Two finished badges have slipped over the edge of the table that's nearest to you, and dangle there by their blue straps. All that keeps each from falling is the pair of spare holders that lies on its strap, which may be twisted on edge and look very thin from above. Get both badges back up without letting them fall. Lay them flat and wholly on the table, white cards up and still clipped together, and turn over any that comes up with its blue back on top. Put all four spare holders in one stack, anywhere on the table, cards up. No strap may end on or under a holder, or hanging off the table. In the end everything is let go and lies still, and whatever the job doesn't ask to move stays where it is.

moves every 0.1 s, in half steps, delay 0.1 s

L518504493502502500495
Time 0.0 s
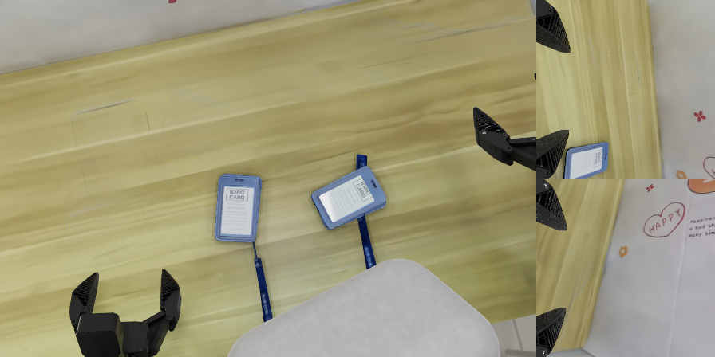C579 R577724325460556573588499548093e592717207 L450760271497557582600500504092e454688138

L535508488502502500495
L571522471502504498484e483480491
L594526465507506497486e480480490
L617536453505512497477
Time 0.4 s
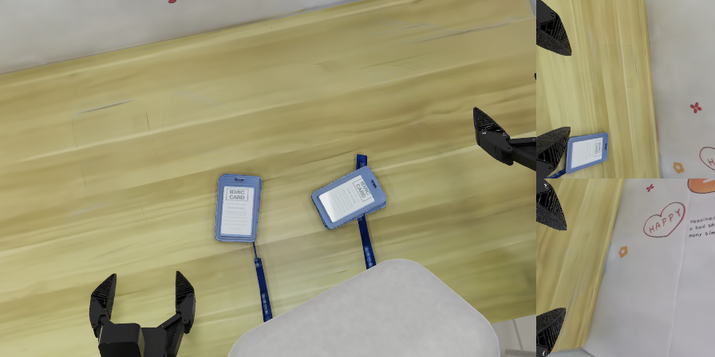C579 R577724325460556573588499548093e592717207 L460762268498553585600501502080e454687137

L621536452504510499483
L623534453507508497476
L623534453507508495482e507514507
L606544459504508499483e499526516
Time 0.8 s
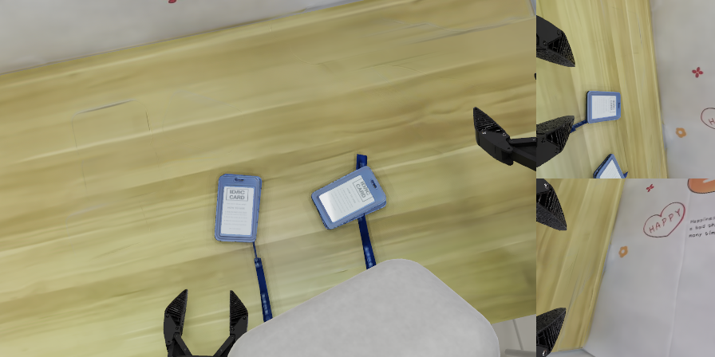C579 R577724325460556573588499548093e592717207 L483768259503548588600500496054e456687137

L594548469502508498490
L563544480500504498494
L539538487
L515522495e489520516
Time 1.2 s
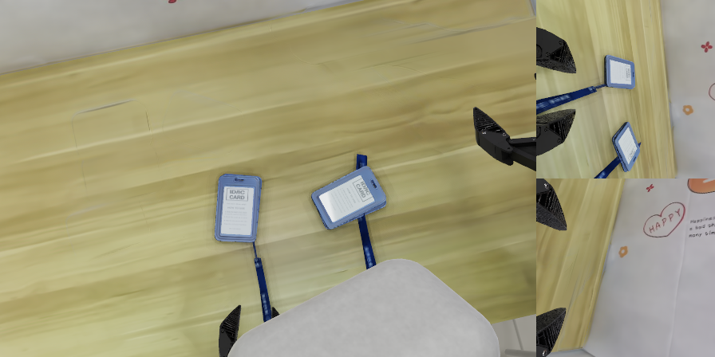C579 R577724325460556573588499548093e592717207 L497776254507547588600500493045e457691140

L506508499e484512511
L504500503
hold
hold
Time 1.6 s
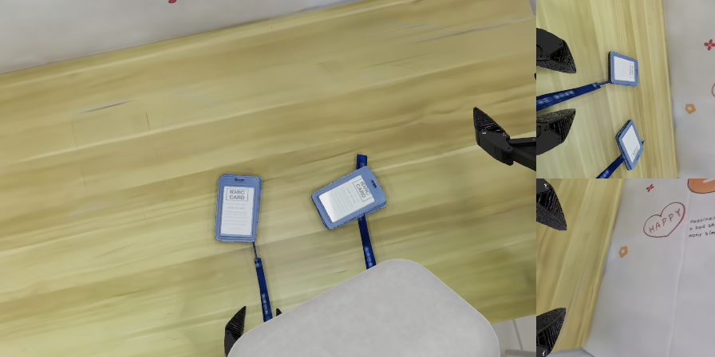C579 R577724325460556573588499548093e592717207 L497777254506547588600500493045e457693141

hold
L504506499500500500494
L506512499500500500494
L504508501500500500495
L504508503502500500493e483514513
L506510503502500500494e480518517
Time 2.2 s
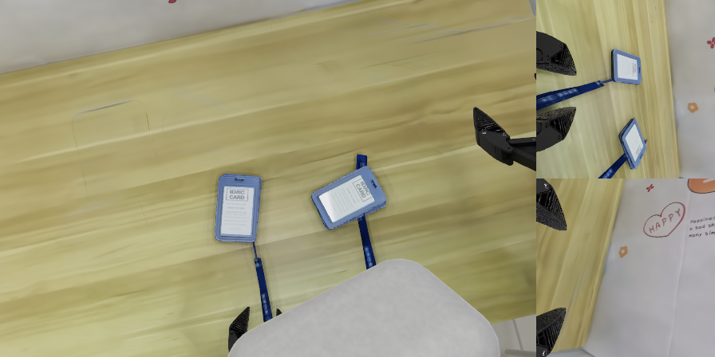C579 R577724325460556573588499548093e592717207 L498779254506547588600500493038e456694142

L506508501
L506508501500500500494
L504512501500498500495
L504508501
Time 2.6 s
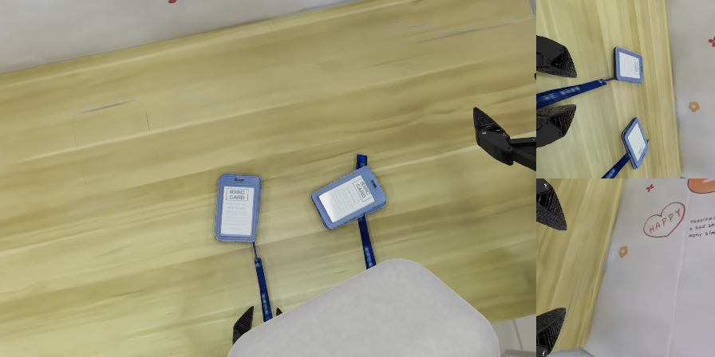C579 R577724325460556573588499548093e592717207 L499782254506547588600500493032e454697145

L504506501e486510511
L502506502e481512513
L502508502
L502508500
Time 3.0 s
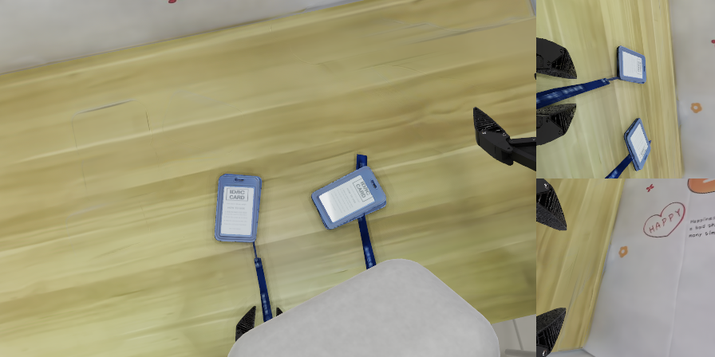C579 R577724325460556573588499548093e592717207 L499783254506547588600500493031e453698146

L500510500
L500510500
L502508502
L502508502e490510510
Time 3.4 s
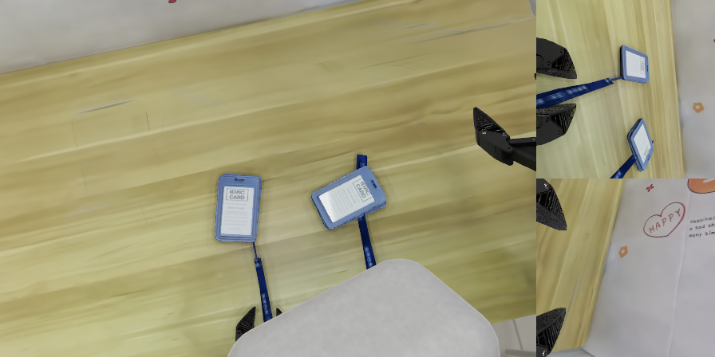C579 R577724325460556573588499548093e592717207 L499785254506547588600501493031e453700148

L502510502e488510512
L500512498
L500500500
L500500500500500500500
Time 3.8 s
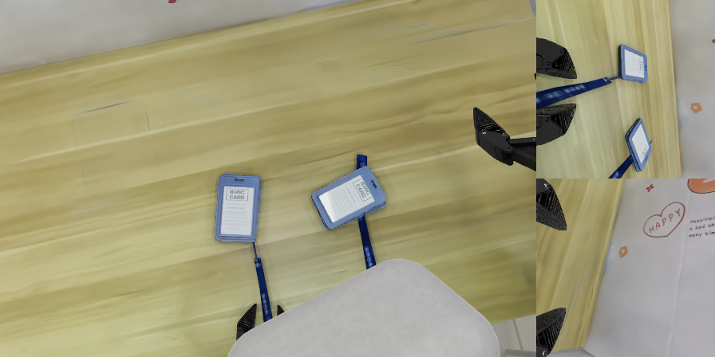C579 R577724325460556573588499548093e592717207 L500785255506546589600500493031e452701149

hold
hold
L500504500500500500469
L500506500500500500469
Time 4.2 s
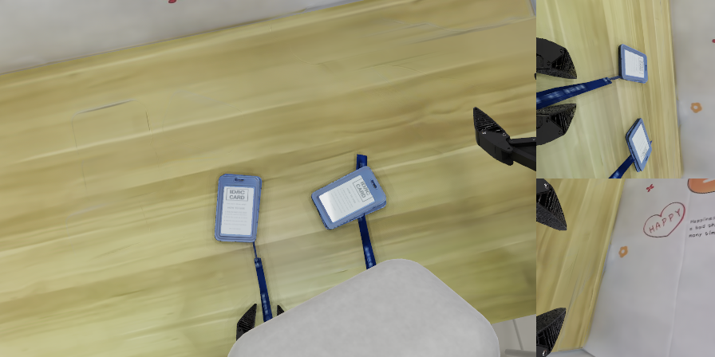C579 R577724325460556573588499548093e592717207 L499785255506545589600500493022e452701149

L500506498500500500478
L501506496
L501506496
L501506496
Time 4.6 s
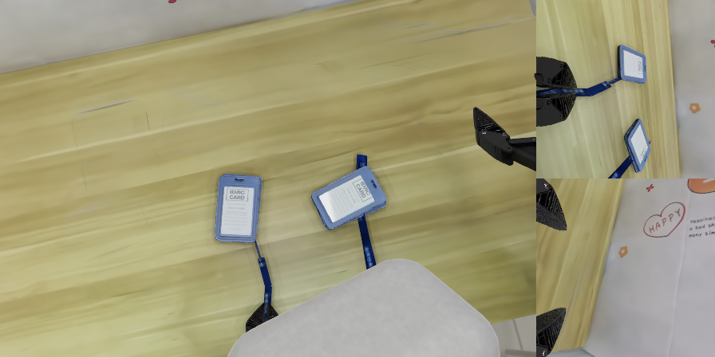C579 R577724325460556573588499548093e592717207 L499785256506545589600500493002e452701149

L501506496
L501504496
L501504496
L501506496
L501506496
L501504496
L504486499500506500499
L506466499504510501499
L509430506511516498499
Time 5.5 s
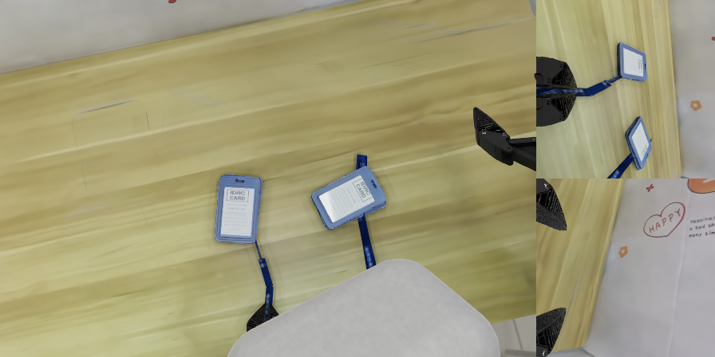C579 R577724325460556573588499548093e592717207 L500783255509544589599500490002e449699149

L513410509513522496499
L511396518515524497499
L507390528519524496499
L502430519513514496499
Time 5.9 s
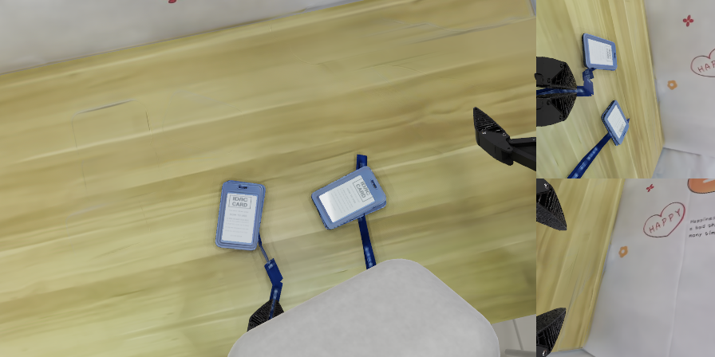C579 R577724325460556573588499548093e592717207 L503765258525536590596499473002e440695147

L498474508504504499499
L500494500
L500494502
L500494502
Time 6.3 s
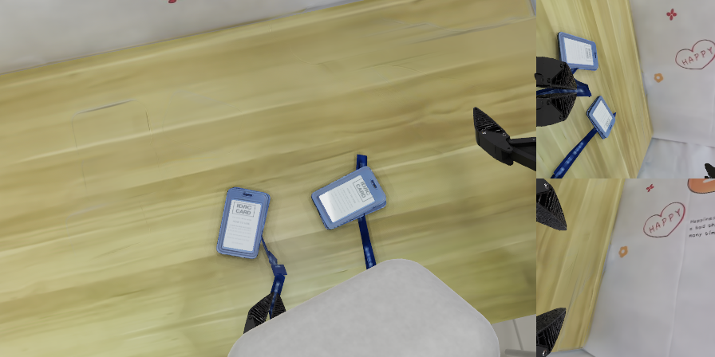C579 R577724325460556573588499548093e592717207 L503762259527535590596499472002e436693147

L500494502
L500494502
L500496502
hold
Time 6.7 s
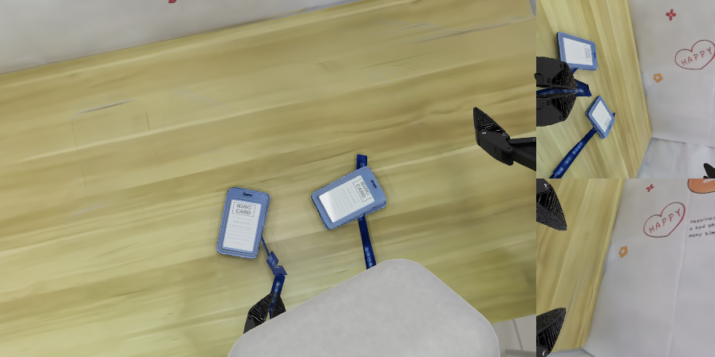C579 R577724325460556573588499548093e592717207 L503762259527534590596499472002e436693147

hold
hold
hold
hold
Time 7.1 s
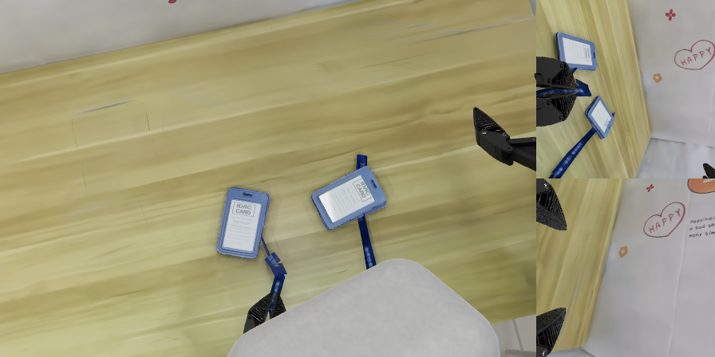C579 R577724325460556573588499548093e592717207 L503761259527534590596499472002e436693147

hold
hold
hold
hold
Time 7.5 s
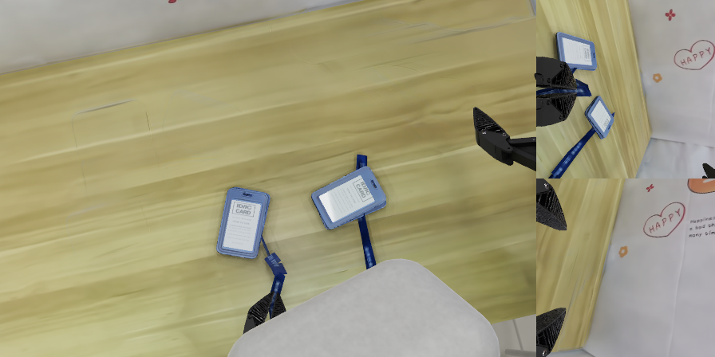C579 R577724325460556573588499548093e592717207 L503761259527534590596499472002e436693147

hold
hold
hold
hold
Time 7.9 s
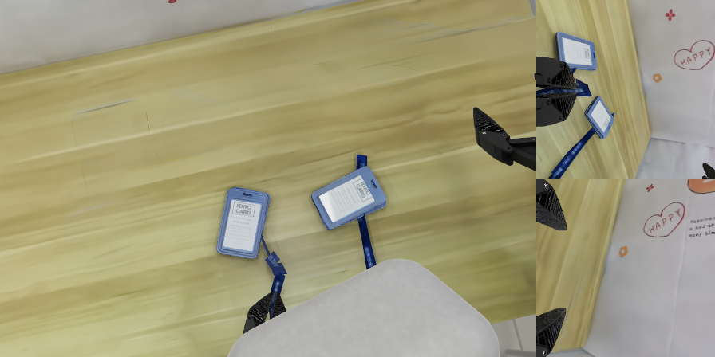C579 R577724325460556573588499548093e592717207 L503761259527534590596499472002e436693147

hold
hold
hold
hold
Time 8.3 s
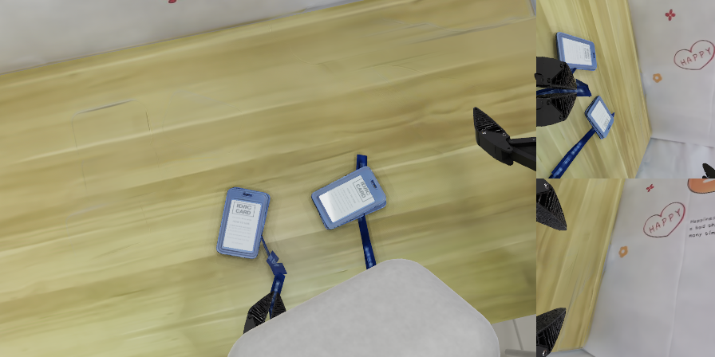C579 R577724325460556573588499548093e592717207 L503761259527534590596499472002e436693147

hold
hold
hold
hold
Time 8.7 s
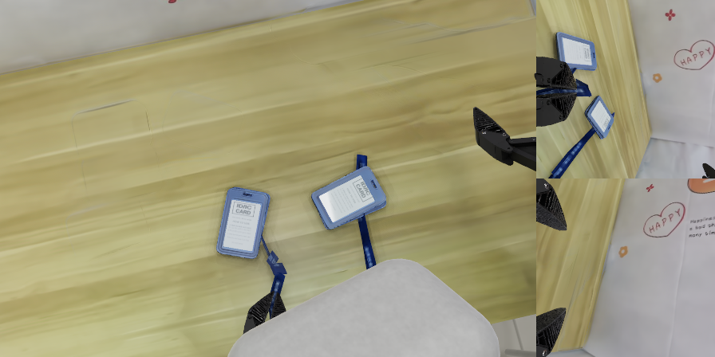C579 R577724325460556573588499548093e592717207 L503761259527534590596499472002e436693147

hold
hold
hold
hold
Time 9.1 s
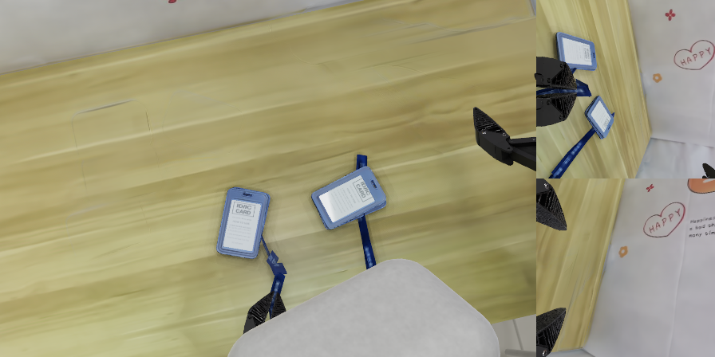C579 R577724325460556573588499548093e592717207 L503761259527534590596499472002e436693147

hold
hold
hold
hold
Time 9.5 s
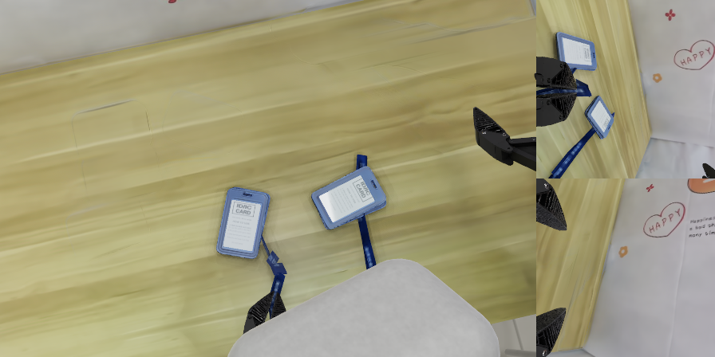C579 R577724325460556573588499548093e592717207 L503761259527534590596499472002e436693148

hold
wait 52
L493486513504506499499
L487470526509510498499
L469438553515514497499
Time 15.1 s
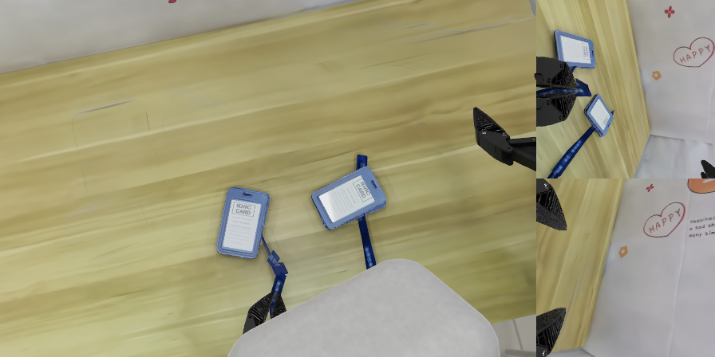C579 R577724325460556573588499548093e592717207 L502759261531532590595499468002e433693149

L462416568519516496499
L451398576525508495499
L450392570526500493499
L437402561524490494499
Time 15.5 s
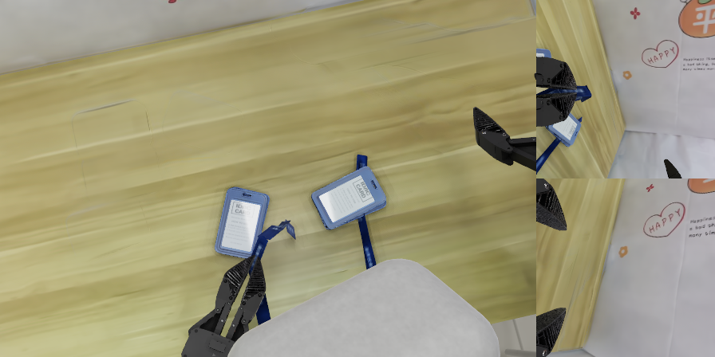C579 R577724325460556573588499548093e592717207 L494741274537517591593500462002e424692154

L421408558522482494499
L401430548515476495499
L386444539513472498499
L381454534510470500499e505488483
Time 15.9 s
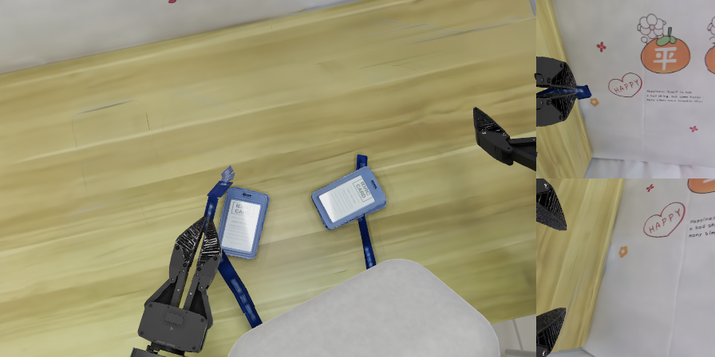C579 R577724325460556573588499548093e592717207 L475725285523504597597501477002e421690154

L382454532511470498499e513494484
L382456530511470498499
L388458529510470500499
L416468522508478500499
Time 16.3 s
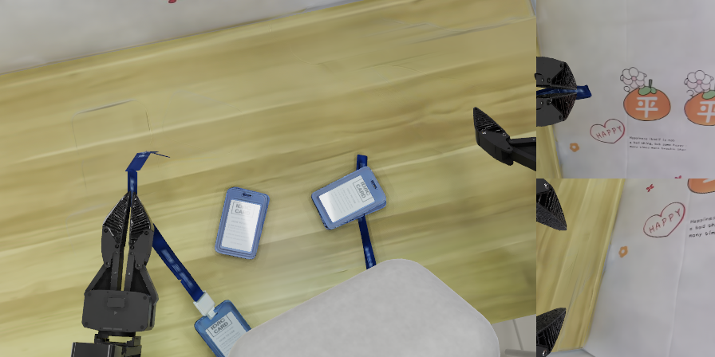C579 R577724325460556573588499548093e592717207 L451717291502497600600501498002e422688152

L444476516506486499499
L470488508502492498499
L489496504
hold
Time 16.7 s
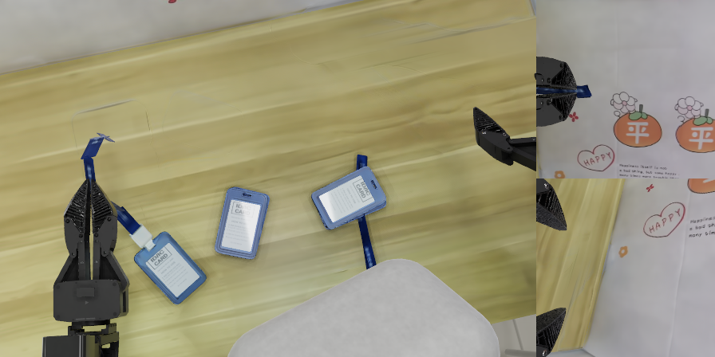C579 R577724325460556573588499548093e592717207 L445714293496495600600500504002e422689153

hold
hold
hold
hold
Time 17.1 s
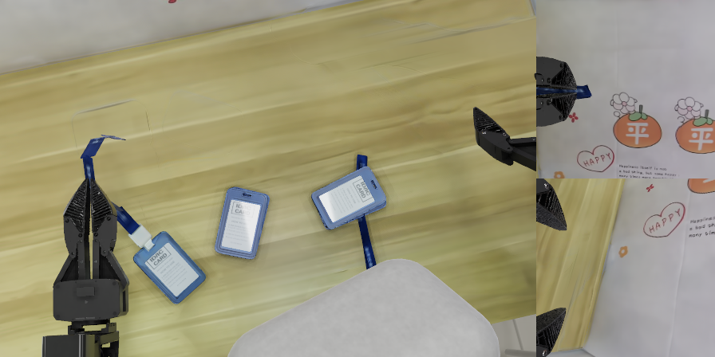C579 R577724325460556573588499548093e592717207 L444714293496495600600500504002e422689153

hold
hold
hold
hold
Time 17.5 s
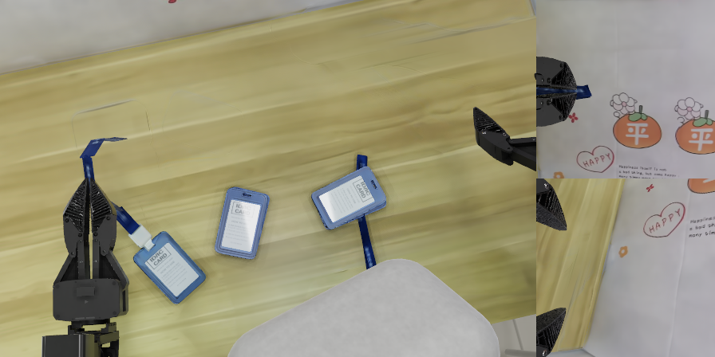C579 R577724325460556573588499548093e592717207 L444714293495495600600500505002e422689153

hold
hold
L486504518500504502499
L473506533500508502499
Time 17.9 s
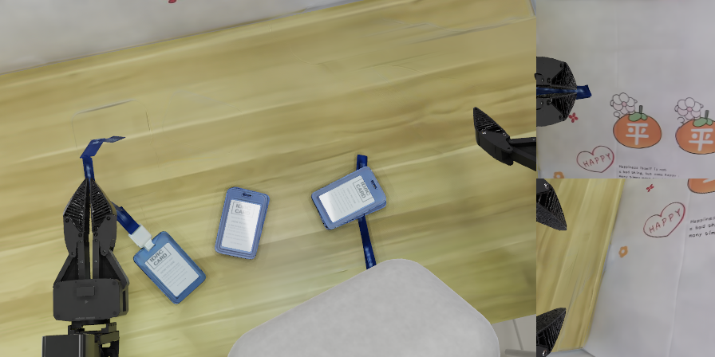C579 R577724325460556573588499548093e592717207 L444715294496495600600499504002e420690155

L449508565497516504499
L432512589497520504499
L417508604499522506499
L414510608499522504499
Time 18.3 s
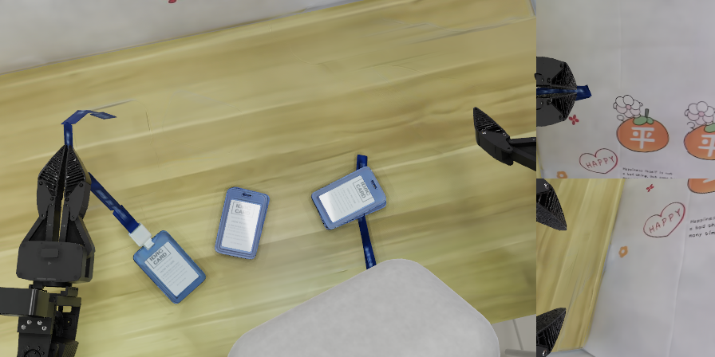C579 R577724325460556573588499548093e592717207 L433718310510498599599498490002e413692167

L415510612499522506499
L421514611497524506499
L461520596495524505499
L496524583495522505499e505532591
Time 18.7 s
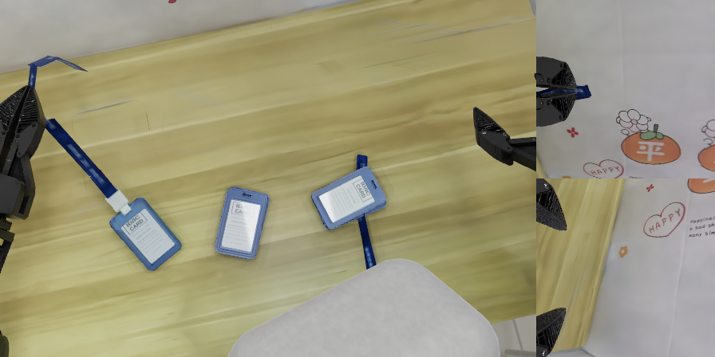C579 R577724325460556573588499548093e592717207 L420722330528501596596501472002e407696184

L561532553493522505499e517532560
L598534529493518505499
L627534506493518503499
L633532497493516503499
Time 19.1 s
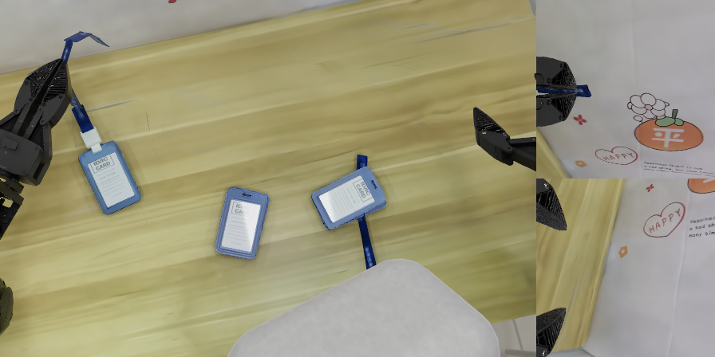C579 R577724325460556573588499548093e592717207 L437729338541507591591502459002e410701195

L634530493493516503499
L636530494493516503499
L634530493493516503499
L636530492495516503499
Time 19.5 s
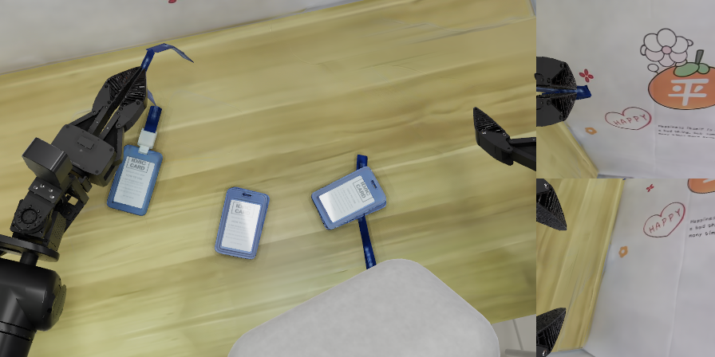C579 R577724325460556573588499548093e592717207 L463736336550513586586501450002e415706198

L634530493495514503499e547534521
L636532494493514503499e550536524
L636528494493514503499
L634526493493516503499
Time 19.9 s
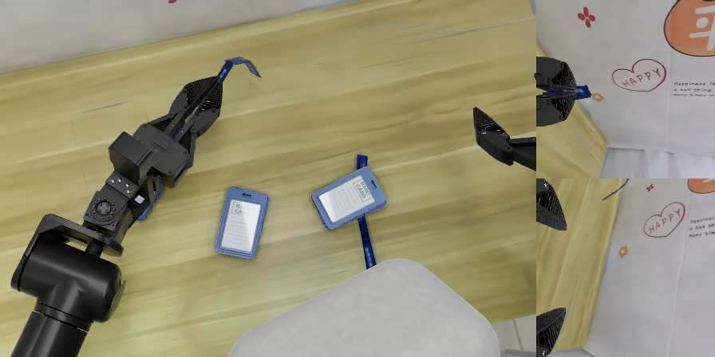C579 R577724325460556573588499548093e592717207 L490743335557519580581502442002e424712204

L633534495493516505499
L629542497491516506499
L618564501486518511499
L605580506482518517499
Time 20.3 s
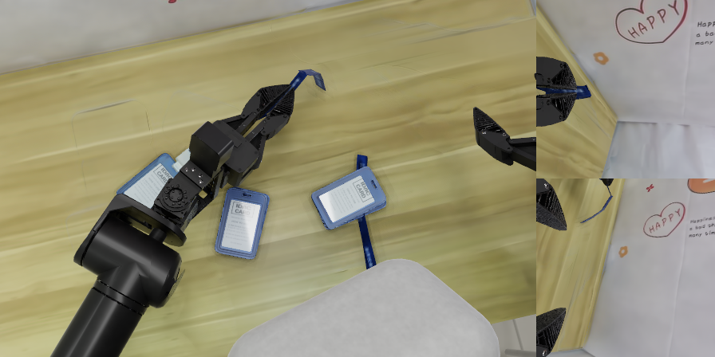C579 R577724325460556573588499548093e592717207 L516752334565528571574501432002e434716214

L587598515479516522499e563504573
L576606517477518524499e568496582
L558594517480514519499
L546578515487508514499
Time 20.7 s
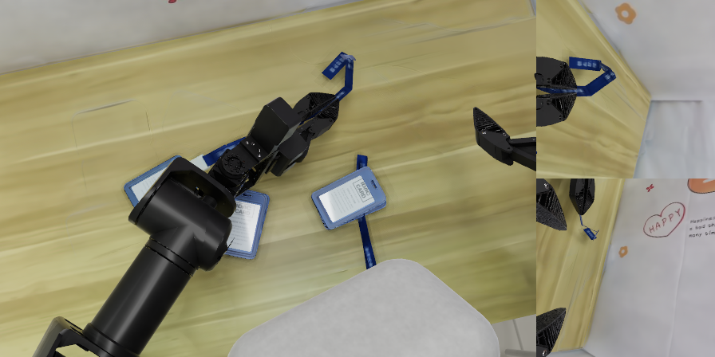C579 R577724325460556573588499548093e592717207 L531772337567547558565500424002e446716227

L533564508494504509499
L527550505
L512528502e512492521
L504512499e498494512
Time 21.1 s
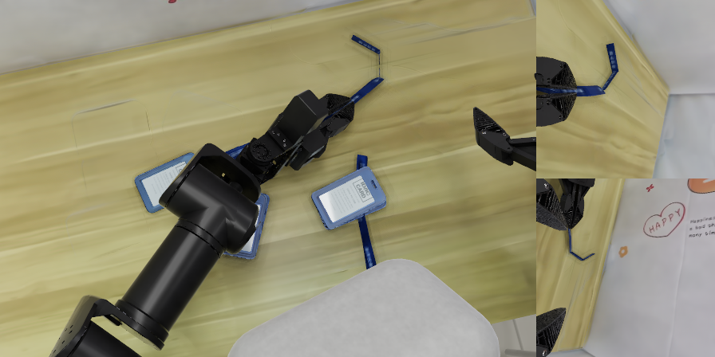C579 R577724325460556573588499548093e592717207 L537781339566551555564500423002e453715233

L496502501
L494504501
L494504501
L496504501
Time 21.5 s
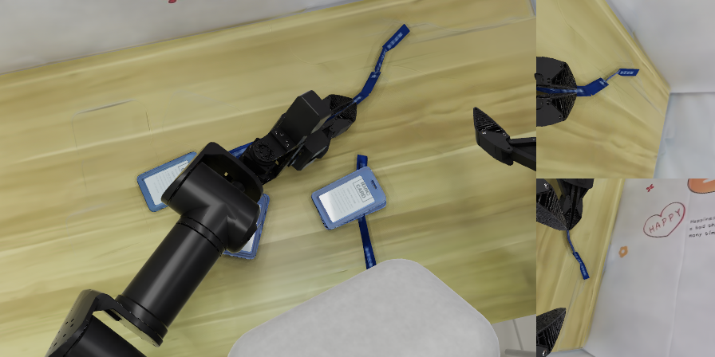C579 R577724325460556573588499548093e592717207 L537781339566551555564501423002e453714234

L496504499
hold
hold
hold
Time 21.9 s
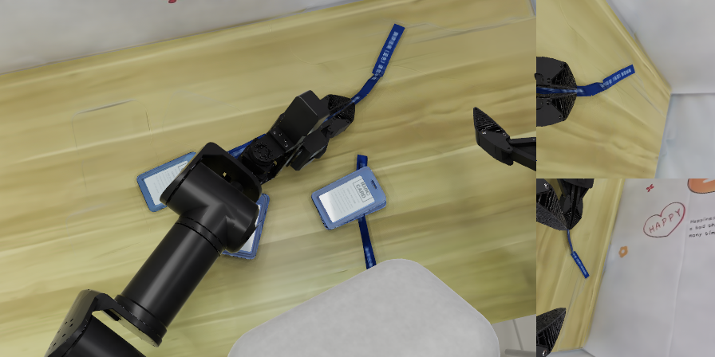C579 R577724325460556573588499548093e592717207 L536782339566551555564501423002e453714234

hold
hold
hold
hold
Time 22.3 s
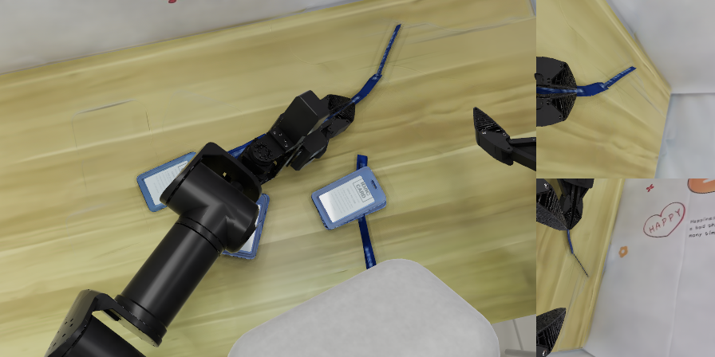C579 R577724325460556573588499548093e592717207 L536781339566551555564501423002e453714234

hold
hold
hold
hold
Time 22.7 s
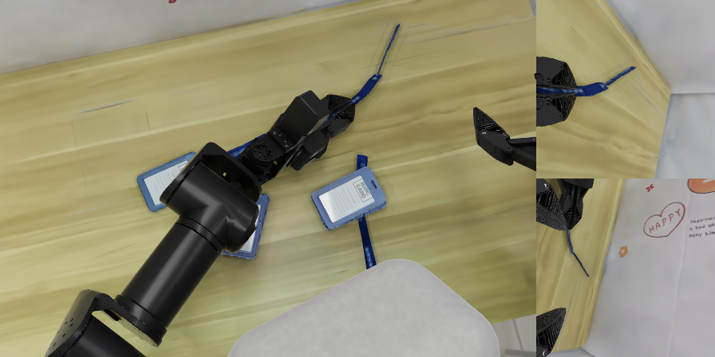C579 R577724325460556573588499548093e592717207 L536781339566551555564501423002e453714234

hold
hold
hold
hold
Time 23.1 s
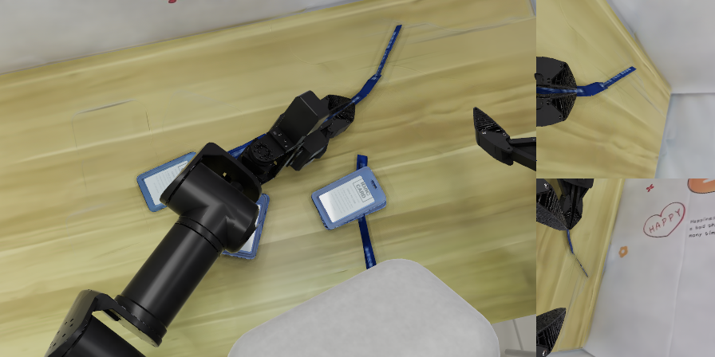C579 R577724325460556573588499548093e592717207 L536782339566551555564501423002e453714234

hold
hold
hold
hold
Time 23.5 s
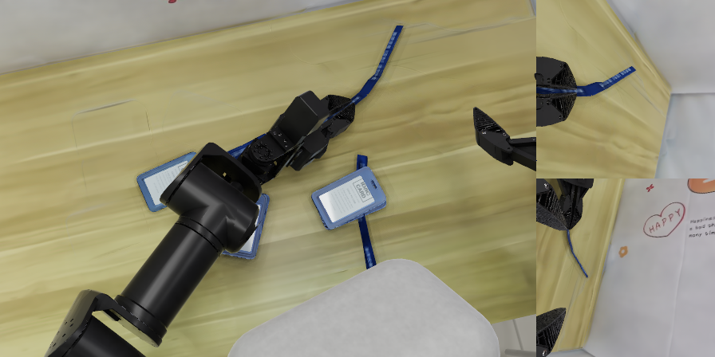C579 R577724325460556573588499548093e592717206 L536782339566551555564501423002e453714234

hold
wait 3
R491514486500502500500 L500500500500500500529
R483528474500504500500 L500500500500500500529
R463556448498508502489 L489480494500500500523
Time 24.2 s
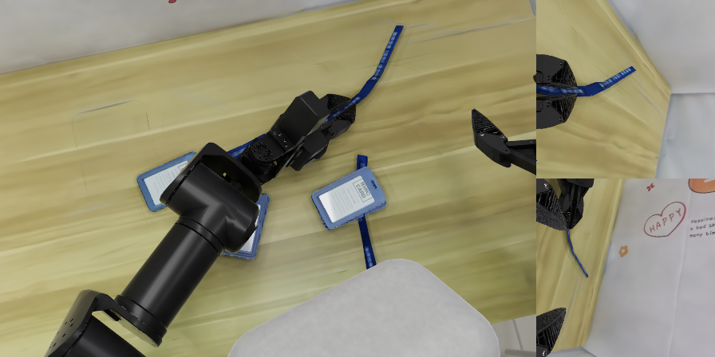C579 R575726323461555574588499547093e590715199 L536782339566551555564501423020e451714234

R453576430498512502489e488440363 L480462486500500500509
R441592413495512503483e515412350 L459428478e423494477
R447598404494510501488 L445404469e408488468
R441602403494510501484 L425402457504494501505
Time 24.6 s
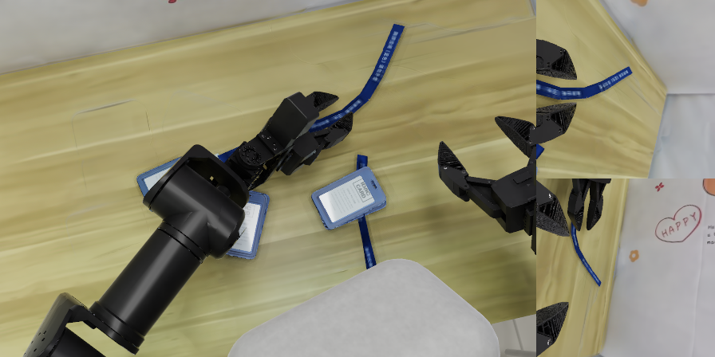C579 R566740311469553579592498538076e588703178 L529770334565552555564500423028e441714228

R439604403491512502489e509418422 L416408449504486499500
R438604402491512502484e509432445 L400440436502478498510
R437602404493510503489 L391458434505472497508
R437600406493510503484 L386478427502468498513
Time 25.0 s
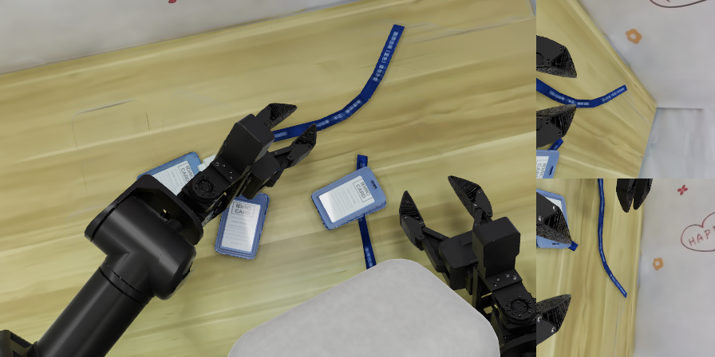C579 R555758294476554581596499529059e588690164 L509757322557549566575502434037e424711211

R438598409493512503489e496482487 L386482425502468498510
R443590418496508501489e508498500 L388482425505468497514
R447584425496504501494 L386486427502466498510e465454377
R463564448 L386488425500466498514e472444382
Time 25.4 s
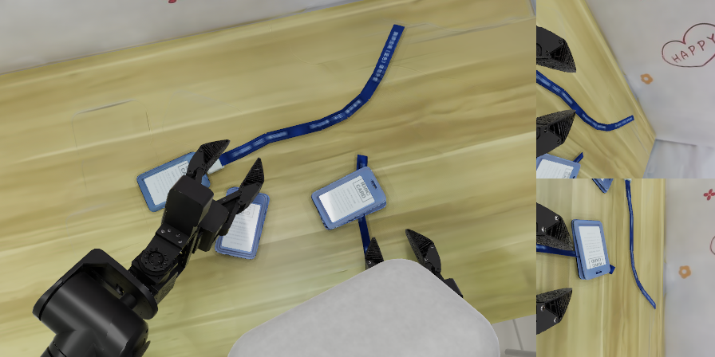C579 R545776278481555581597500523046e588688162 L486753308540547579588502453051e414703188

R472546464e523518519 L386484427502466498510
R489522486e542518523 L384488425502466500514
R491508494 L387488423502466498510
R496500501 L387488423502466498513
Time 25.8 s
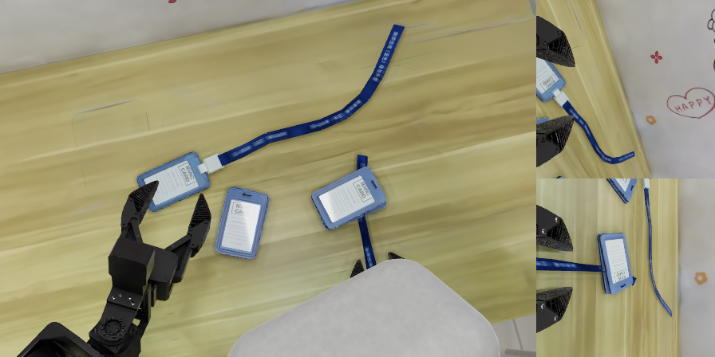C579 R542781274481556581597500522045e592690165 L463749294520543588597502477066e409689168

Re539510520 L385492423500466500510
Re550512526 L385490423500466498514e517430422
R494500499 L384488425502466498510e532438421
L386488427502466500513
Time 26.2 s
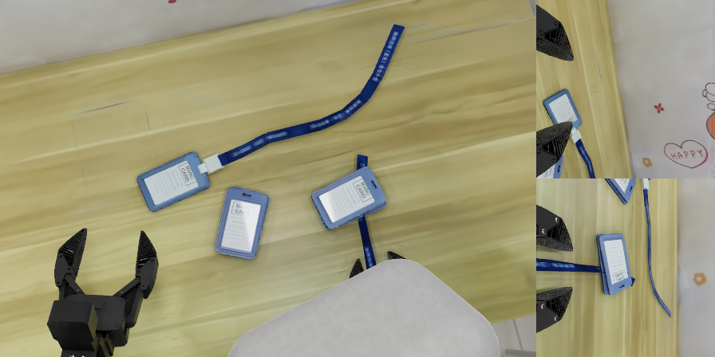C579 R541781274481556581597500523045e597691168 L440746279499541591600500501080e410675154

Re545510529 L387490429502466500509
Re554512535 L415494447502474500509
L440498462500482500506
L471498482500492500500
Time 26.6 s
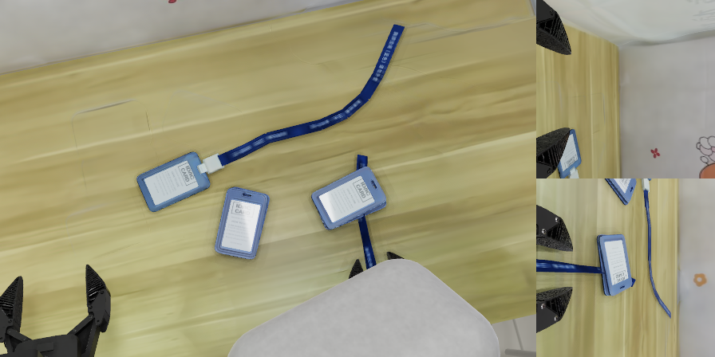C579 R541781274481556581597500523045e601692171 L423744269483540590598500518090e416667145

Re520504514 L487498493
Re520504514 L496498499
hold
hold
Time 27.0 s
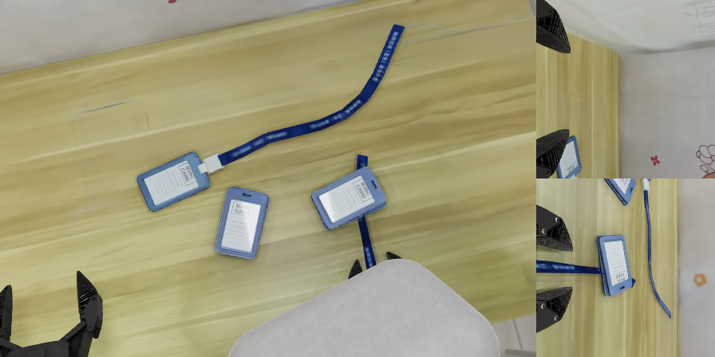C579 R541781273481556581597500523045e603693172 L422744268482540590598500519091e417666144

hold
hold
hold
hold
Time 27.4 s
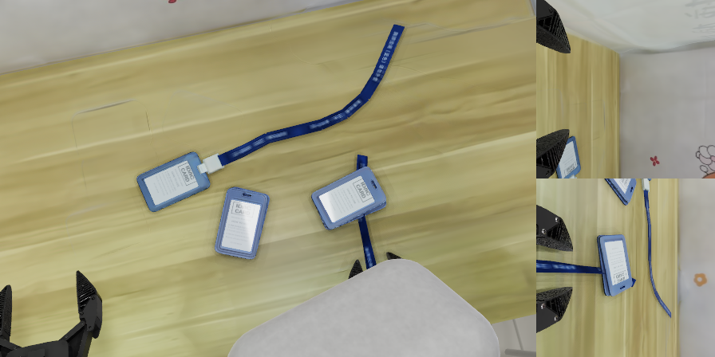C579 R541782273481556581597500522045e603693172 L422744268482540590598500519091e417666144

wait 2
R500502498500500500492
R499506496500500500492
R499510494500500500494
R499506496e517508518
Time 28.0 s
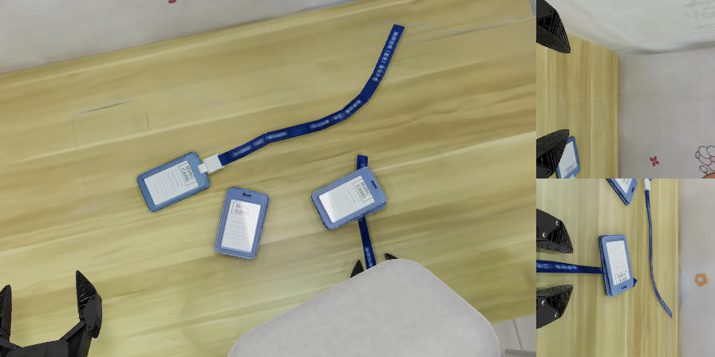C579 R541783273481556581597500522038e604693173 L422744268482540590598500520091e417666144

R499506496500500500492e521508518
R497506495502498500492
R498510491500500500494
R499508494
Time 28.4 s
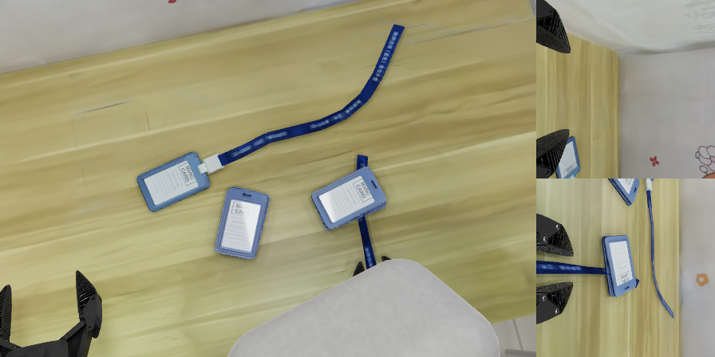C579 R541784272481556581597500522031e606694175 L422744268482540590598500520091e417666144

R498506500
R500506502e509508514
R500508502e511510516
R498510502
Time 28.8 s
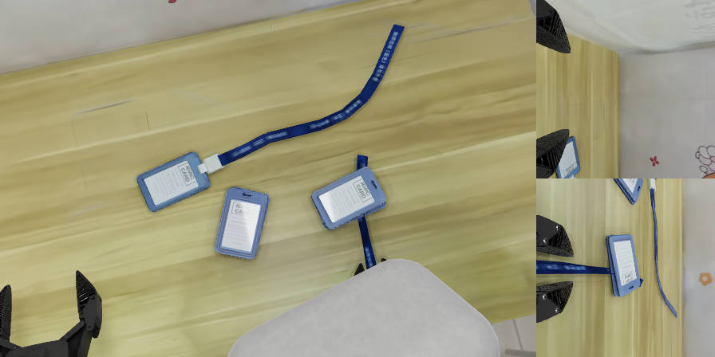C579 R541785272482556581598500522031e606695176 L422744268482540590598500520091e417666144

R498510500
R500512498
R500500500
R500500500500500500500
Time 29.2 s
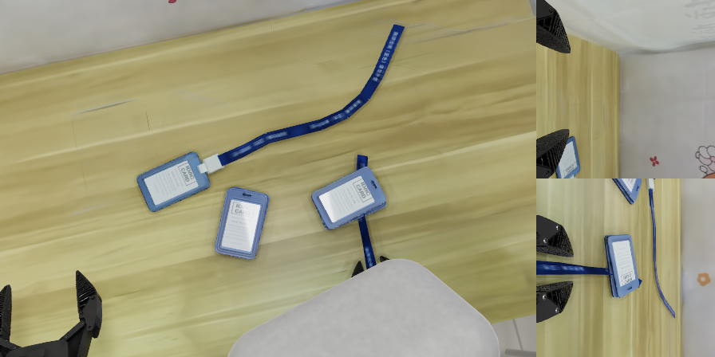C579 R541786273481555581598500522031e606696177 L422744268482540590598500520091e417666144

hold
hold
R500504500500500500470
R500506500500500500470
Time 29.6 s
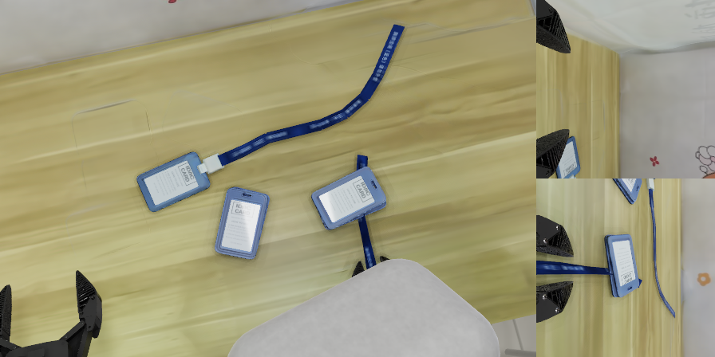C579 R541786273481555582598501522022e606696177 L422744268482540590598500520091e417666144

R500506498500500500479
R501506496
R501506496
R501506496
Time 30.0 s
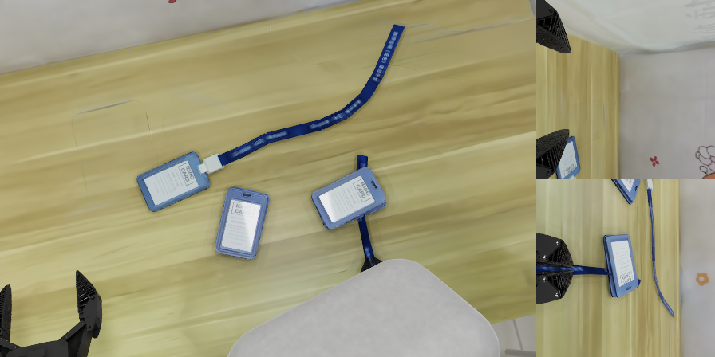C579 R541786273481554582598501522002e607696177 L422744268482540590598500520091e417666144

R501506496
R501506496
R501506496
R501506496
R504486499504496501499
R506466501508494502499
R509434508516490503499
R510414512523486507499
R517406518525488507499
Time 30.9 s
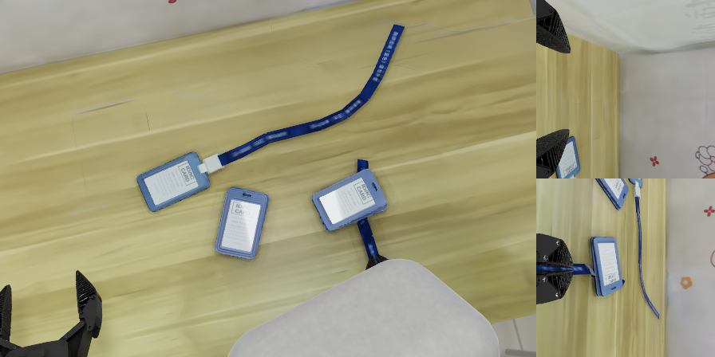C579 R542774274474545585596501528002e612692178 L422744268482540590598500520091e417666144

R524402525526490505499
R530400536524494505499
R538402546523498507499e527470499
R544400557523502509499e517474497
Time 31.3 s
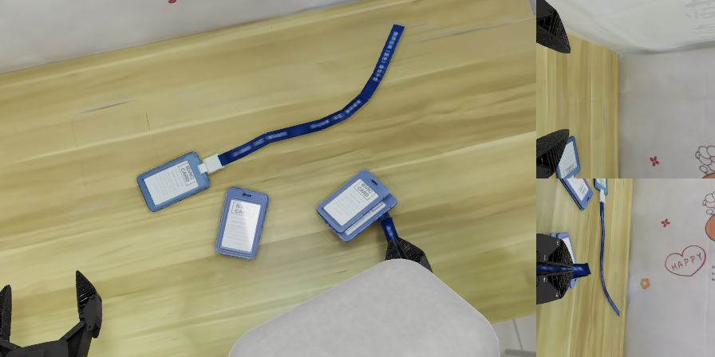C579 R547755281468529590594500533002e620685179 L422744268482540590598500520091e417666144

R553400563523506507499
R556400566523508507499
R559408562521510506499
R567412564522514504499
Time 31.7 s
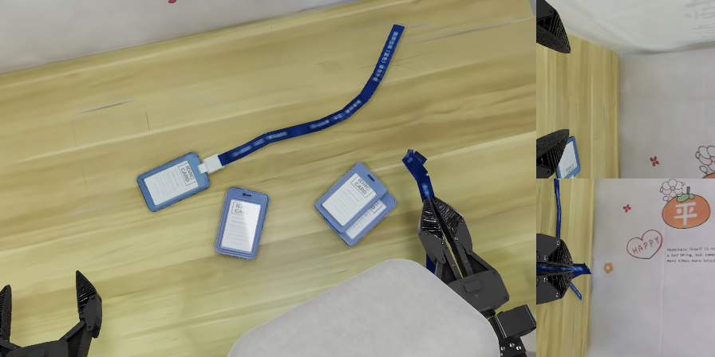C579 R559736294473513595596500528002e624682180 L422744268482540590598500520091e417666144

R573418565520514504499
R574428561518514503499
R574432559516516501499e494504497
R555450543512514500499e489508492
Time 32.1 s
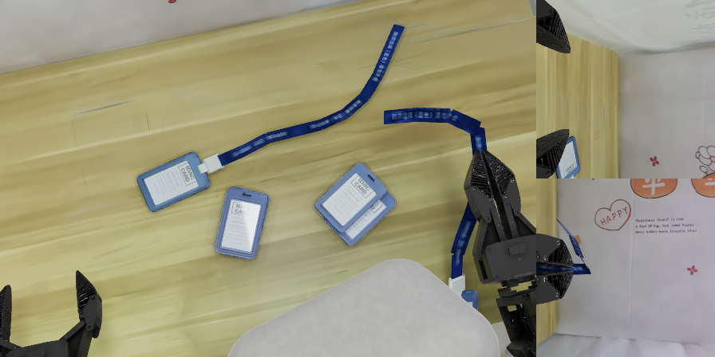C579 R573722306483501599599500517002e626681182 L422744268482540590598500520091e417666144

R539462530510510502499
R520482514506504501499
R507490505
hold
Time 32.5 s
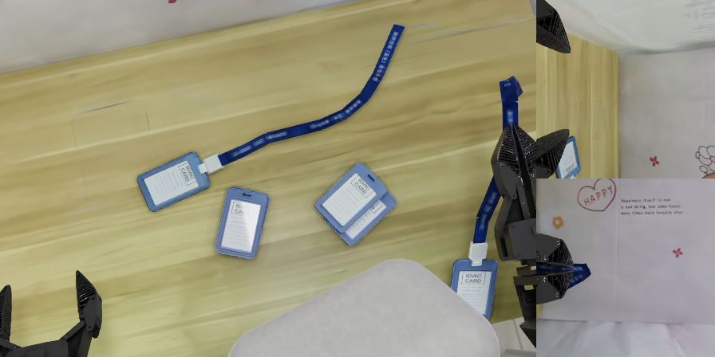C579 R578717310487497599599500513002e625682181 L422744268482540590598500520091e417666144

hold
hold
hold
hold
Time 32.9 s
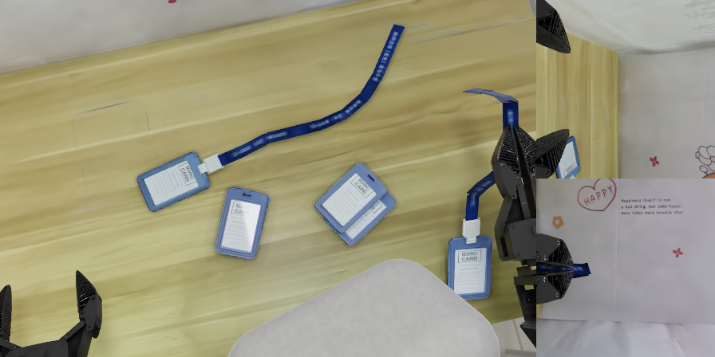C579 R578717310487497599599500513002e625682181 L422744268482540590598500520091e417666144

hold
hold
hold
hold
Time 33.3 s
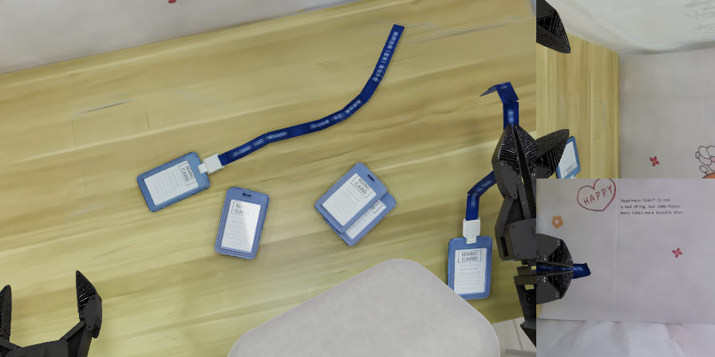C579 R578717310487497599599500513002e625682181 L422744268482540590598500520091e417666144

hold
hold
hold
hold
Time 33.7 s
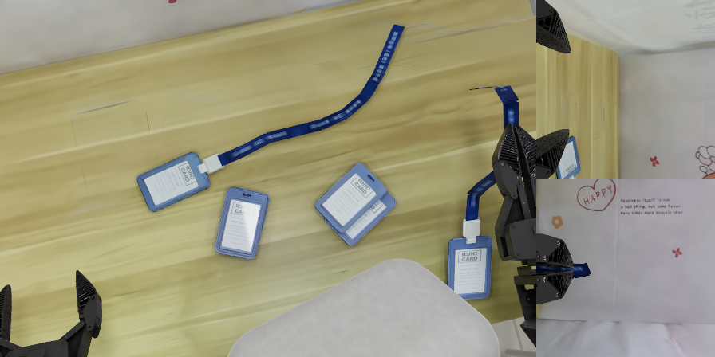C579 R578717310487497599599500513002e625682181 L422744268482540590598500520091e417666144

hold
hold
hold
hold
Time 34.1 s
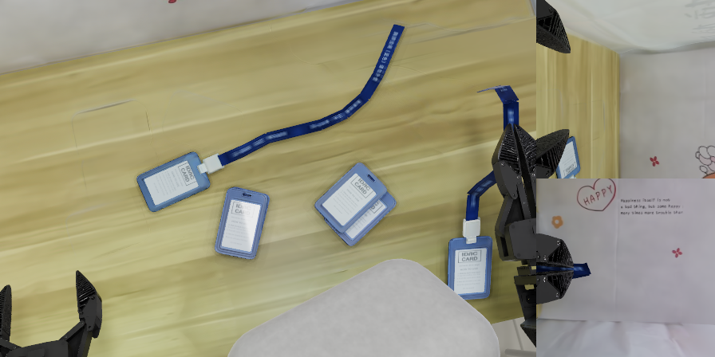C579 R578717310487497599599500513002e625682181 L422744268482540590598500520091e417666144

hold
hold
hold
hold
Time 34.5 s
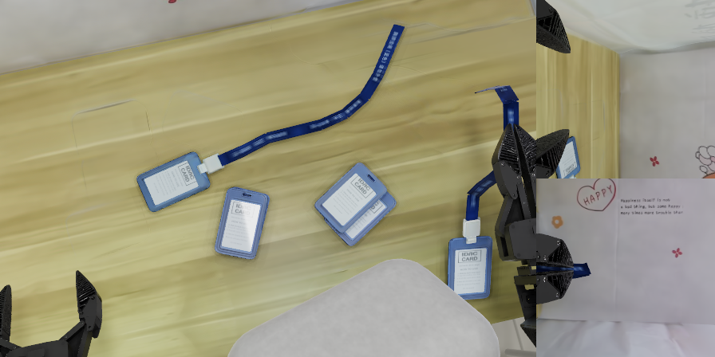C579 R578717310487497599599500513002e625682182 L422744268482540590598500520091e417666144

hold
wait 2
R494516509496504501499
R490532520492510500499
R480558539485518501499
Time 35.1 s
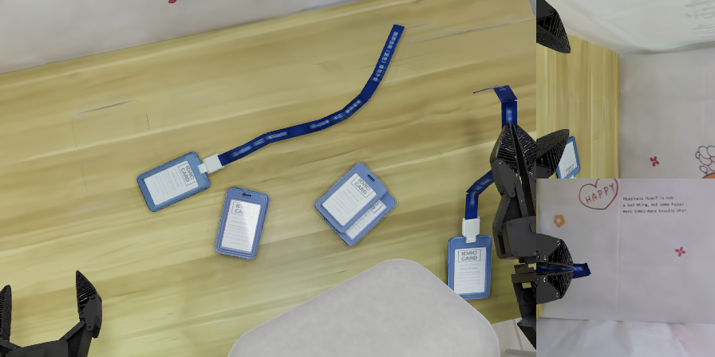C579 R578721312490500600600500510002e622686183 L422744268482540590598500520091e417666144

R472574552481524502499
R464584560481526504499
R461588564481528504499
R465592566479528504499e402592552
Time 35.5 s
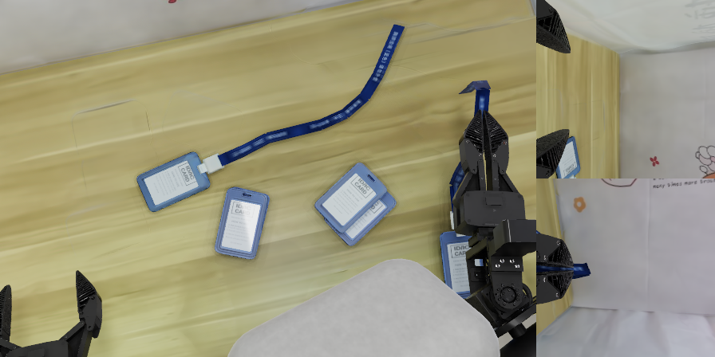C579 R573739323510516598599500490002e610701189 L422744268482540590598500520091e417666144

R467592567477526504499e408580566
R482598562474526507499
R491602557472524509499
R506604552469522510499e458536581
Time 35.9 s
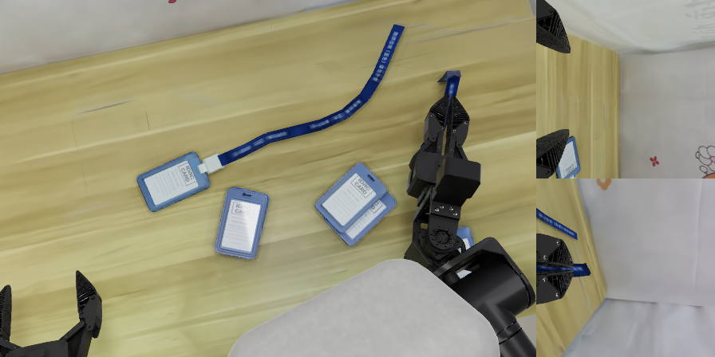C579 R569761334527535590596500472002e594715202 L422744268482540590598500520091e417666144

R517602550467520510499e473528588
R516580542478512506499
R512564535487508506499
R510554522493504503499
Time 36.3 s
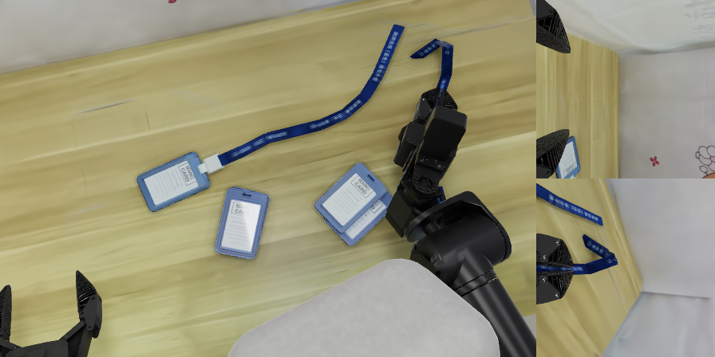C579 R572779342533551579593500462002e589720215 L422744268482540590598500520091e417666144

R508542520e516500542
R504524509e523498531
R500508502
R494500499
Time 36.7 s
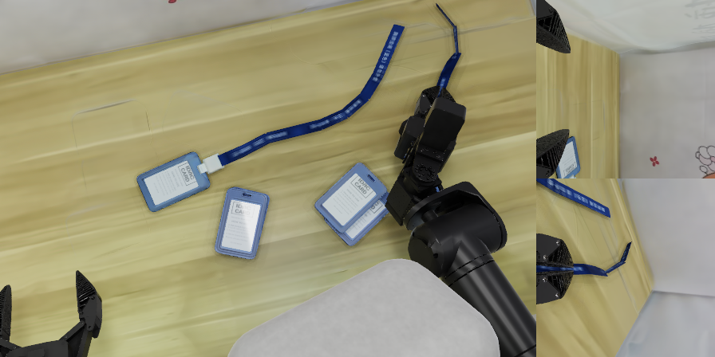C579 R573784345533552579592500461002e589720220 L422744268482540590598500520091e417666144

hold
hold
hold
hold
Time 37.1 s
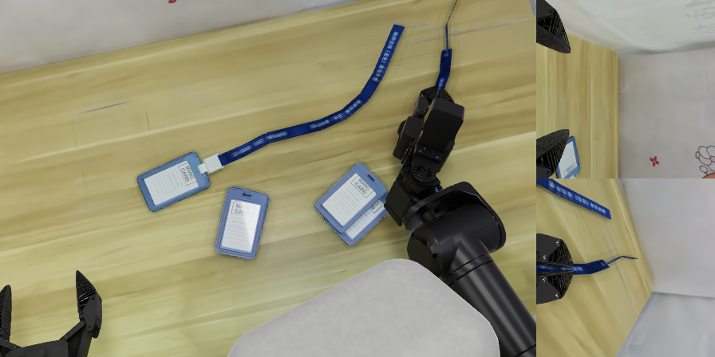C579 R573784345533552579592500461002e589720221 L422744268482540590598500520091e417666144

hold
hold
hold
hold
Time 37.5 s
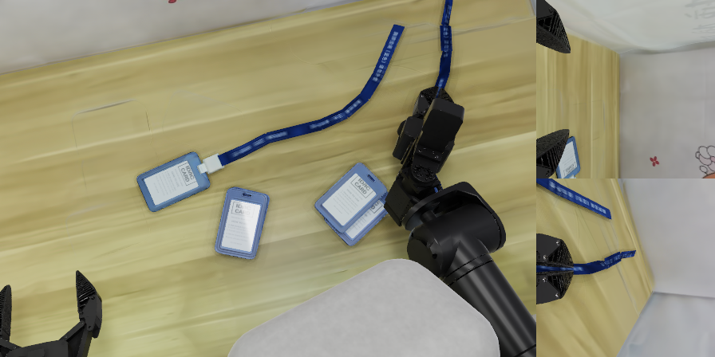C579 R573784345533552579592500461002e589720221 L422744268482540590598500520091e417666144

hold
hold
hold
hold
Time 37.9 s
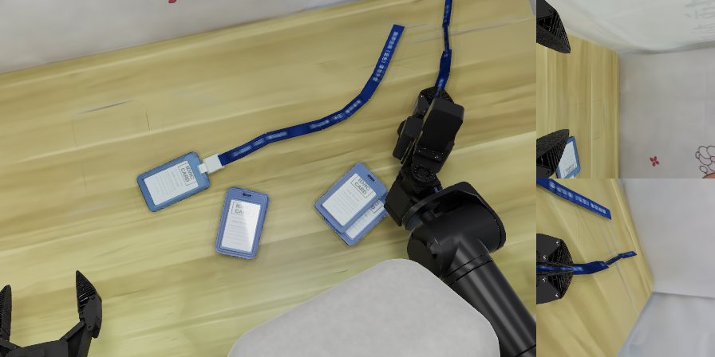C579 R573784345533552579592500461002e589720221 L422744268482540590598500520091e417666144

hold
hold
hold
hold
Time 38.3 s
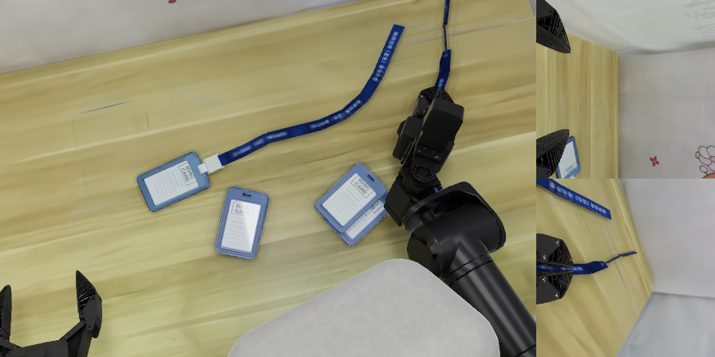C579 R573784345533552579592500461002e589720221 L422744268482540590598500520091e417666144

hold
hold
hold
hold
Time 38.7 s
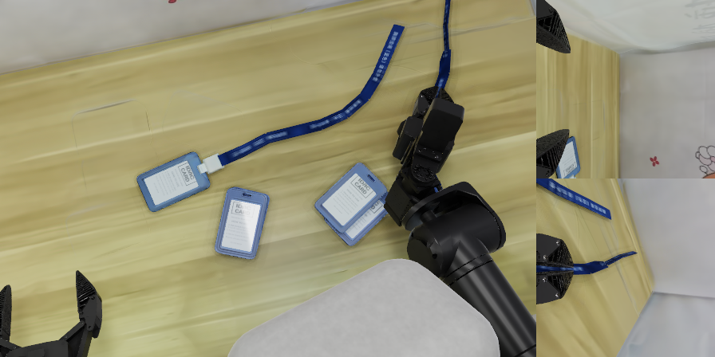C579 R573784345533552579592500461002e589720221 L422744268482540590598500520091e417666144

hold
hold
hold
hold
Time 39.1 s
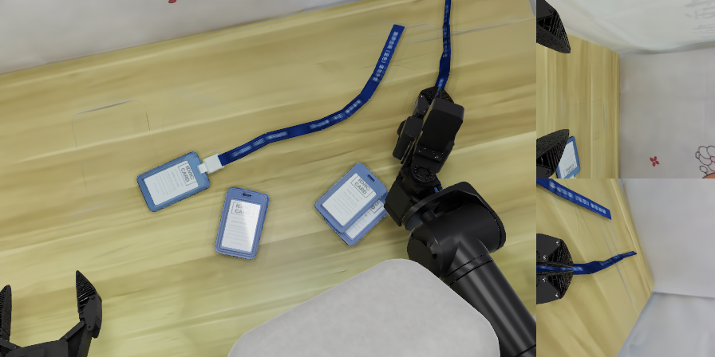C579 R573784345533552579592500461002e589720221 L422744268482540590598500520091e417666144

hold
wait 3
R500500500500500500529 L521506506496506501500
R500500500500500500529 L540512512489512502500
R503478494500500500524 L581516524483522505500
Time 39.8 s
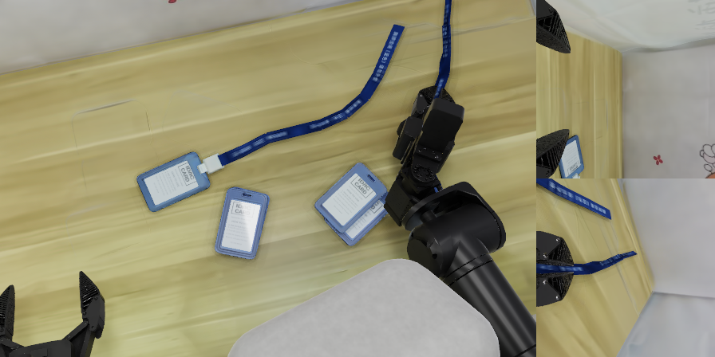C579 R573784345533552579592500461022e591720220 L425746268485544589599502516091e414667147

R504456491500500500509e541490500 L608520531478530508500
R509418477502498500505e564482484 L627520539476536508500
R507392465502492498500 L629522539476536508500
R510392437504480499516 L630518542476538508500e474582591
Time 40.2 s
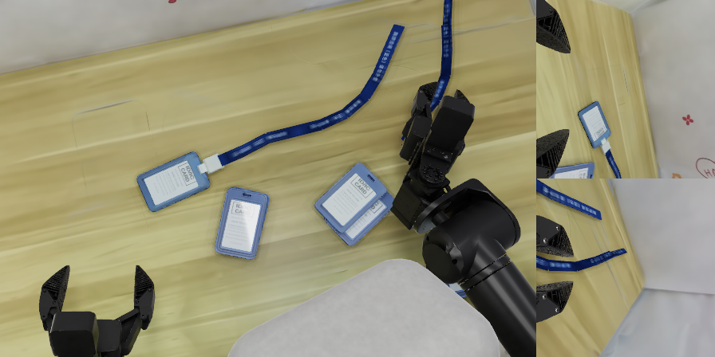C579 R574769340532552579593499463032e602715216 L448753274500560580599509493091e407675159

R521402414508468500515 L632518542476538508500e504610596
R528430387508456500531 L631512548478536508500
R533450374509450498524e622350385 L631512550478536506500
R536466368505450495535e596334394 L632512552478536506500
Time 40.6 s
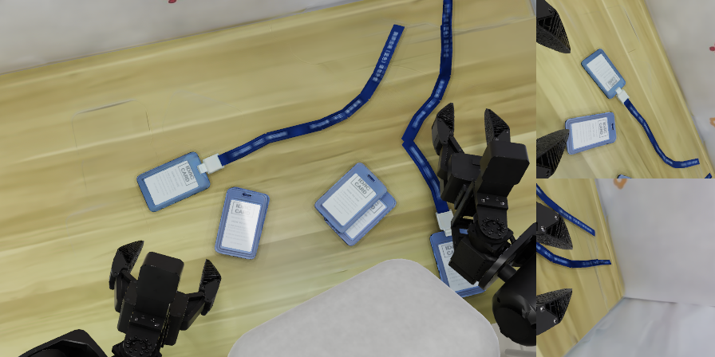C579 R577751322506545589600502493061e623696200 L473760279515576563593511465091e412696181

R537470371505454495525 L630516554478534508500
R531478402503466494524 L632516552478536506500
R526492428499476496513 L633518548476536506500e602540677
R515496466500488498507 L626522545476532508500
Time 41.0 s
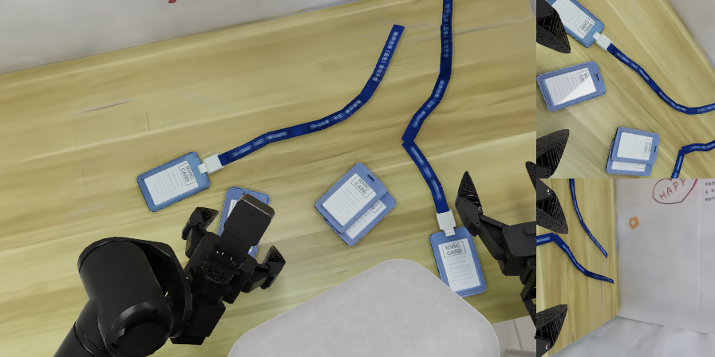C579 R582745302482541589598501519091e635672187 L499765286524587543581506442091e432714211

R511504488 L618528543476532510500
R502502498 L609532536482526509500e565462637
L599532534488520508500
L589534525493512505500
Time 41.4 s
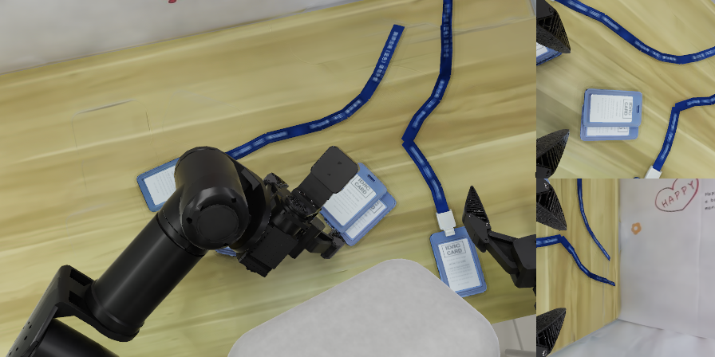C579 R583745301482541589598500520093e636668186 L522771293526593526569501427091e446710238

L585532525495506503500
L566528517e540472546
L551522512e523472541
L518514510
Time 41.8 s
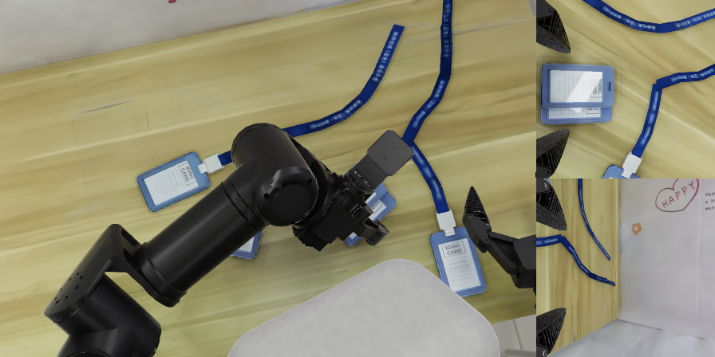C579 R583746301482541589598500520093e636668186 L537776297526594523567500426091e456706248

L504506503
hold
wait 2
L501514506496498497500
L504528511493498493500
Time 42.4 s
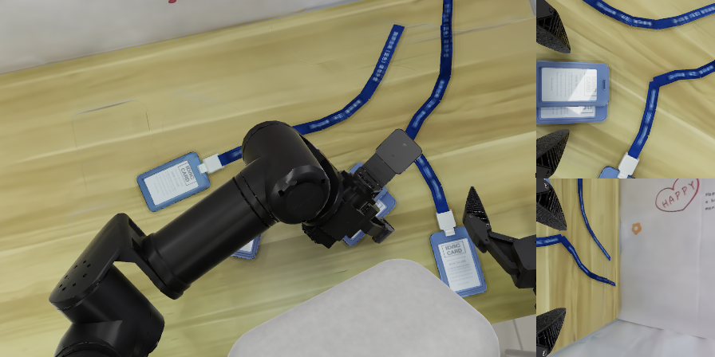C579 R583746301482541589598500520093e636668186 L538778297527594522567498426091e456704250

L496540511493498493500
L488548508493500495500e480480521
L489542504e486482518
L485532505
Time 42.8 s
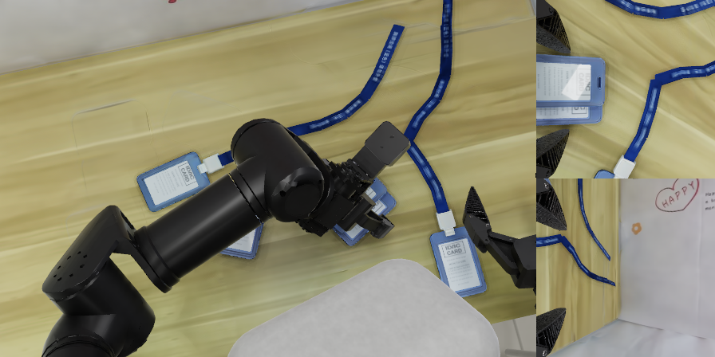C579 R583746301482541589598500520093e636668186 L538785299531593518567491426091e454702252

L496518497
L501510494
L508506489
L516504483
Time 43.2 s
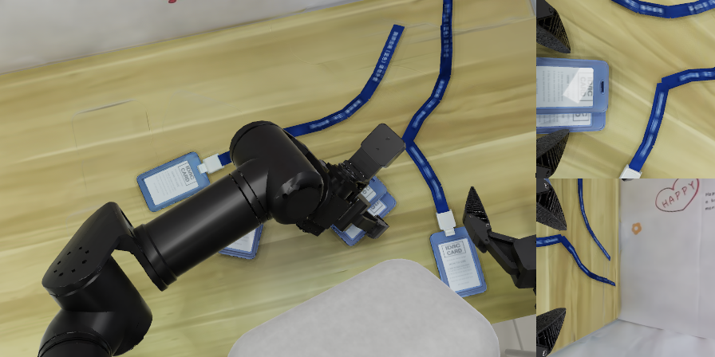C579 R583746301482541589598500520093e636668186 L538788299531593518567492426091e454702252

L518504479502500502500
L518502479504500503500
L516504481505500505500e511502498
L511506486507500507500e510500500
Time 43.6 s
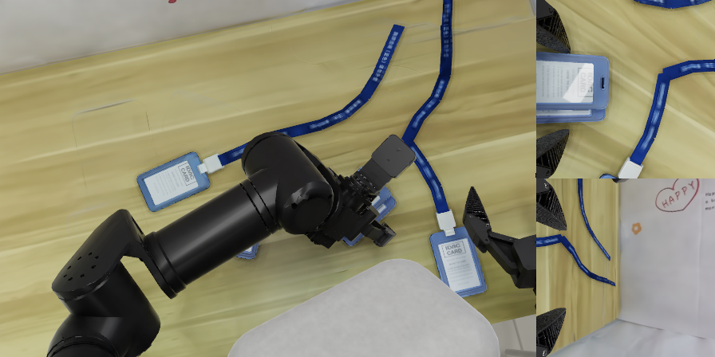C579 R583746301482541589598500520093e636668186 L541788295528594521568496427091e456703251

L503500494507502507494
L498494500504502503494
L496494499502500500488
L492494500500500500488
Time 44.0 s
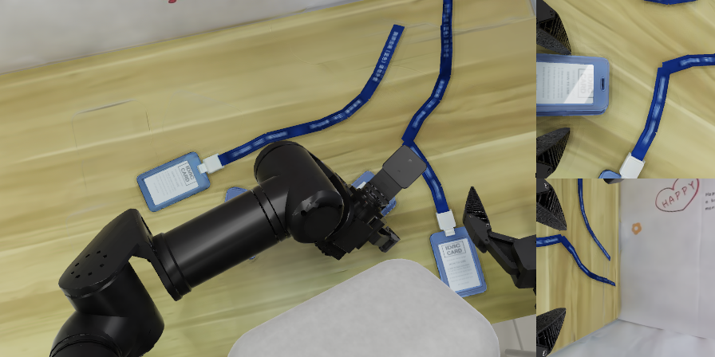C579 R583746301482541589598500520093e636668186 L541788295526594524567501426085e457703251

L492494500500500500488
L494494501500500500489
L496496501500500500488
L498498502500500500488
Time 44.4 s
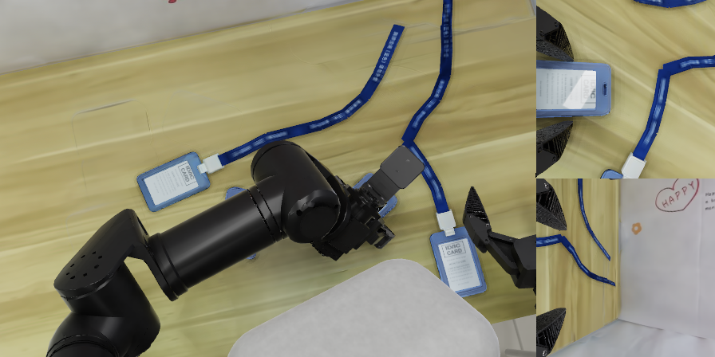C579 R583746301482541589598500520093e636668186 L540787295526594524567500426071e456703251

L498500502500500500488
L498500502500500500488
L498500502500500500494
L498500502500500500494
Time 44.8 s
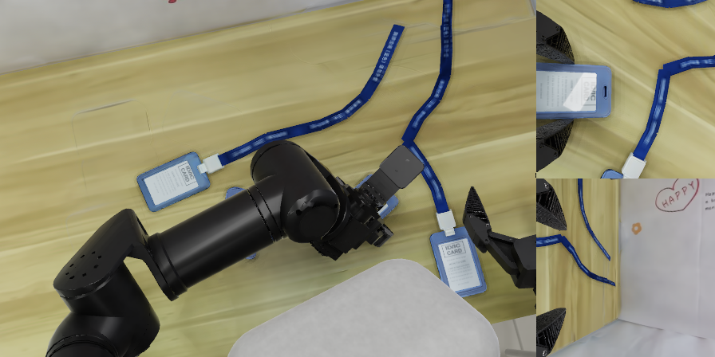C579 R583746301482541589598500520093e636668186 L540787295526594524567500426068e456703251

L498500502500500500494
L498500502500500502504
L500500500
hold
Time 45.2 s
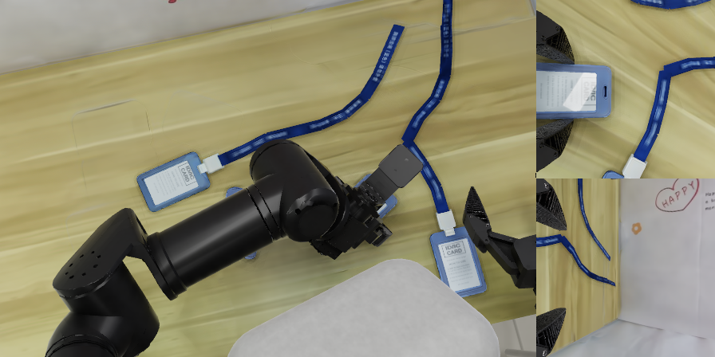C579 R583746301482541589598500520093e636668186 L540787295525594524567501426068e456703251

hold
hold
L500478498
L496456497500498500500
L471444501502486498500
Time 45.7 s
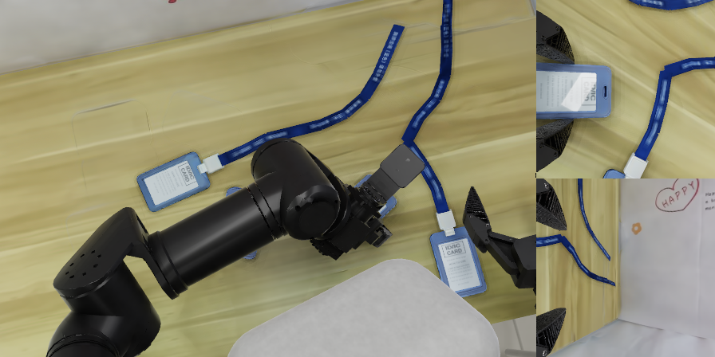C579 R583746301482541589598500520093e636668186 L540783294525594523567501426068e454704250

L441448499500476498500
L402472493498462498500e418522449
L377486494500450498500e404524430
L366498488500450500500
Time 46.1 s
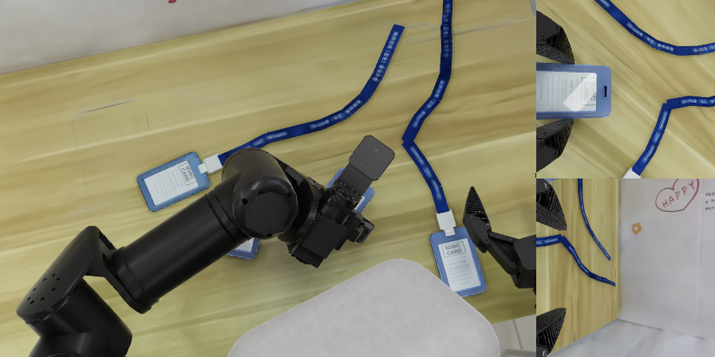C579 R583746301482541589598500520093e636668186 L522775294518594530584501446068e443706242

L377496484498452498500
L408496490500464500500
L434498493500476500500
L473498495500490498500
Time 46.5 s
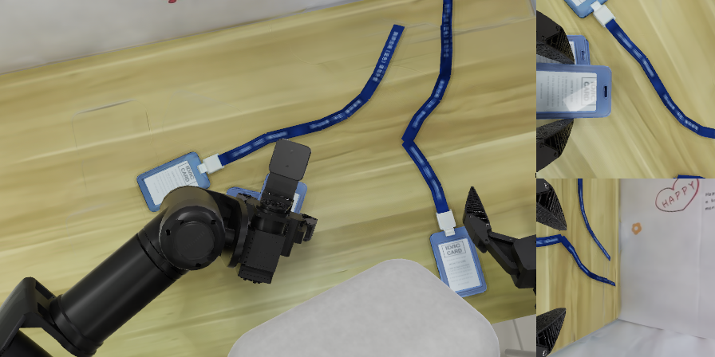C579 R583746301482541589598500520093e636668186 L503775292510594533595500470068e430709231

L488500498
hold
hold
hold
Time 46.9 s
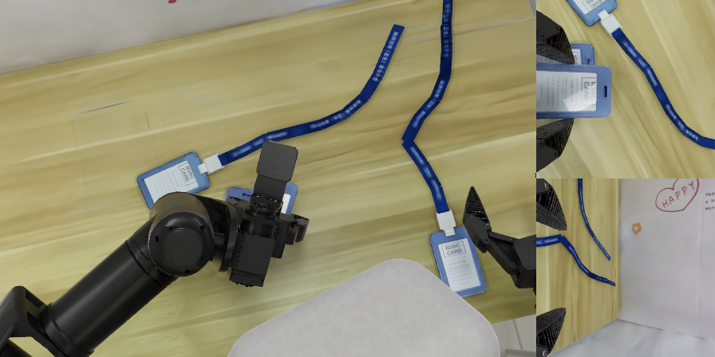C579 R583746301482541589598500520093e636668186 L501775292510594534596500471068e427708228

L482502499500496500500
L462504497500494500500
L444512495500492502500
L438516494500490500500
L460530494500494500500
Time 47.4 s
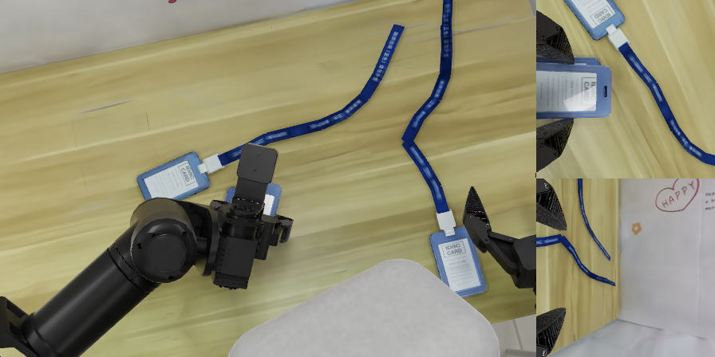C579 R583746301482541589598500520093e636668186 L492777291509594534597500476068e424707225

L482542497
L499536496
L501526494
L505512497
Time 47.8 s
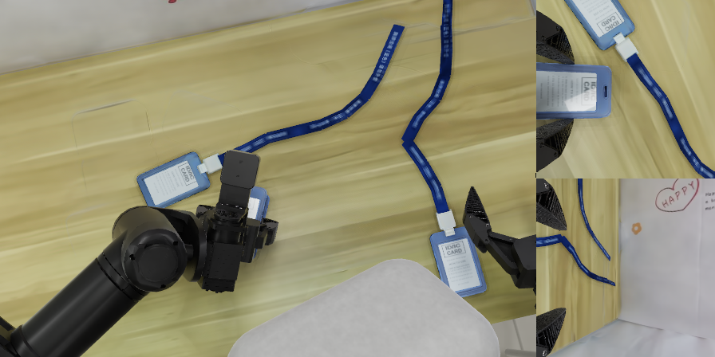C579 R583746301482541589598500520093e636668186 L489783292508593535597500477068e422707222

L505504497
L504500499
hold
hold
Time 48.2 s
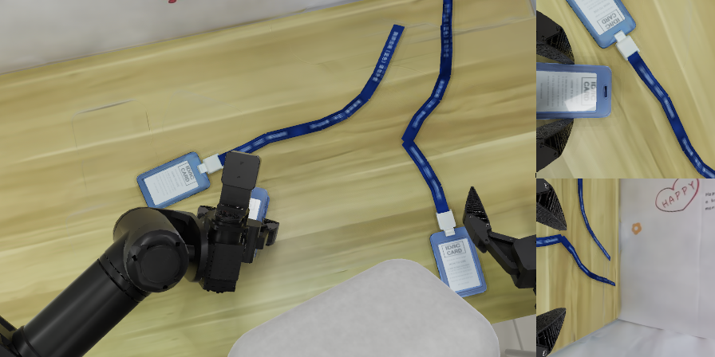C579 R583746301482541589598500520093e636668186 L490783291508594534597500477068e422707222

L502502498498500500524
L502502498498500500524
L500500500500500500520
L500500500500500500509
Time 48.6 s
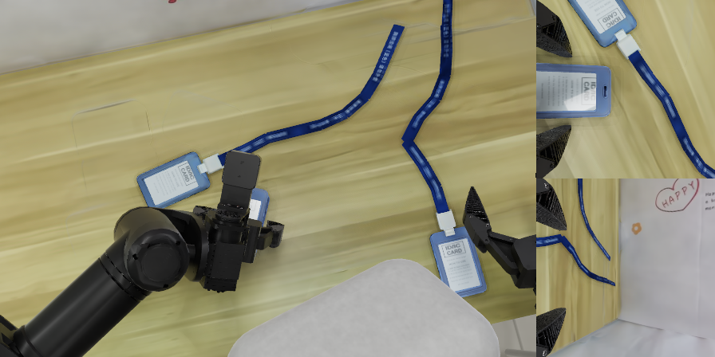C579 R583746301482541589598500520093e636668186 L490784291508594534597500477090e422707223

hold
hold
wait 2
L498484500
L500466500
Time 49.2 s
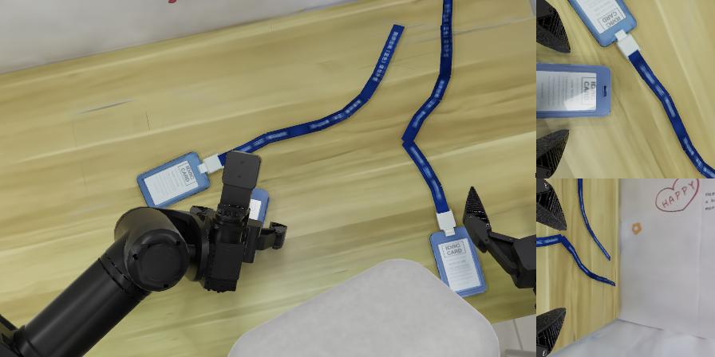C579 R583746301482541589598500520093e636668186 L490783290508594533597500477092e422707223

L498436498
L496414491
L493408482
L490412476
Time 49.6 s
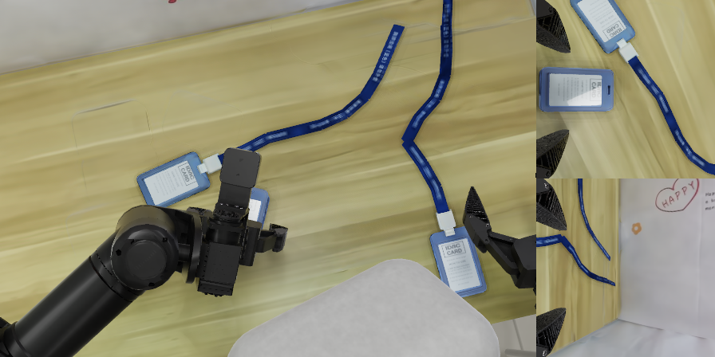C579 R583746301482541589598500520093e636668186 L490768287508594533597500477092e419705223

L492436478
L494456487
L497480495e480480510
L498492502e484482511
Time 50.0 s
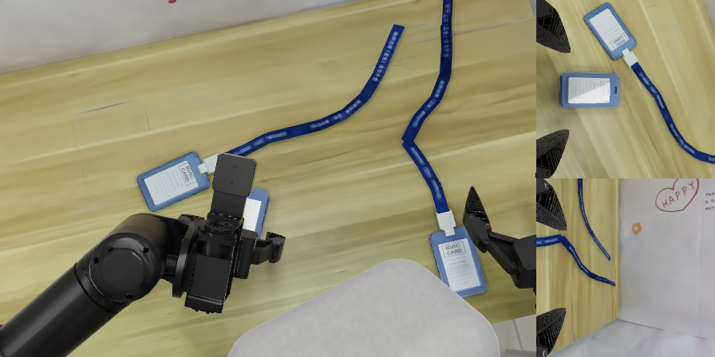C579 R583746301482541589598500520093e636668186 L489759284508594534597499477092e416703222

hold
hold
hold
hold
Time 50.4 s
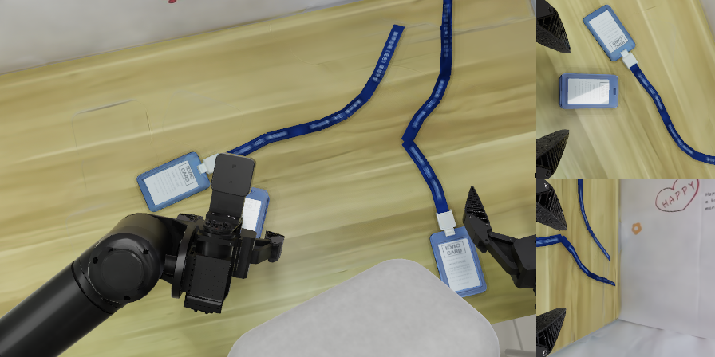C579 R583746301482541589598500520093e636668186 L488759284508594534597500477092e414701223

hold
hold
hold
hold
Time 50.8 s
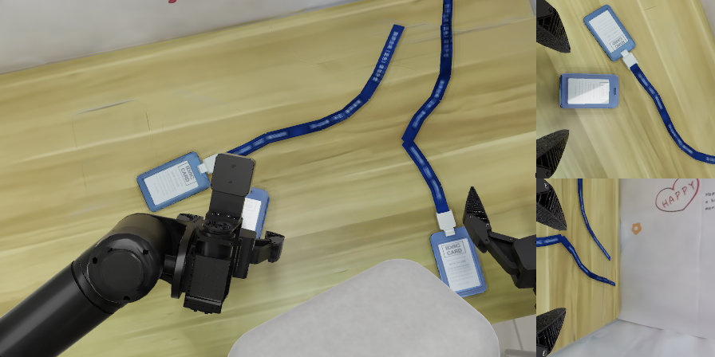C579 R583746301482541589598500520093e636668186 L488759284508594534597500477092e414701223

hold
hold
hold
hold
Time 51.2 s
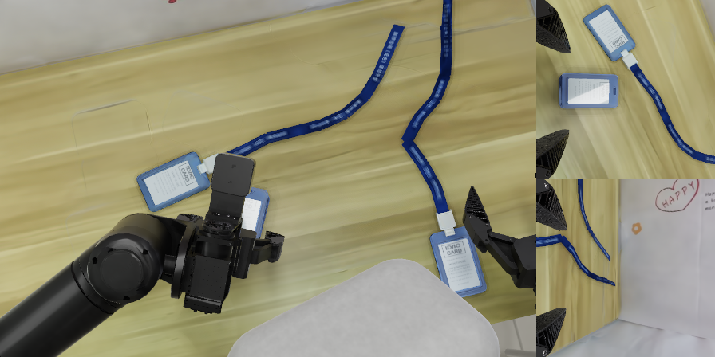C579 R583746301482541589598500520093e636668186 L488759284508594534597500477092e414701223

hold
hold
hold
hold
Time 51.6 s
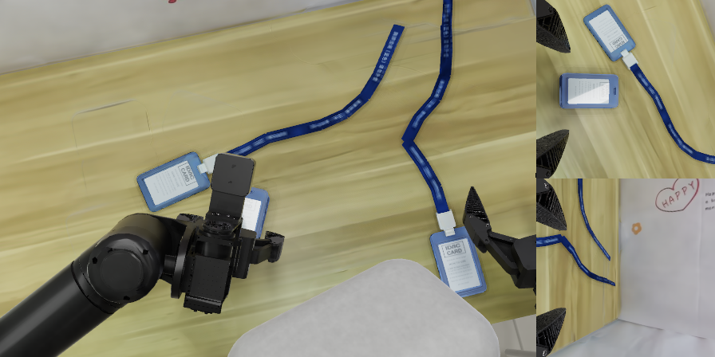C579 R583746301482541589598500520093e636668186 L488759284508594534597500477092e414701223

done
